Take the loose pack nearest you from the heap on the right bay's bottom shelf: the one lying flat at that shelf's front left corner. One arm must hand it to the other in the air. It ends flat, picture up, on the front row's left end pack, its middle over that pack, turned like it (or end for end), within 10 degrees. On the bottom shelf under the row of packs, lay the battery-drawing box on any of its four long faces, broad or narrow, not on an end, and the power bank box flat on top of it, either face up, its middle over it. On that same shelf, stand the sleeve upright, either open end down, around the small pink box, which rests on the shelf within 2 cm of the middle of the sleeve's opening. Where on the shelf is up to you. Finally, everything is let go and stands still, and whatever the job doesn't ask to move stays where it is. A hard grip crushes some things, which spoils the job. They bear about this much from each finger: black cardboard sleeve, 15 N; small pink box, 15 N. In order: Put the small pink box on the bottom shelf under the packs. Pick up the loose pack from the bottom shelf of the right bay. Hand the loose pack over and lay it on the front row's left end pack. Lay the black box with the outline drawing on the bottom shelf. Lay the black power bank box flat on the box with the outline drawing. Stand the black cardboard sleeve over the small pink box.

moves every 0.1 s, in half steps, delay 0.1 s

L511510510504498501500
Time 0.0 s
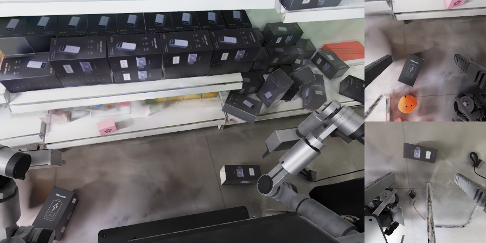C559 R600692333499600501598500518092e578668297 L399691319495596528599501514092e400676261

R496500499 L521526518508496503500
R496500499 L540552541515492505500
L556570564521488506500
L565580575523488508500
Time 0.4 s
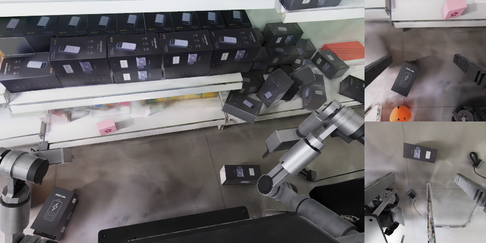C559 R600692333499600501598500518092e578668297 L405697327491592538598501519092e404679256

L563582583525488508500
L561582589527488508500
L556580592525488508500
L553576598523488508500
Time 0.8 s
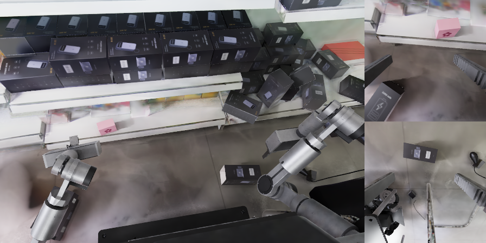C559 R600692333499600501598500518092e578668297 L417713347481582554595501530092e413684248

L550570603523490508500
L545566598521492507500
L539558598519492507500
L527540571513494504500
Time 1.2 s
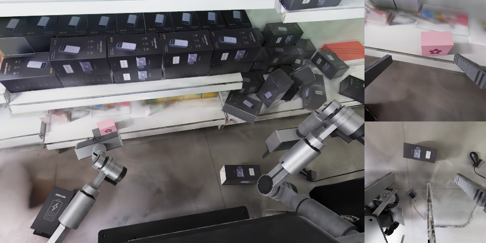C559 R600692333499600501598501518092e578668297 L426728368472571565592500539092e423684252

L519524544510498504500
L509512518
L504506503
L502504498
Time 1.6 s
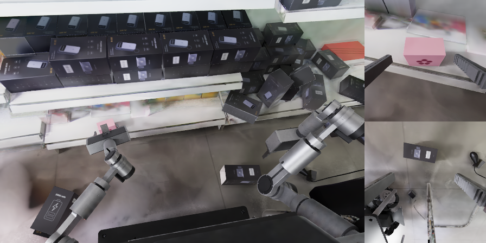C559 R600692333499600501598501518092e578668297 L429733376470566568591499542092e426681258

L501506496
L503506496
L503506496
L501502496
hold
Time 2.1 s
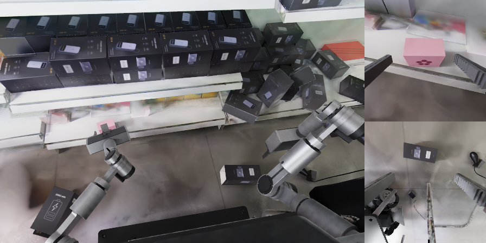C559 R600692333499600501598501518092e578668297 L429733377470566568591499541092e427681258

hold
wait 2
L497512508
L495526515498504500500
L490534525
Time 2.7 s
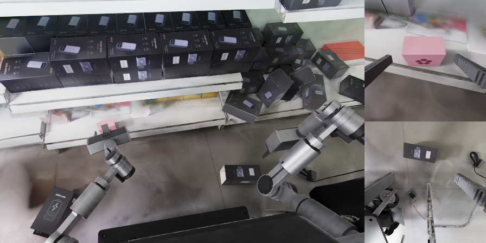C559 R600692333499600501598501518092e578668297 L429735377470567568591500540092e426681259

L484536534
L487528532
L490520527
L495508515
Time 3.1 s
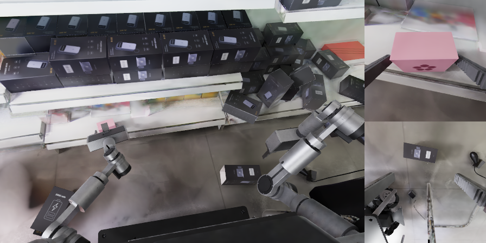C559 R600692333499600501598501518092e578668297 L426742383471567568592500539092e425678264

L499500506
hold
hold
hold
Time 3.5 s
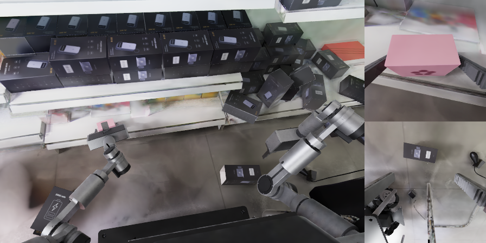C559 R600692333499600501598501518092e578668297 L426743384471567568592500539092e425677266

hold
L498500500502502500495
L500500500500502500495
L500500500500500500491
L500500500500500500491
L500500500500500500491
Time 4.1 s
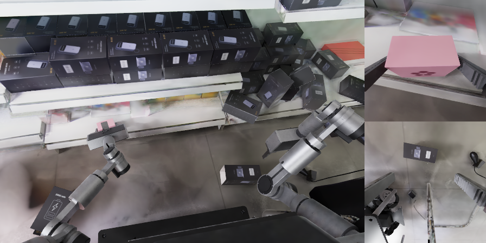C559 R600692333499600501598501518092e578668297 L426742385471567569592500539086e425677266

L500500500500500500491
L500500500500500500491
L500500500500500500494
hold
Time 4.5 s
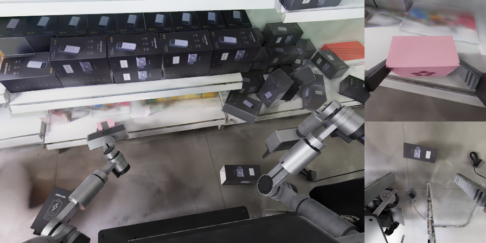C559 R600692333499600501598501518092e578668297 L426742385471567569592499539074e425677266

hold
hold
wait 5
R484504510504496503468 L503486496
R469506519507492505468 L504470490
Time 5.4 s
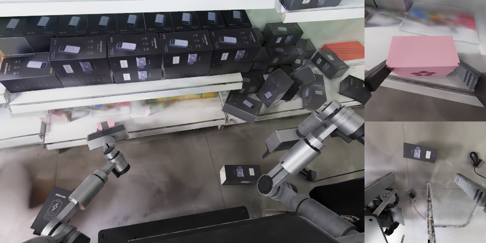C559 R599692333499600501598501519087e576668297 L426742385471567569592500539073e425677265

R436512542518484513478 L519450483500506500500
R409516562525478518491e423480461 L536434478500514500500
R388520565529474521500e421482449 L570442481500526498500
R378520565531470523500 L596458485500534498500
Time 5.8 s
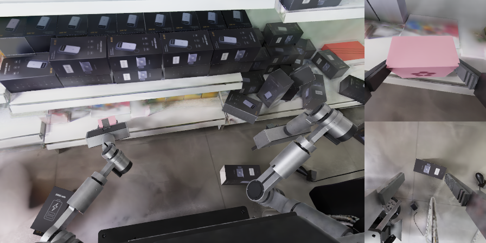C559 R585695343488598515595506532062e566666291 L432730382477566571595499531073e424680261

R375522559533470524500 L613468488500542500500
R376524555535470524500 L619470491500546500500
R371526548534468526500 L621470491498546500500
R370526542534466526500e496520439 L621470491498544500500
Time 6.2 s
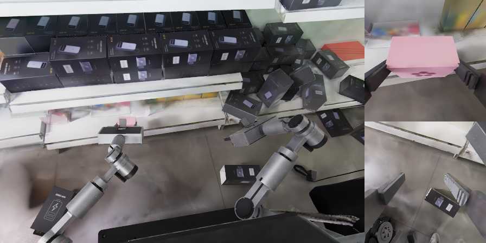C559 R559700357467588534583510555061e557666278 L456723379500567575600500500073e422680260

R369526533536466526500e508526438 L623468494500546498500
R370526529536466526500 L623470494500546498500
R375526520534468526500 L612470494500542500500
R382524515534470526500 L604472495500540500500
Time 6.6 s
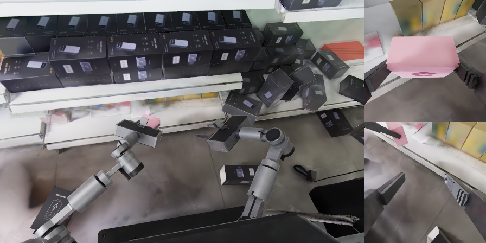C559 R531705364441568543563506577061e557670267 L482717377525567570594499467073e421677267

R416518509523480518500e525522484 L573478498500528498500
R449512504514488512500e526520492 L545484499500516498500e519494509
R479508503507494505500 L520494499500506500500e518502499
R496502499 L508498499
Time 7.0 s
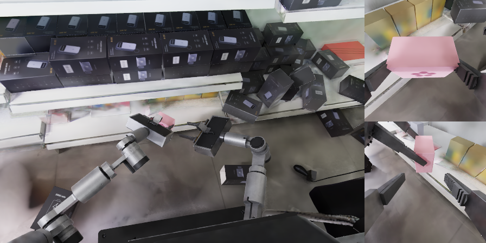C559 R514708366428553543551500586061e560673263 L496712377538566565586500450073e423673272

L500500500
hold
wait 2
R488504510
R475506518498498500500
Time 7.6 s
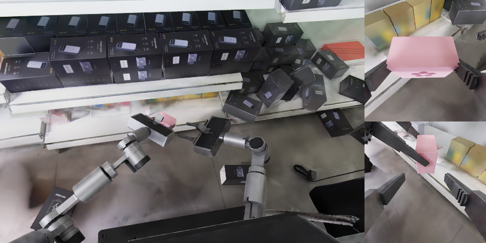C559 R514709366427553544551500586061e560673264 L496712377538566564586499450073e424673272

R462514524
R455522529
R455526527e508500526
R459528526e512502526
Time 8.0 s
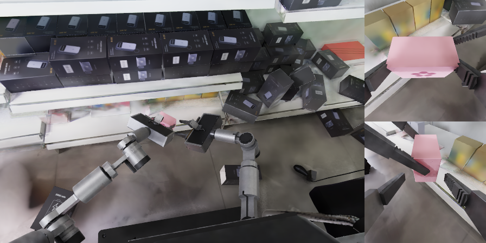C559 R506712371427554542551501586061e560671268 L496712377538566564586499450073e424673272

R468526521
R473518518
R486508510
R498502502
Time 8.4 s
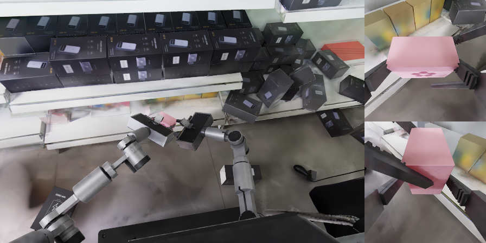C559 R499717375427554542550501586061e561671272 L496712377538566564586499450073e424673272

R500500500
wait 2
R500500500500498500495
R500500500500498500495
R502500500500500500491
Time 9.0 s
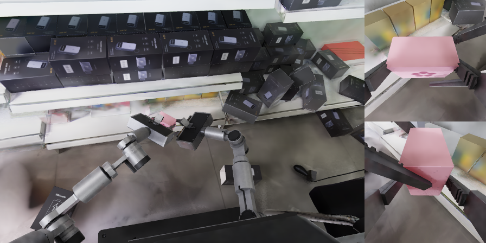C559 R499717376427554542550500586058e561671272 L496712377538566564586499450073e424673272

R500500500500500500491
R500500500500500500491
R500500500500500500491
R500500500500500500491
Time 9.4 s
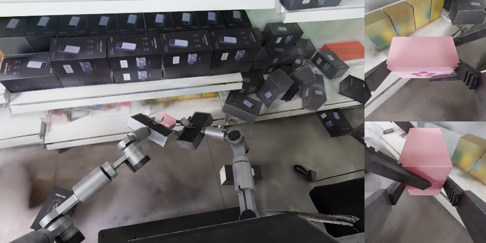C559 R499717376427554542550500586046e561671272 L496712377538566564586499450073e424673272

R500500500500500500492
R500500500500500500495
hold
hold
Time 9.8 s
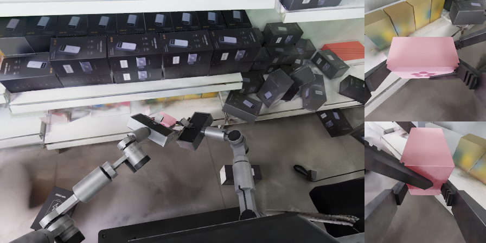C559 R499717375427554542550500587038e561671272 L496712377538566565587499450073e424673272

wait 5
L500500498500500500520
L500500498502500500520
L500500498500500500512
R502500502
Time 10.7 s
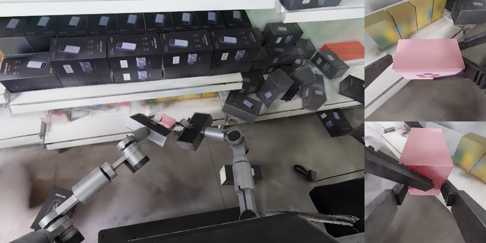C559 R499718375427554541549500587038e561671272 L495712377537566565587500451091e424673272

L496490489
L491480482e501514480
L476464462e491520470
L465448442
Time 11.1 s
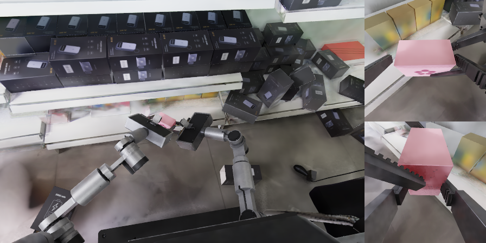C559 R499718375427554541549501587038e561671272 L495709375538566565587500450092e424674270

R516506511500504500500 L446458436499496496500
R531514519500508500500e518512503 L431468438500490490500
R564526543500518500500e526516504 L413494439497484483500
R592536559500528498500 L400510443498480477500
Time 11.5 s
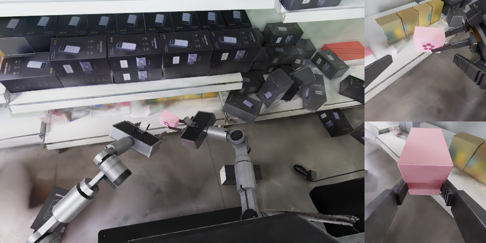C559 R502718378428553545553500585038e562672273 L485700362539565566588496452092e416680261

R608542568500532498500 L392520442496480475500e444528383
R612544571500532500500 L392520442496480475500
R614546573500534500500 L394520442496478475500
R611544575502534500500 L394520442496478475500
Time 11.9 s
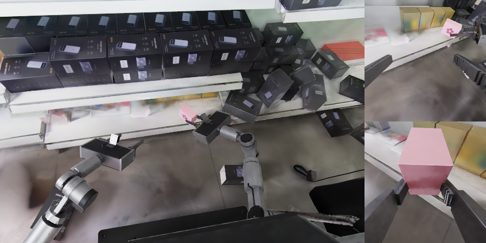C559 R527728394442554561573500569038e569675277 L460702349540558571592477467092e402685236

R590556571502526500500 L392520440496478475500
R572566568500518500500 L392518440498478475500
R542562551500510500500 L403518446498480477500
R522556538 L411516451495482479500
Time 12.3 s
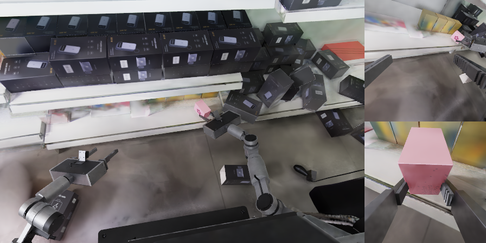C559 R544740408453553571583499556038e578675285 L438706338538552576590459483092e391681213

R507540519 L437510465496488485500
R507522509 L463508478499494492500
R502510502 L484504489
L495502495
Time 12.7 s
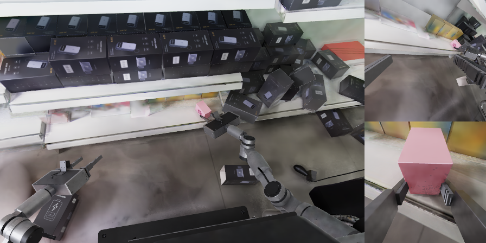C559 R545747411454553571583499555037e584673293 L427707332538549579586450490092e384675201

hold
hold
hold
R500500500500500500532
R500500498500500500533
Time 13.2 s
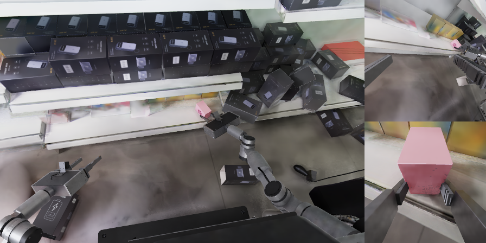C559 R545748411454553571584500555042e584673293 L426708331538549579586450490092e383675201

R508490487500500500523
R514482478500500500509
R524472455
R534460439
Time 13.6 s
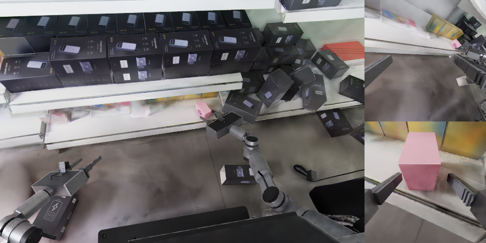C559 R549744409454553572584500554070e582675288 L426708331538549579586450490092e383675201

R529470446
R516482462
R507492483
R501500494
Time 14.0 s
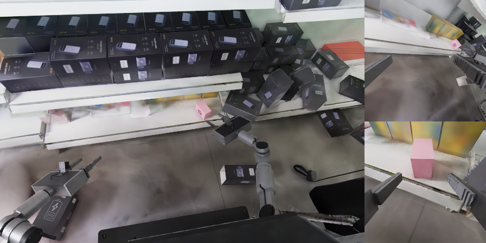C559 R554738400454553572584499554070e579679277 L426708331538549579586450490092e383675201

hold
hold
hold
R506496499491506505522
R514494498482510509522
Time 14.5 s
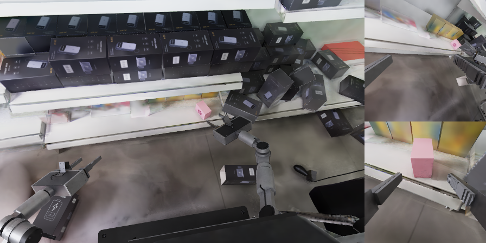C559 R554738399454554571584501554074e579679277 L426708331538549579586450490092e383675201

R533488499469520519513
R549482500457530529500
R561480500453538537500
R567482497454542543500
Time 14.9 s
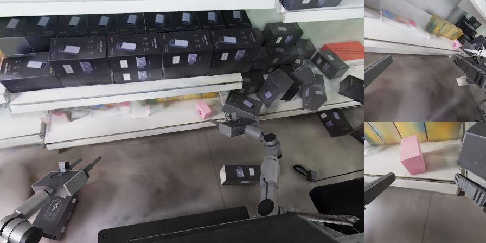C559 R560736399456562565589524538091e578677280 L426708331538549579586450490092e383675201

R573486498464546547500
R573490498470550550500
R574498494479554553500
R576500494489556553500
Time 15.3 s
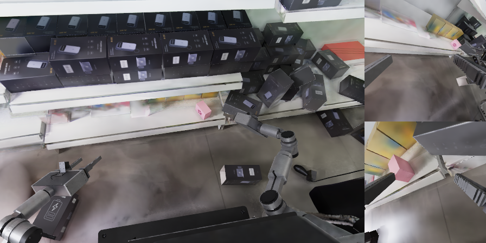C559 R577733398455563564576564491091e579675286 L426708331538549579586450490092e383675201

R577508490500558553500
R573512490508560550500
R571518487515562547500
R569518489521562546500
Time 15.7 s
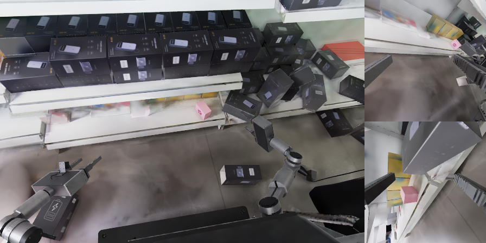C559 R593734397466545583536587468091e577676282 L426708331538549579586450490092e383675201

R565522488522560542500
R560520490522558536500
R542514493518540525500
R525508496511526518500
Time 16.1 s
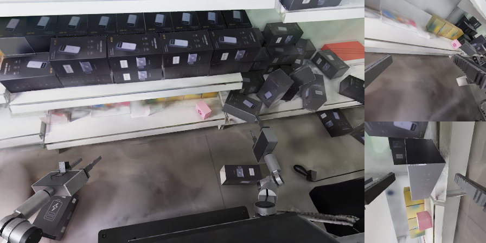C559 R606739394494524597498597476091e573675280 L426708331538549579586450490092e383675201

R512504498505512509500e498494514
R504500499
hold
hold
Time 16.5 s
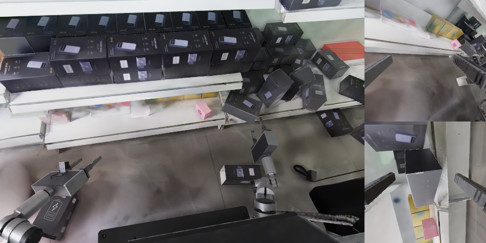C559 R609740394501521598491597480091e573674282 L426708331538549579586450490092e383675201

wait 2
R496500513
R492498525
R491502541
R493506554
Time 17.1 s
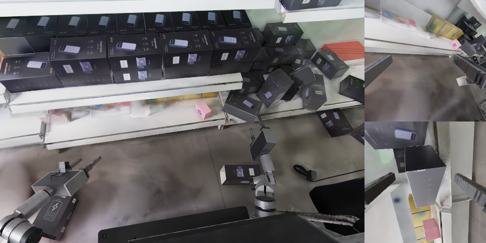C559 R607739397500520598491597480091e574673284 L426708331538549579586450490092e383675201

R499506557
R503508553
R506496535
R505482517
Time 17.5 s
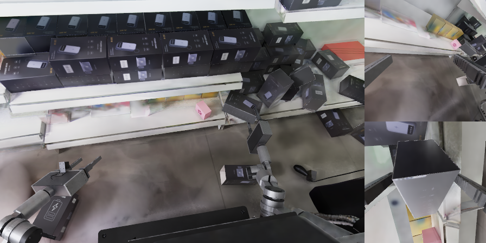C559 R606741408500520598491598480091e580673291 L426708331538549579586450490092e383675201

R501478508
R499478504
R500488502
hold
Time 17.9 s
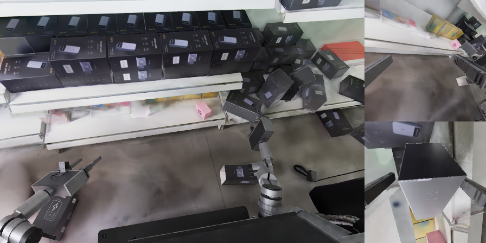C559 R607737410501521598491597479091e578672291 L426708331538549579586450490092e383675201

hold
hold
R500500500500500500460
R500500500500500500460
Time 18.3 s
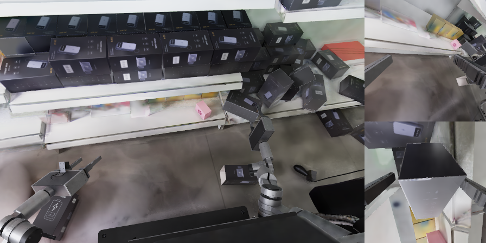C559 R607737410501521598491597479091e578672291 L426708331538549579586450490092e383675201

R500500500500500500460
R500498500500500500460
R500500500500500500460
R498500500500500500460
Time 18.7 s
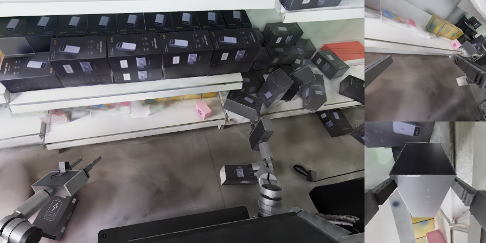C559 R607737410501521598491597479069e578672291 L426708331538549579586450490092e383675201

R500500500500500500460
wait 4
R501484494 L508496501494502499500
R502468488 L514492502490504498500
R494448463 L529480507480510497500
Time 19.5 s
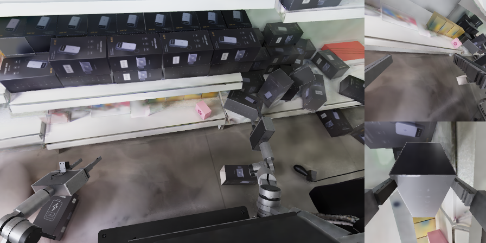C559 R608735409501521598491597479069e575671290 L427708331538552577586450491092e382675204

R490434440 L543472509470516495500
R460438435500490500490 L553460513465522490500
R437444439502482500490 L559456512461524488500
R404454452504470501490 L557456511466524484500
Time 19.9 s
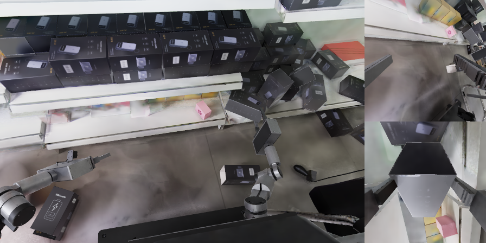C559 R603722397497520598491597479069e563669280 L437702332551565557581442493092e373671224

R382460463506462501490 L555456511469524481500
R374464463506458503490 L553458509471526477500
R377462462506456503490 L555454509472526473500
R379460460506454501490 L558454505473526465500
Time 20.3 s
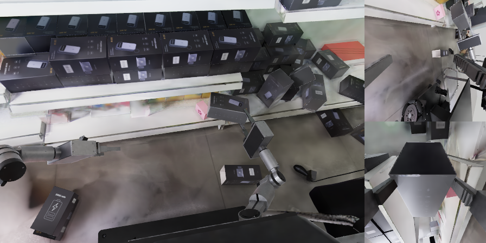C559 R579713389469516594495598481069e558669272 L449694333569566529570429494092e369663249

R379458456508452503490 L560452504476526460500
R382456450508448503490 L557454501481524454500
R385456447506446503490 L553454500484524451500
R388454443506442501490 L547460498486522449500
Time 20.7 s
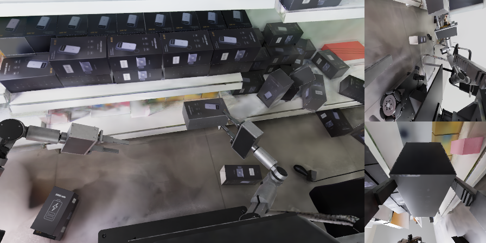C559 R555705381441511580498599485069e559670269 L459687334587548507549413495092e375661262

R390452440508440501490 L545460497490518448500
R395452436508438503490e533512532 L535468496493514454500
R397450435508436503490 L529472497494512461500
R402450431508434503490 L520480499496510473500
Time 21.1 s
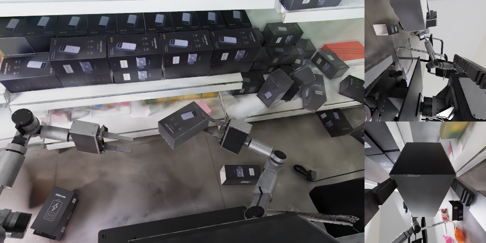C559 R529693366409506541502600491069e566672276 L468680333599511490511401499092e388663272

R402448427508432503490 L514486500499506484500
R413448427508434503490 L506492501499502492500
R420450430508438503490
R445464453506456501490
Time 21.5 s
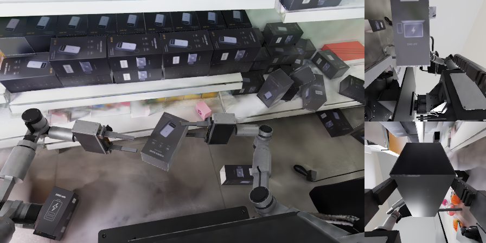C559 R508683351400502493502600497069e570669289 L471678332599500487500400500092e394662276

R468478471504472501490
R488490488502488500490
R496496497
hold
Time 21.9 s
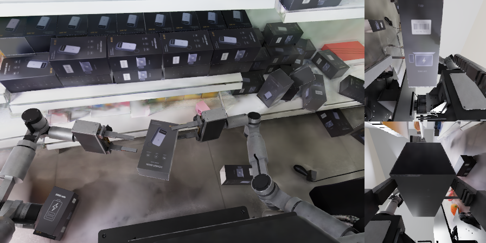C559 R502679345403502476502600500069e572666296 L471678333599500487500400500092e394662276

hold
hold
L516502501500502500500
L533506499500506498500
L547504496
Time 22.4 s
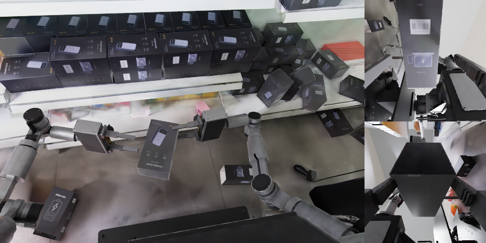C559 R502679345403502476502600500069e572666296 L473677333599499486499400500092e395662277

L558500493
L550500492
L540500492
L521502497
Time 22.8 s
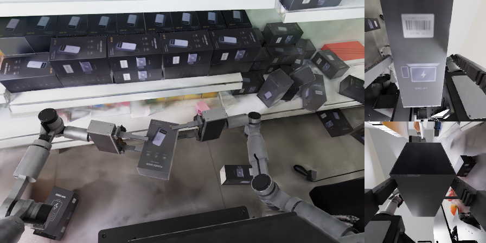C559 R502679345403502476502600500069e572666296 L483677332599498484498400499092e400664277

L506502499
hold
hold
hold
L500500500500500498460
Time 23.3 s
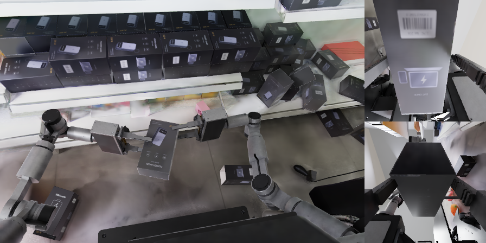C559 R502679345403502476502600500069e572666296 L485677331599498484498400499092e401665277

L500500500500500498460
L500500500500500500460
L500500500500500500460
R500500500500500500460 L500500500500500500460
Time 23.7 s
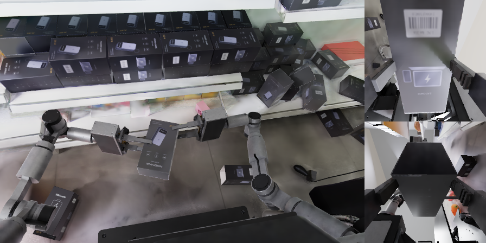C559 R502678345403502476502600499065e572666296 L485678331599499484499400500064e401665277

R500500500500500500460 L500500500500500500460
R502500500500500500460 L500500500500500500460
R500500500
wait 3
R502500500500500500527
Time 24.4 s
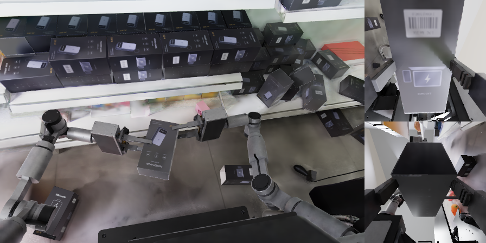C559 R502678345403502476502600499065e572666296 L485678331599499484499400500064e401665277

R502500500500498500527 L498500500
R506500503500500500522
R510500504500500500509
R519500505 L483492503500492500490
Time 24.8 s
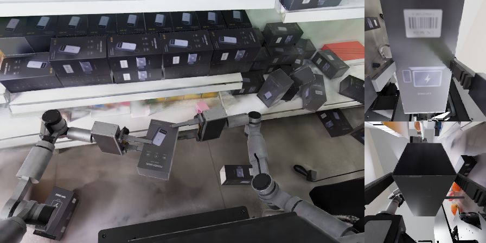C559 R503678345403502475502600499091e572665297 L485678331599499484499400500064e400666276

R529500507 L466484507500484500490
R541500511 L431474511500466500490
R549500512 L402462516500452502490
R543500511 L381460519498444502490
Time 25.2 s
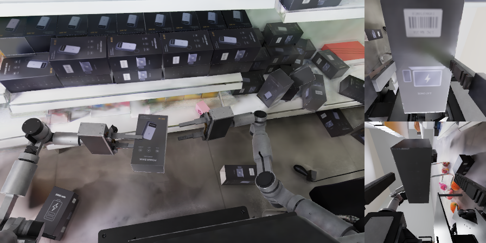C559 R508678347403502475502600499091e575666298 L477673333600498497498400499064e394670267

R535500510 L375458522500440502490
R523498508 L371460522500438502490
R515498505 L371460522500440502490
R508500501 L371462524498440502490e503512397
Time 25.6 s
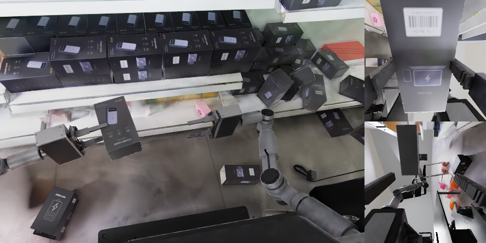C559 R516678349403502475502600499091e580666301 L448662339589499546500400499064e382676236

L370464525498440502490e516512411
L370464527500440500490
L370464527502440500490
L374470526500444502490
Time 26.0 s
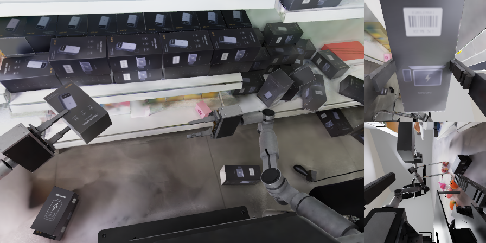C559 R516678349403502475502600499091e580666301 L420654345560500580500400500064e384678219

L380472525500448502490
L386476526502450502490e559528510
L390474527502452502490e581538538
L381472531500448500490
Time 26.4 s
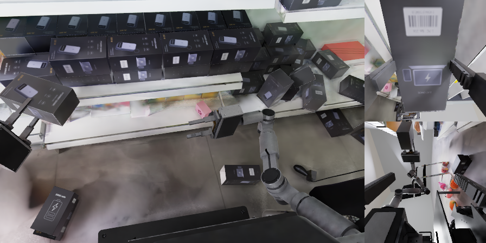C559 R516678349403502475502600499091e580666301 L398649350530501595500400500064e390681214

L373472536502444500490
L403476549502452500490
L435480560502462500490
L480486576502474500490
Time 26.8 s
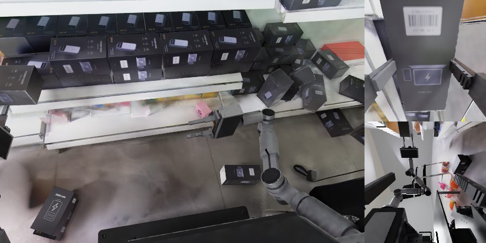C559 R516678349403502475502600499091e580666301 L372645359489501599501400501064e413686235

L516492588500484498490e597472603
L527496569500492498490
L525496545
L513498520
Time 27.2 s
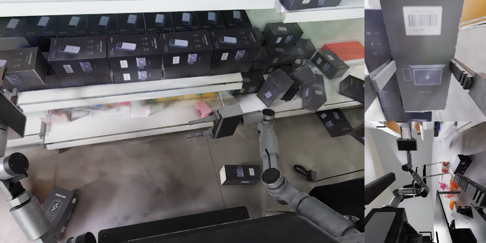C559 R516678349403502475502600499091e580666301 L374644374479501598499400500064e430682253

L503498505
hold
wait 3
L498504510
L497508520
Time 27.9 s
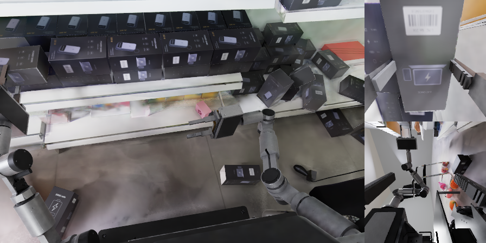C559 R517678349403502475502600499091e580666301 L375644376478500598499400500064e431681254

L494514523502502502490
L494520525
L496520513
L499516504
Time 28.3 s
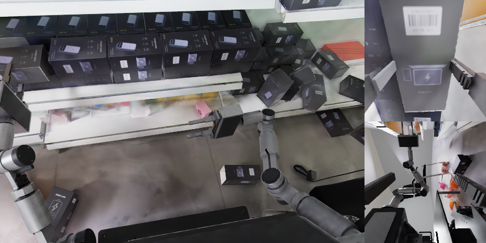C559 R517678349403502475502600499091e580666301 L374648381479500598500400500064e429681255

L500508500
hold
hold
hold
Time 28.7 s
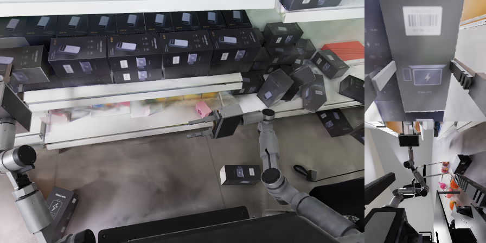C559 R517678349403502475502600499091e580666301 L374648381479499598501400499064e428681254

L500500500500500498529
L500500500500500500529
L503500484500500500524
L507500471500500500511
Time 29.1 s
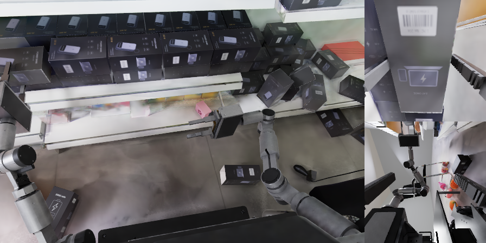C559 R517678349403502475502600499091e580666301 L374648380479499598500400499087e429682254

L509502459498502500500
L510502453
L506482475
L500460498
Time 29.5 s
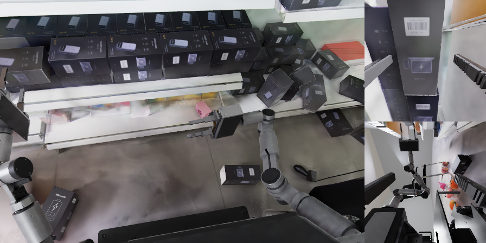C559 R517678349403502475502600499091e580666301 L376648372480500598500400500092e429683249

L495460517
L494472527
L495488534
L494496536
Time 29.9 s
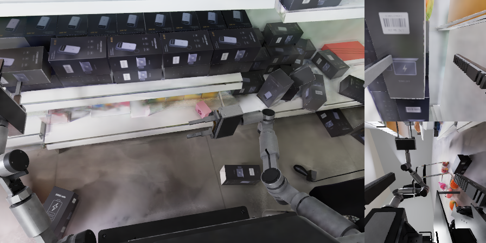C559 R517678349403502475502600499091e580666301 L376641376481500598500400500092e429681255

L493498533
L493498529
L495498515
hold
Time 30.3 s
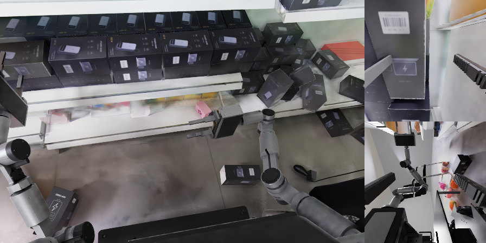C559 R517678349403502475502600499091e580666301 L375641382481500598500400500092e427679259

hold
hold
L505500485
L507500467
L507512434495502505500
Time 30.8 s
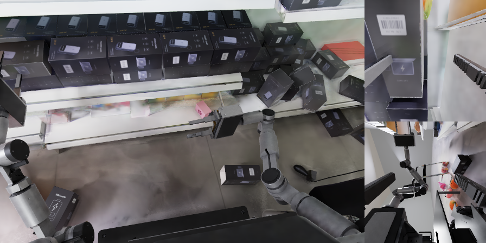C559 R517678349403502475502600499091e580666301 L374640380480499598500400499092e426680257

L509522406492506511500
L497548404480514525500
L484572410469518540500
L470588420463522553500
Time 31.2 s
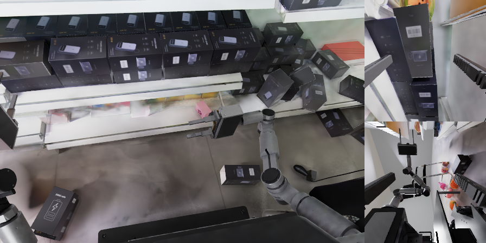C559 R517678349403502475502600499091e580666301 L375646363487507599514401509092e417685241

L467596428460526556500
L467602430462528559500
L469604432464530561500
L471606430464530561500e419444412
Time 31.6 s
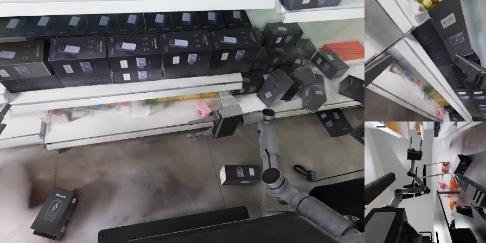C559 R517678349403502475502600499091e580666301 L368666347497530595557422526092e389680216

L471608430466530559500e442446424
L475612431470532558500
L477612431472534560500
L479614430474534561500
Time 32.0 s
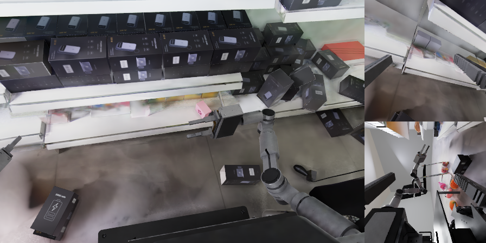C559 R517678349403502475502600499091e580666301 L363686335500549587587457524092e376669201

L481616432476536561500
L485618433478538559500
L488618435480540558500
L490618436483542556500e513494470
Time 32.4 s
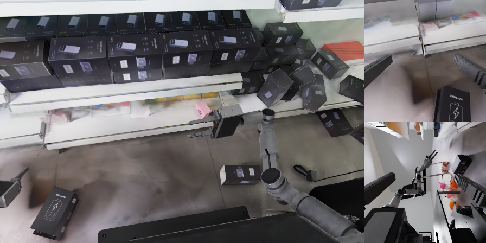C559 R517678349403502475502600499091e580666301 L358713320495564577599510498092e372661190

L492616438485542556500e520502475
L495610442488538551500
L497602447488538549500
L496572463491528533500
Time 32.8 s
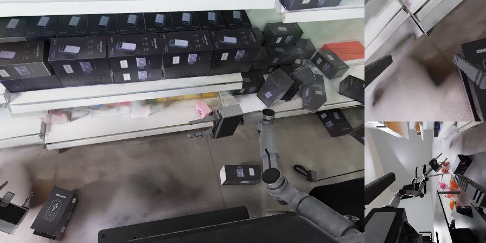C559 R517678349403502475502600499091e580666301 L356737308490569572582547467092e375661185

L498544477495516519500
L500520490498508510500
L501506496
hold
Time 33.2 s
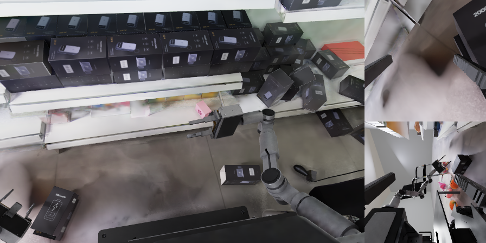C559 R517678349403502475502600499091e580666301 L356746303488570571571555457092e378662184

hold
hold
L500514498
L503528494
L508540491
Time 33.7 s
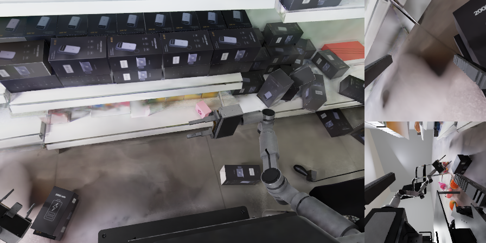C559 R517678349403502475502600499091e580666301 L356748302489570571571555457092e378663184

L512546490
L528528490
L540508488
L538502488
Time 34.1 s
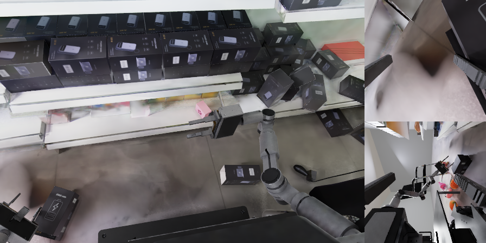C559 R517678349403502475502600499091e580666301 L360755301488570571571556457092e384667184

L532502489
L517500495
L505500497
hold
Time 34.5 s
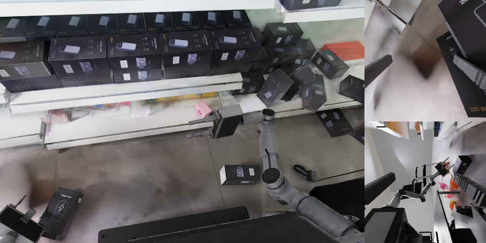C559 R517678349403502475502600499091e580666301 L365755299488570571571556457092e389668182

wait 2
L498486502
L496470501
L492446497
L489428492
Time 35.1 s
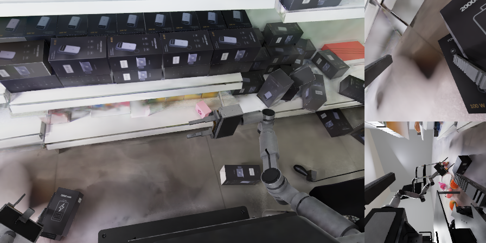C559 R517678349403502475502600499091e580666301 L365752299489570571571556457092e388667181

L499440467505500507500
L511458445509500510500
L528480413514498514500
L540488393519500521500
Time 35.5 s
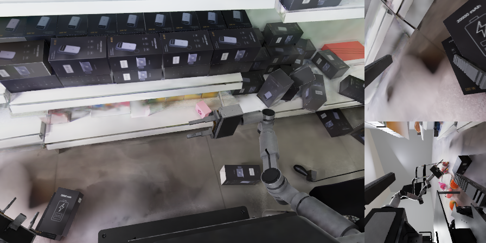C559 R517678349403502475502600499091e580666301 L365739293486567573569559459092e391661172

L553510389521498522500
L559520400524498524500
L565538423526496525500
L568552442526496525500
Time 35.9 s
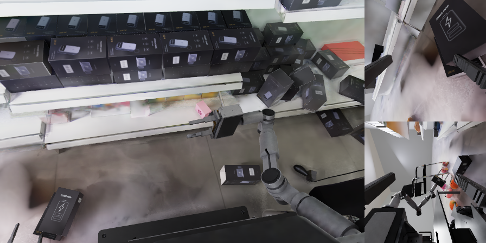C559 R517678349403502475502600499091e580666301 L377741270474548584554579472092e428658162

L568560469525498522500
L563564484521498520500
L553558498520498515500
L546554505516498513500
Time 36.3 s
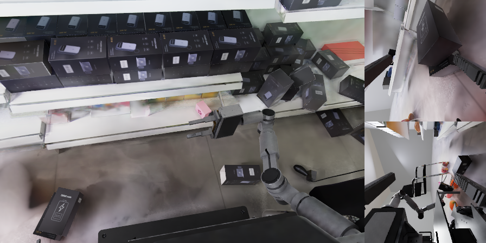C559 R517678349403502475502600499091e580666301 L391754262467529590541590486092e442668175

L531540511513498510500
L520528511509500508500
L509512508505500505500
L501502506
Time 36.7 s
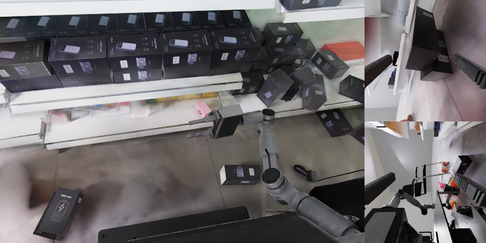C559 R517678349403502475502600499091e580666301 L397763263465520591535594493092e438678188

hold
hold
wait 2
L498502512
L496504526
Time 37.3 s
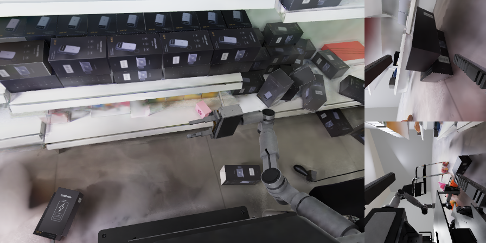C559 R517678349403502475502600499091e580666301 L397763263464519591534594494092e438679190

L491506543
L485508554
L483510556
L481510554
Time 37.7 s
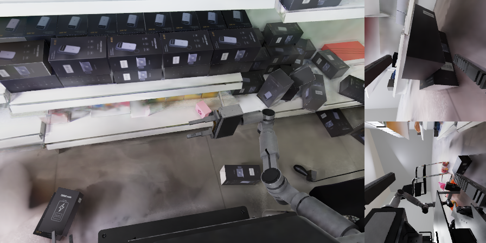C559 R517678349403502475502600499091e580666301 L395764273464519591534594494092e437681194

L483508542
L487506532
L491490519
L495472507
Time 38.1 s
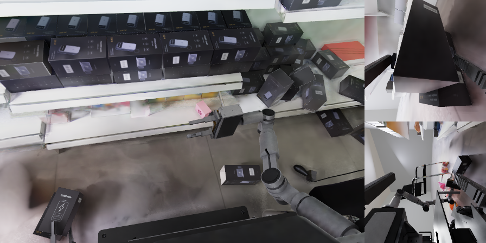C559 R517678349403502475502600499091e580666301 L392766280464519591534594494092e435683199

L499470496
L499470496
L498482498
L500496498
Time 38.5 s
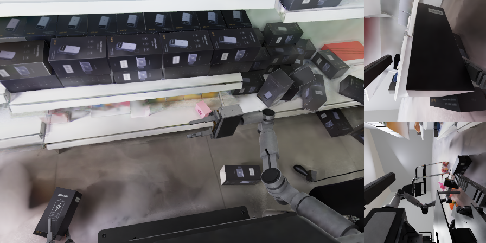C559 R517678349403502475502600499091e580666301 L390759282464518592533594494092e438680192

hold
hold
hold
L500502500500498500460
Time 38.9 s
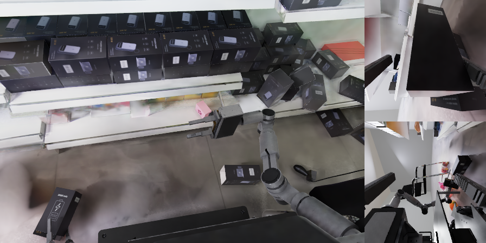C559 R517678349403502475502600499091e580666301 L390759282464519592534594494092e439679191

L500500500500498500460
L500500500500500500460
L500500500500500500460
L500500500500500500460
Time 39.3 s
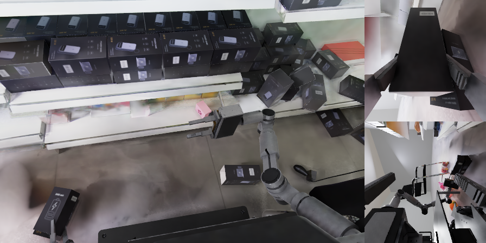C559 R517678349403502475502600499091e580666301 L391759281464519591534594494057e439679192

L500500498500500500460
L500500500500500500460
L500500500500500500460
hold
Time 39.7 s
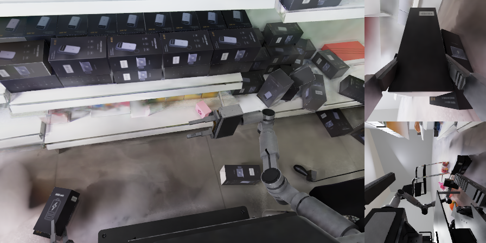C559 R517678349403502475502600499091e580666301 L391759281464519591534594494056e439679192

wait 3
L500482500
L500462500
L497430508499498494490
L493406517500496490490
L484412548500494478490
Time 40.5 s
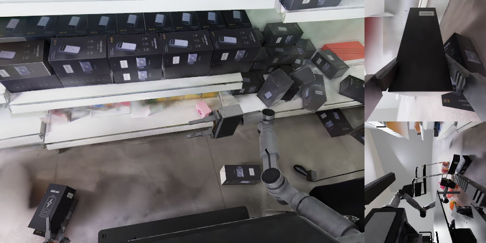C559 R517678349403502475502600499091e580666301 L389747283463520591536593495056e445674185

L473428579500490464490
L470440607499486455490
L472448621500484449490
L481452631502484448490
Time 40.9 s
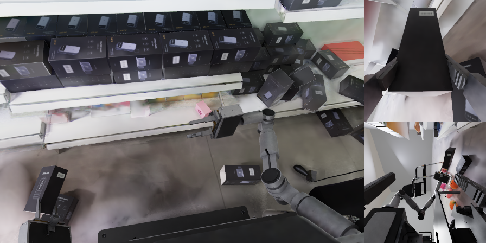C559 R517678349403502475502600499091e580666301 L384733301463531588562579498056e448672184

L491460632500484447490
L504468638501484445490
L514474640501484445490
L526478642502486448490
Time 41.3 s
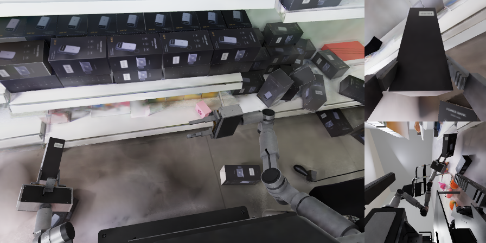C559 R517678349403502475502600499091e580666301 L384727329468545583588548508056e449681206

L534482641504486450490
L539490632503486454490
L545496625501486456490
L532494590501490470490
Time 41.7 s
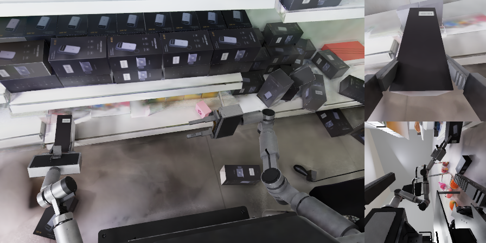C559 R517678349403502475502600499091e580666301 L391726357478554581597513518056e451681236

L521492558501496482490e486492546
L510496526502498490490e484502514
L501500506
hold
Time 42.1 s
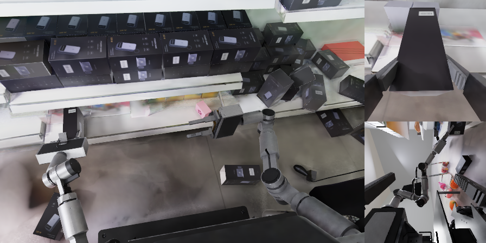C559 R517678349403502475502600499091e580666301 L395725367482557580597500522056e450679247

hold
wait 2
L495504519
L492508539
L486508561498500502490
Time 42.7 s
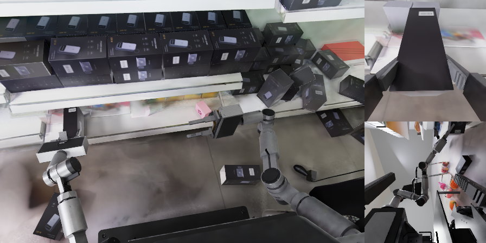C559 R517678349403502475502600499091e580666301 L395726368482557580598500522056e450679248

L484510572
L488510549
L493514521e476502510
L497512506e486506500
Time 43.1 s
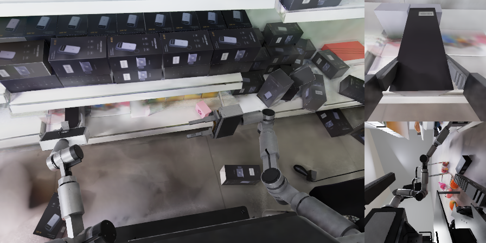C559 R517678349403502475502600499091e580666301 L392729380482557580598500522056e444677258

hold
hold
hold
L500500500500500500538
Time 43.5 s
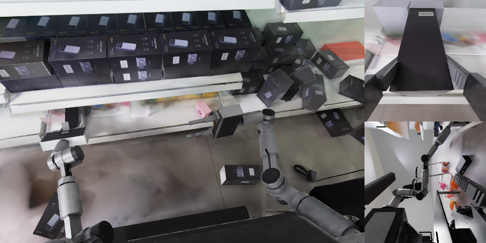C559 R517678349403502475502600499091e580666301 L392730381482557580597500522056e442677258

L500500498500500500538
L504490487500500500532
L506482473500500500518
L513468447500502500505
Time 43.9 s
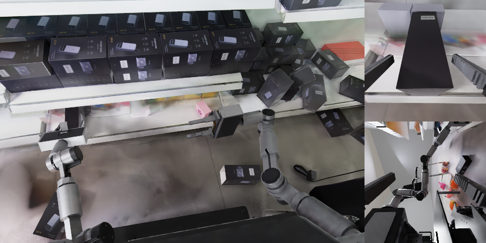C559 R517678349403502475502600499091e580666301 L391728379481557580597501523089e444678256

L518452428
L516464440
L513478460
L505490481
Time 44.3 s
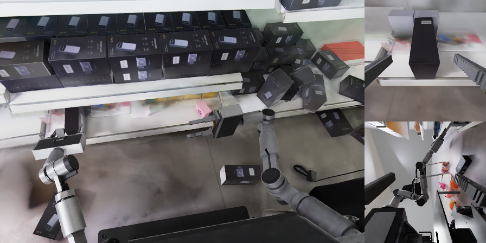C559 R517678349403502475502600499091e580666301 L394720368481556580598501522092e449679248

L503500494e493506491
Le491506494
hold
hold
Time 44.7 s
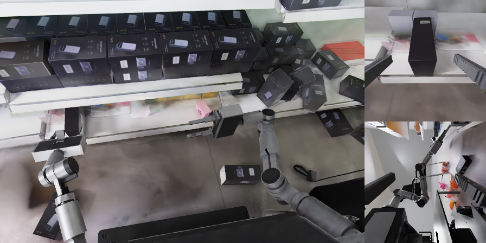C559 R517678349403502475502600499091e580666301 L395719366482557580598501522092e450680246

hold
L496506487501506496500
L492512472501512494500
L482526446499520492500
L479536430500528488500
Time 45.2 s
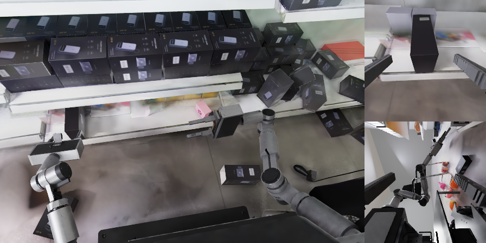C559 R517678349403502475502600499091e580666301 L394721362489557582599497515092e442683240

L475544419498532488500
L473546415496532487500
L471552406490534486500
L470556398486534488500e351468429
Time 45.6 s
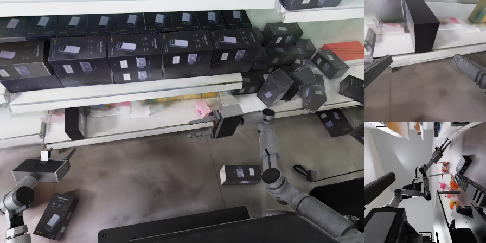C559 R517678349403502475502600499091e580666301 L390729346514558580599488491092e414687223

L467558393477532490500
L467562389469532491500
L467562391460528496500
L467564391453524501500
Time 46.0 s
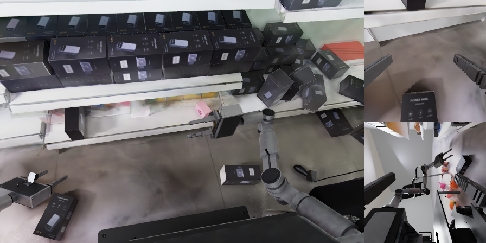C559 R517678349403502475502600499091e580666301 L383743322536570562593477471092e388679214

L469568394444520507500
L468568398435516514500
L471558414436512518500
L475550429440508521500
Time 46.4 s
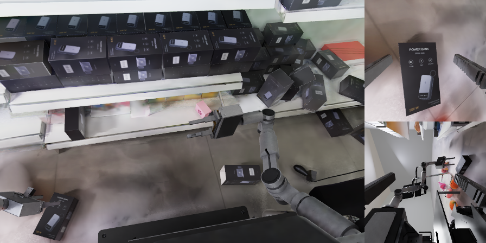C559 R517678349403502475502600499091e580666301 L377757300538590521591469471092e375673221

L485532455459506516500e500498561
L491516478476504510500e508502540
L497508491489500504500
hold
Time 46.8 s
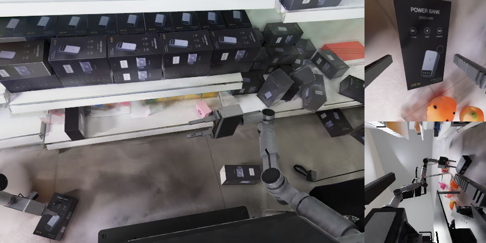C559 R517678349403502475502600499091e580666301 L375764291529596494593471476092e374671232

hold
hold
L500522498
L501542496
L503548494
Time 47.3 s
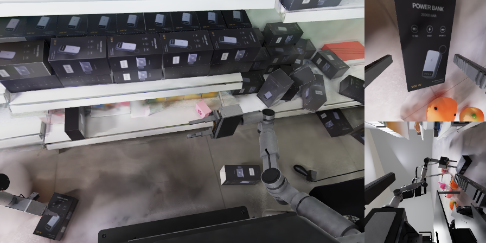C559 R517678349403502475502600499091e580666301 L374767291528596494593471477092e374672233

L501550494
L500528498
L502506502
hold
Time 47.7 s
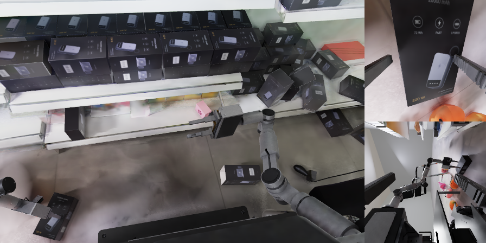C559 R517678349403502475502600499091e580666301 L375775290529596494593471478092e376673235

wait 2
L509502497
L519504495
L521510493
L517516493500502500500
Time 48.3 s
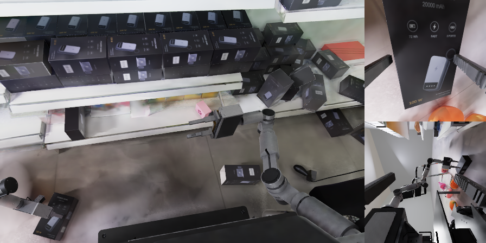C559 R517678349403502475502600499091e580666301 L377775290528596494593471477092e377674235

L519510495499502504500
L521502495497502508500
L521496493493502519500
L519490493489504531500
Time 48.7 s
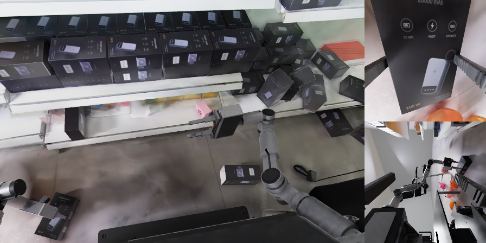C559 R517678349403502475502600499091e580666301 L380776290523597493594476476092e380676233

L521490493488506537500
L521490493488504539500
L526490492488502537500
L525490494488502537500
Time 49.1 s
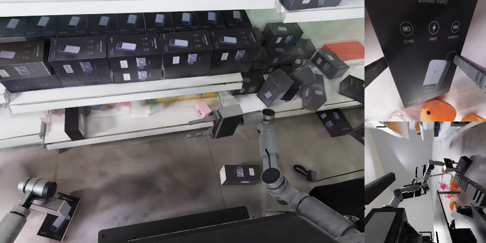C559 R517678349403502475502600499091e580666301 L384773289496599484597500476092e387679235

L525492494486500536500
L527494494486498536500
L529494495488496539500
L529496495488494537500
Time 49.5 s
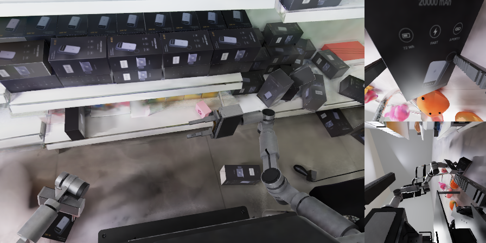C559 R517678349403502475502600499091e580666301 L388771288469591474594525477092e398682243

L529496495488494537500
L531496495488492537500
L542496491488492535500
L552494490491490533500
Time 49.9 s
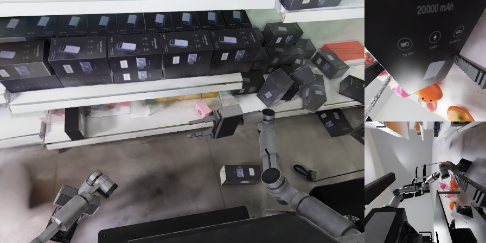C559 R517678349403502475502600499091e580666301 L394770285447576463585549480093e414682255

L563494488494494521500
L570494491496498510500
L558474489
L546452493
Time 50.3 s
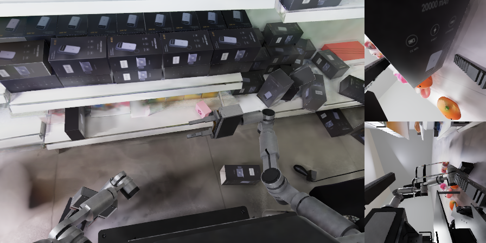C559 R517678349403502475502600499091e580666301 L407768282439566457578559481093e430678264

L524448500502502488500
L515452510504504476500
L497474532509506459500
L486494550512508441500
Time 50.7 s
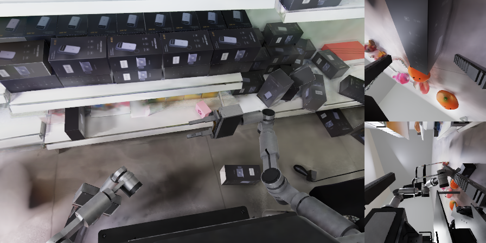C559 R517678349403502475502600499091e580666301 L413759284444573459583552480093e426682257

L476500559515508436500
L476502561515508436500
L481500543509506455500
L489498529506502473500
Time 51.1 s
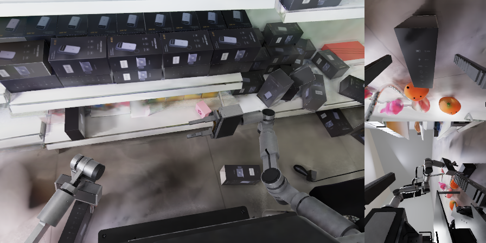C559 R517678349403502475502600499091e580666301 L410759295482593469596511476093e408682251

L498500514502502486500
hold
hold
hold
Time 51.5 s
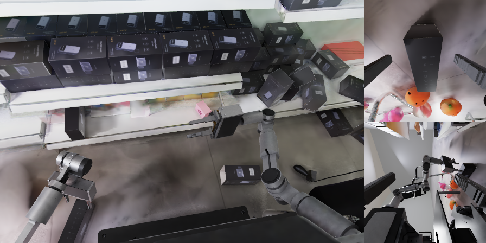C559 R517678349403502475502600499091e580666301 L407758299492596472597500475093e403681252

hold
L501516494500496500500
L500530490500490500500
L498542486500492500500
L499552484
L498546486
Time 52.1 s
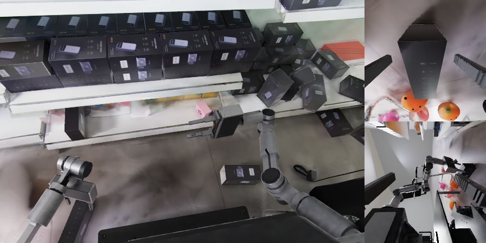C559 R517678349403502475502600499091e580666301 L407765297494596472598500479093e404682251

L498536488
L499520494
L500506498
hold
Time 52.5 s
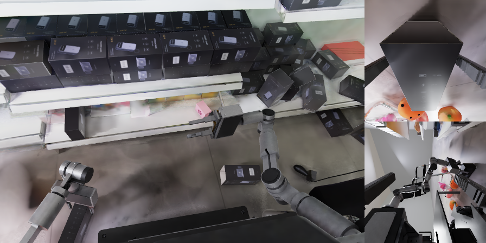C559 R517678349403502475502600499091e580666301 L407772295494596472598500480093e404682249

hold
hold
L498500500500500500460
L500500500500500500460
L500500500500500500460
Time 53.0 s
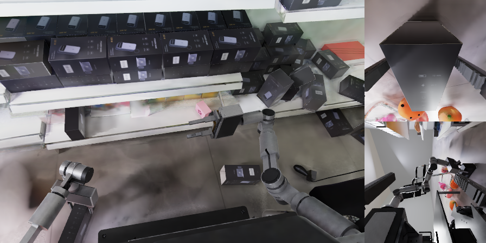C559 R517678349403502475502600499091e580666301 L407772295494596472598500480077e404682249

L500500500500500500460
L500500500500500500460
L500500500500500500460
L500500500500500500460
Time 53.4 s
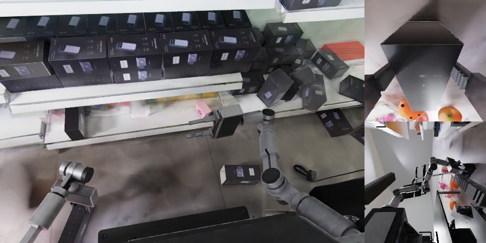C559 R517678349403502475502600499091e580666301 L407772295494596472598500480058e404682249

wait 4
L500482500
L500464500
L497426504503496496490
L496394510507492493490
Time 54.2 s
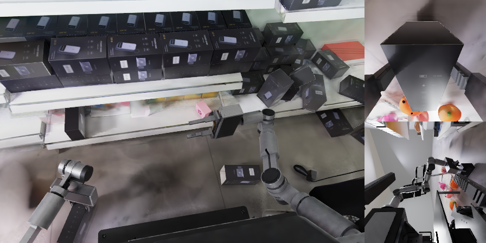C559 R517678349403502475502600499091e580666301 L408768295494596473598500479058e404682249

L490396525517478483490
L488408539527466472490
L482422550536456465490
L480432558541452460490
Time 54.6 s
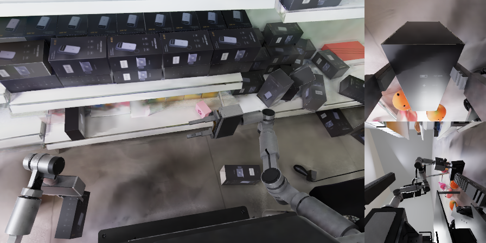C559 R517678349403502475502600499091e580666301 L406744302514598489599485498057e400683243

L478440561541450458490
L478442563542450456490
L479446566544450456490
L477450565543450458490
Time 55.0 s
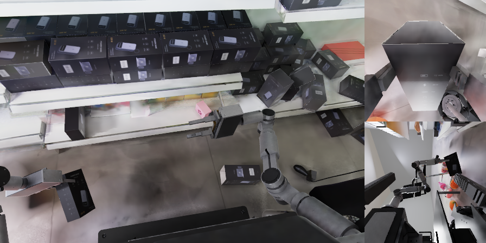C559 R517678349403502475502600499091e580666301 L401731315541586530585452523056e401684235

L475454565541450458490
L475456567542450456490
L475458567542450456490
L473462567542450456490
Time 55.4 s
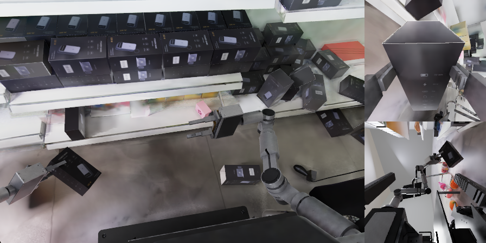C559 R517678349403502475502600499091e580666301 L395721330545556569555421528056e412686231

L471466568544450456490
L470468570544450456490
L469474576539454460490
L469478580534458463490
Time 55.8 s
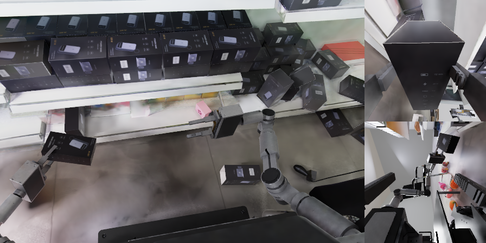C559 R517678349403502475502600499091e580666301 L389716344526519595519403514056e425686235

L470486596525470474490
L472492611515482482490
L478494586508492491490
L485494554
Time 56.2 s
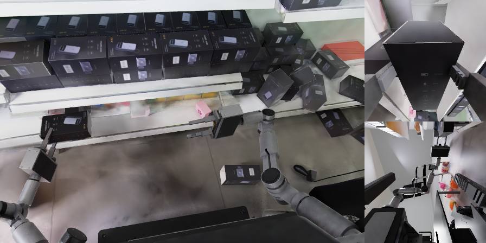C559 R517678349403502475502600499091e580666301 L383715363509501600500400501056e427683248

L494498525
L497496508
hold
hold
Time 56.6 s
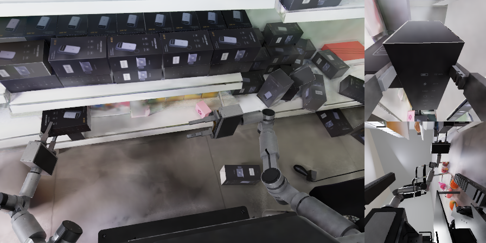C559 R517678349403502475502600499091e580666301 L382715368508500600500400500056e424682252

L498500512
L496504524
L490504547
L485508564
L484506558
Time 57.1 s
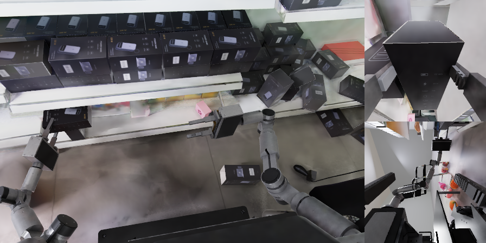C559 R517678349403502475502600499091e580666301 L381716375508500600500400500056e419680257

L487506544500500502490
L492508523
L497510508
L498508502
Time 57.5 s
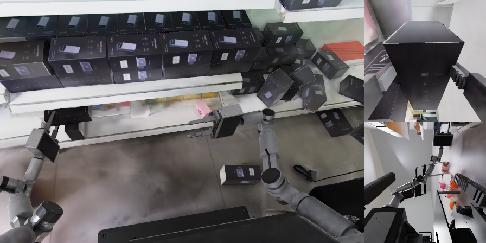C559 R517678349403502475502600499091e580666301 L379718383508501600500400501056e410675264

hold
hold
hold
hold
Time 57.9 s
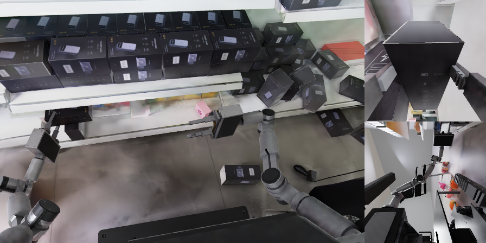C559 R517678349403502475502600499091e580666301 L379719383509500600500400500056e408674265

L500500500500500500537
L500500500500500500537
L499500480500500500531
L496500461500500500518
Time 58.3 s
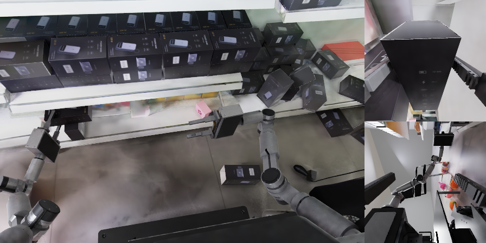C559 R517678349403502475502600499091e580666301 L378718382508500600500400500081e409675263

L494506424500500500505
L494504400
L498510415
L499506443
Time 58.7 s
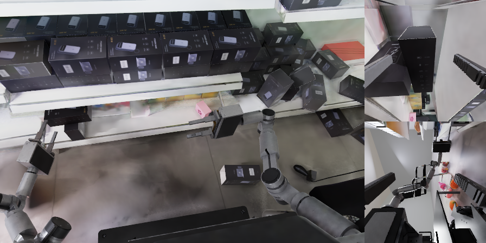C559 R517678349403502475502600499091e580666301 L377718367508499600500400499092e416681253

L498502473
L499502492
hold
hold
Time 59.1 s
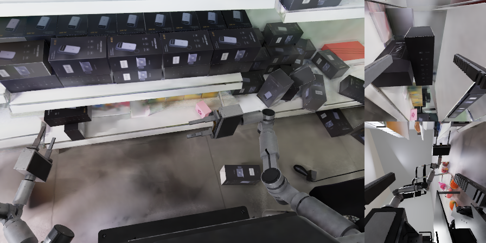C559 R517678349403502475502600499091e580666301 L376718362508499600501400499092e418683249

hold
R498506498502500498500e498502498
R495524493505498493500e497502495
R492550487511498484500e493504491
R493576481516496476500e490508484
R496596473521492469500e489510482
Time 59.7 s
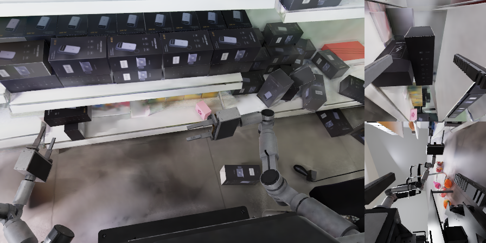C559 R516685347404511474510599505091e579667300 L376718362508499600501400499092e418683249

R503614468526488464500e485510477
R514628464529484458500e484512475
R528634462532480455500e482512471
R545636463536474451500e481512469
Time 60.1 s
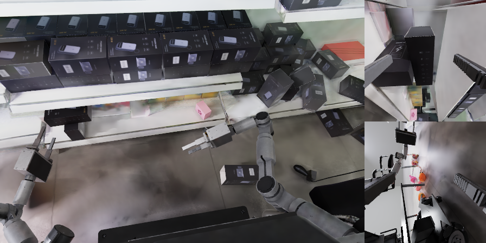C559 R518711340415543471536589528091e576669295 L376718362508499600501400499092e418683249

R563634464537468449500e481512465
R582624469537464449500e481512465
R597610475537460449500e480512462
R608590481535454449500e480510462
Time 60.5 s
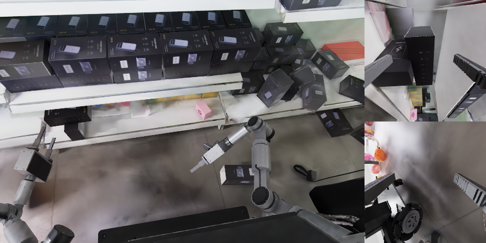C559 R533738334446579471553559561091e572672288 L376718362508499600501400499092e418683249

R615570490531452448500e482508463
R620548499526452450500e482508463
R620526507524452451500e482506463
R613506512522452455500e482506463
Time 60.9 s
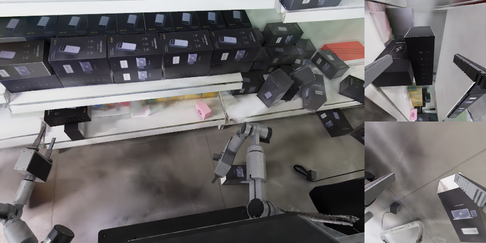C559 R559751333490597479541523588091e568673280 L376718362508499600501400499092e418683249

R603490515515456456500e485504465
R592478517513460460500e487502469
R580470519510464465500e488502472
R564468515507470469500e490500476
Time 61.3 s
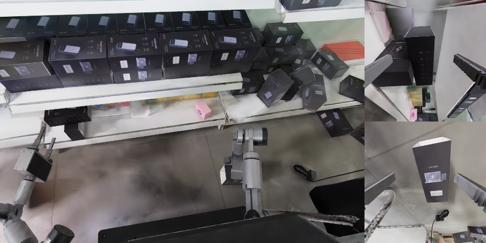C559 R580748336525597493514504599091e565674273 L376718362508499600501400499092e418683249

R551468512504476474500e491500480
R535474510503484482500e494500487
R519484507502490490500e497500493
R506496501e498500498
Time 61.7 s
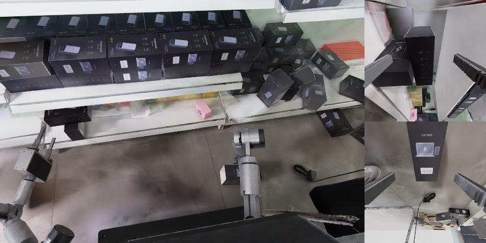C559 R590742339541591501499500600091e564674269 L376718362508499600501400499092e418683249

hold
hold
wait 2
R504518501
R508534501
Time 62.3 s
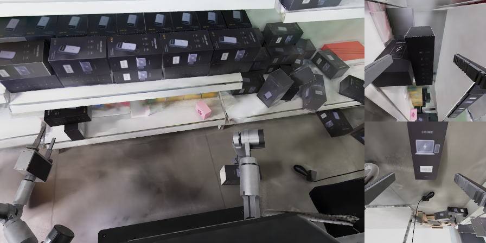C559 R590742339542591501498500600091e564674269 L376718362508499600501400499092e418683249

R520570503
R528598504
R532594501
R530578503
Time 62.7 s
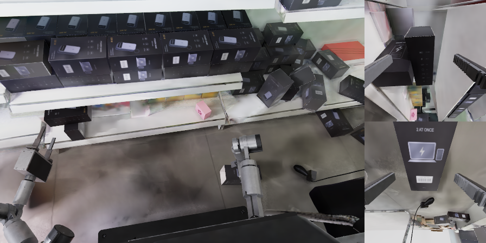C559 R594758340542591502497500600091e569677270 L376718362508499600501400499092e418683249

R526556502
R520540501
R510520502
R504506501
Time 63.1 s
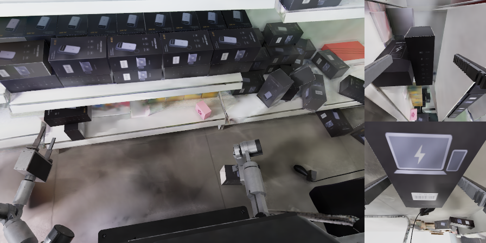C559 R599769340542591501497500600091e574679272 L376718362508499600501400499092e418683249

hold
hold
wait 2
R500500500500500500495
R500500500500500500495
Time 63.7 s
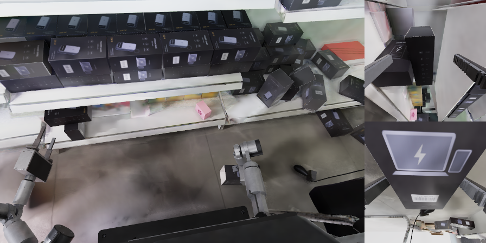C559 R599770340542591501497500600090e574679272 L376718362508499600501400499092e418683249

R500500500500500500493
R500500500500500500493
R500500500500500500493
R498500500500500500493
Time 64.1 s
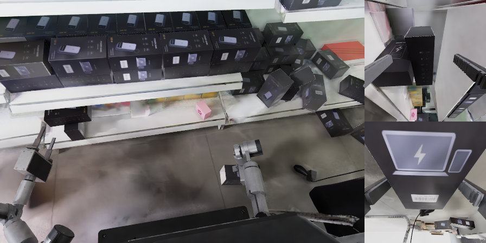C559 R599770340542591501497500600082e574679272 L376718362508499600501400499092e418683249

R500500500500500500493
R500500500500500500493
R500500500500500500493
R500500500500500500493
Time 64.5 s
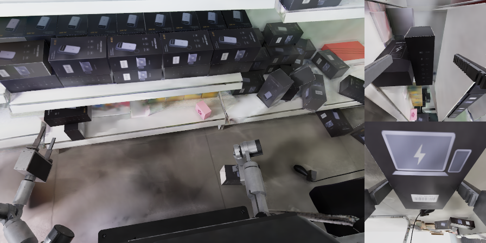C559 R599770340542591501497500600075e574679272 L376718362508499600501400499092e418683249

R500500500500500500495
R500500500500500500495
R500500500500500500506
hold
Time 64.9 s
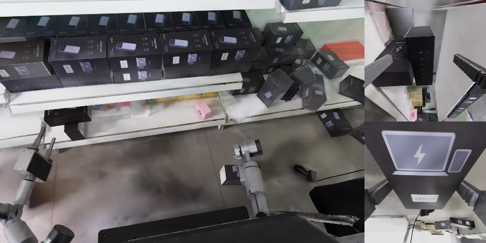C559 R599770340542591501497500600075e574679272 L376718362508499600501400499092e418683249

hold
hold
R500482500
R500462500
R493430505501504506500
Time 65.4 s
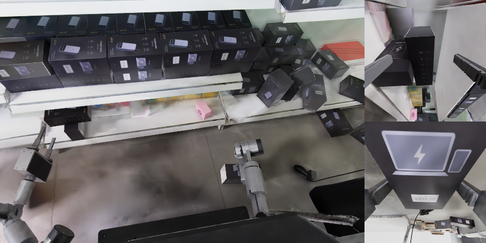C559 R600767341542591502497499600075e574678272 L376718362508499600501400499092e418683249

R488406512500508512500
R472416536503516531500
R458432556506524550500
R450440571510532560500
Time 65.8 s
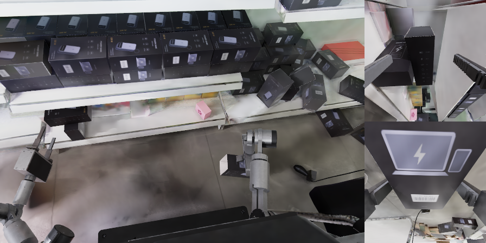C559 R595750345526597500506499600075e571676276 L376718362508499600501400499092e418683249

R444446580513536567500
R442446580519538568500
R443444578524540567500
R444446570528540563500
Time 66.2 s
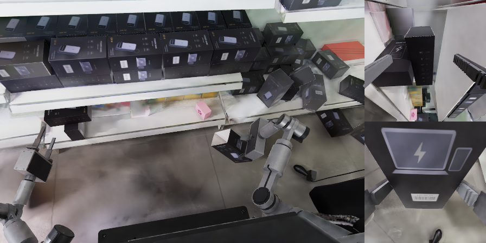C559 R585740359485598508530497595075e573672288 L376718362508499600501400499092e418683249

R447444566533542560500
R445444562535544556500
R446446556538544553500
R450450547539544547500
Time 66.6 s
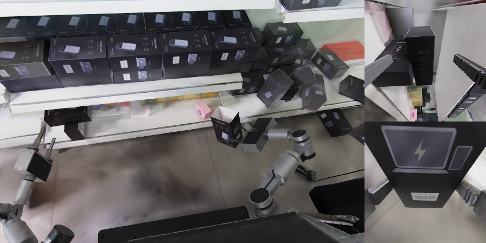C559 R573729374451577540559495580075e570670287 L376718362508499600501400499092e418683249

R455454541540544543500
R467468527527532531500
R479482515517520519500
R491490507509508508500
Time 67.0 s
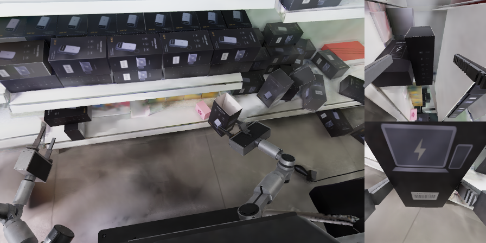C559 R564720382449547572581499559075e558668275 L376718362508499600501400499092e418683249

Re502506490
Re505506493
hold
hold
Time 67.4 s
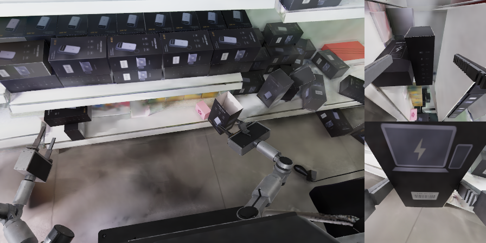C559 R564718383450542576583498555075e557668273 L376718362508499600501400499092e418683249

hold
R489500516
R479500531
R460498556
R449500579
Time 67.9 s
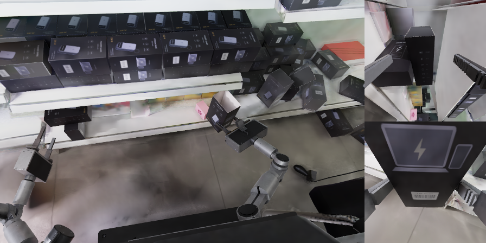C559 R560719388450542576583499555075e557667276 L376718362508499600501400499092e418683249

R443498586
R445498586e519494546
R459498564498500498500e521498534
R475498543
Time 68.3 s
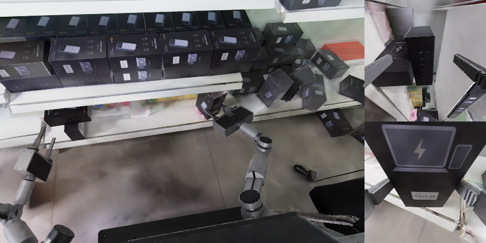C559 R550719404450542576583499555075e559664284 L376718362508499600501400499092e418683249

R489518520
R497534506
R504556501
R502568500
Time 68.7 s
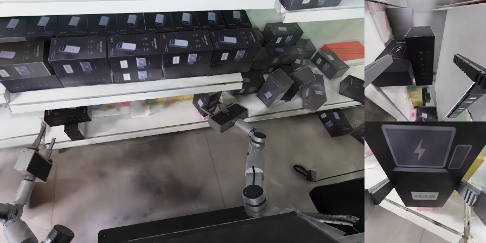C559 R546723409450543575583498556075e563665288 L376718362508499600501400499092e418683249

R504560501
R504548501
R502532500
R502520500
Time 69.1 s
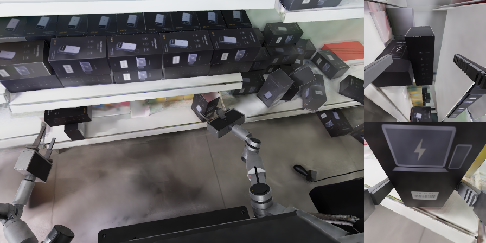C559 R546735409450543575583498556075e569668290 L376718362508499600501400499092e418683249

R502510500
hold
hold
hold
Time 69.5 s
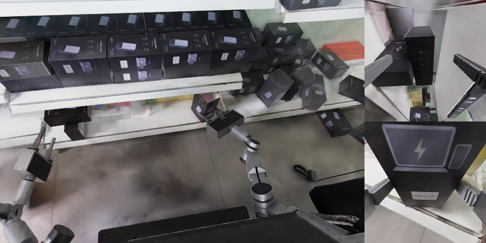C559 R546736410450543576583499555075e570668291 L376718362508499600501400499092e418683249

R500500498500500500517
R500500498500500500517
R508492485500500500510
R519484471
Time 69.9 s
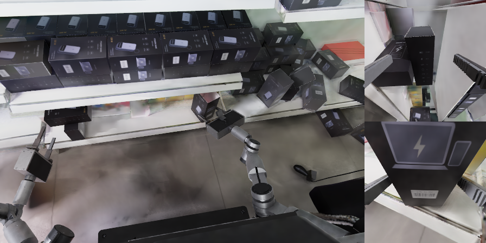C559 R547736409451543576583498555091e569668289 L376718362508499600501400499092e418683249

R534470443
R545458422
R537466435
R521478457
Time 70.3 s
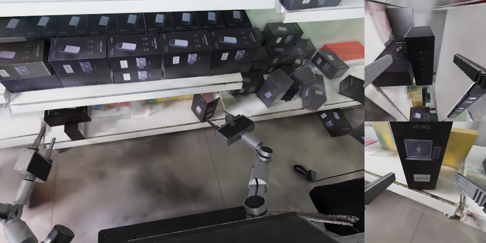C559 R556730398452543576584498555091e564669281 L376718362508499600501400499092e418683249

R509490479
R501498494
hold
hold
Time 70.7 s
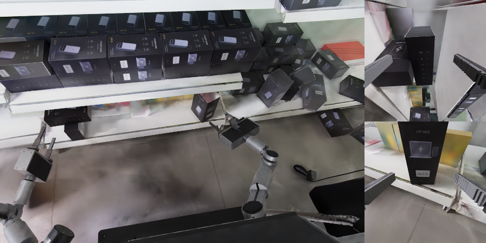C559 R558728394451543576584498555091e562670277 L376718362508499600501400499092e418683249

hold
hold
hold
hold
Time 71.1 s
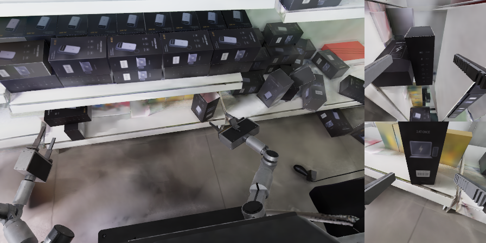C559 R558728394451543576584498555091e562670277 L376718362508499600501400499092e418683249

hold
hold
hold
hold
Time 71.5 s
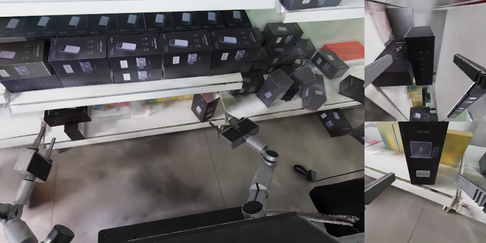C559 R558728394451543576584498555091e562670277 L376718362508499600501400499092e418683249

hold
hold
hold
hold
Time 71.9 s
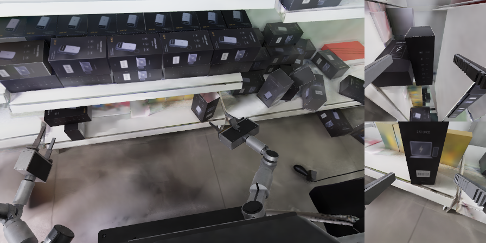C559 R558728394451543576584498555091e562670277 L376718362508499600501400499092e418683249

done
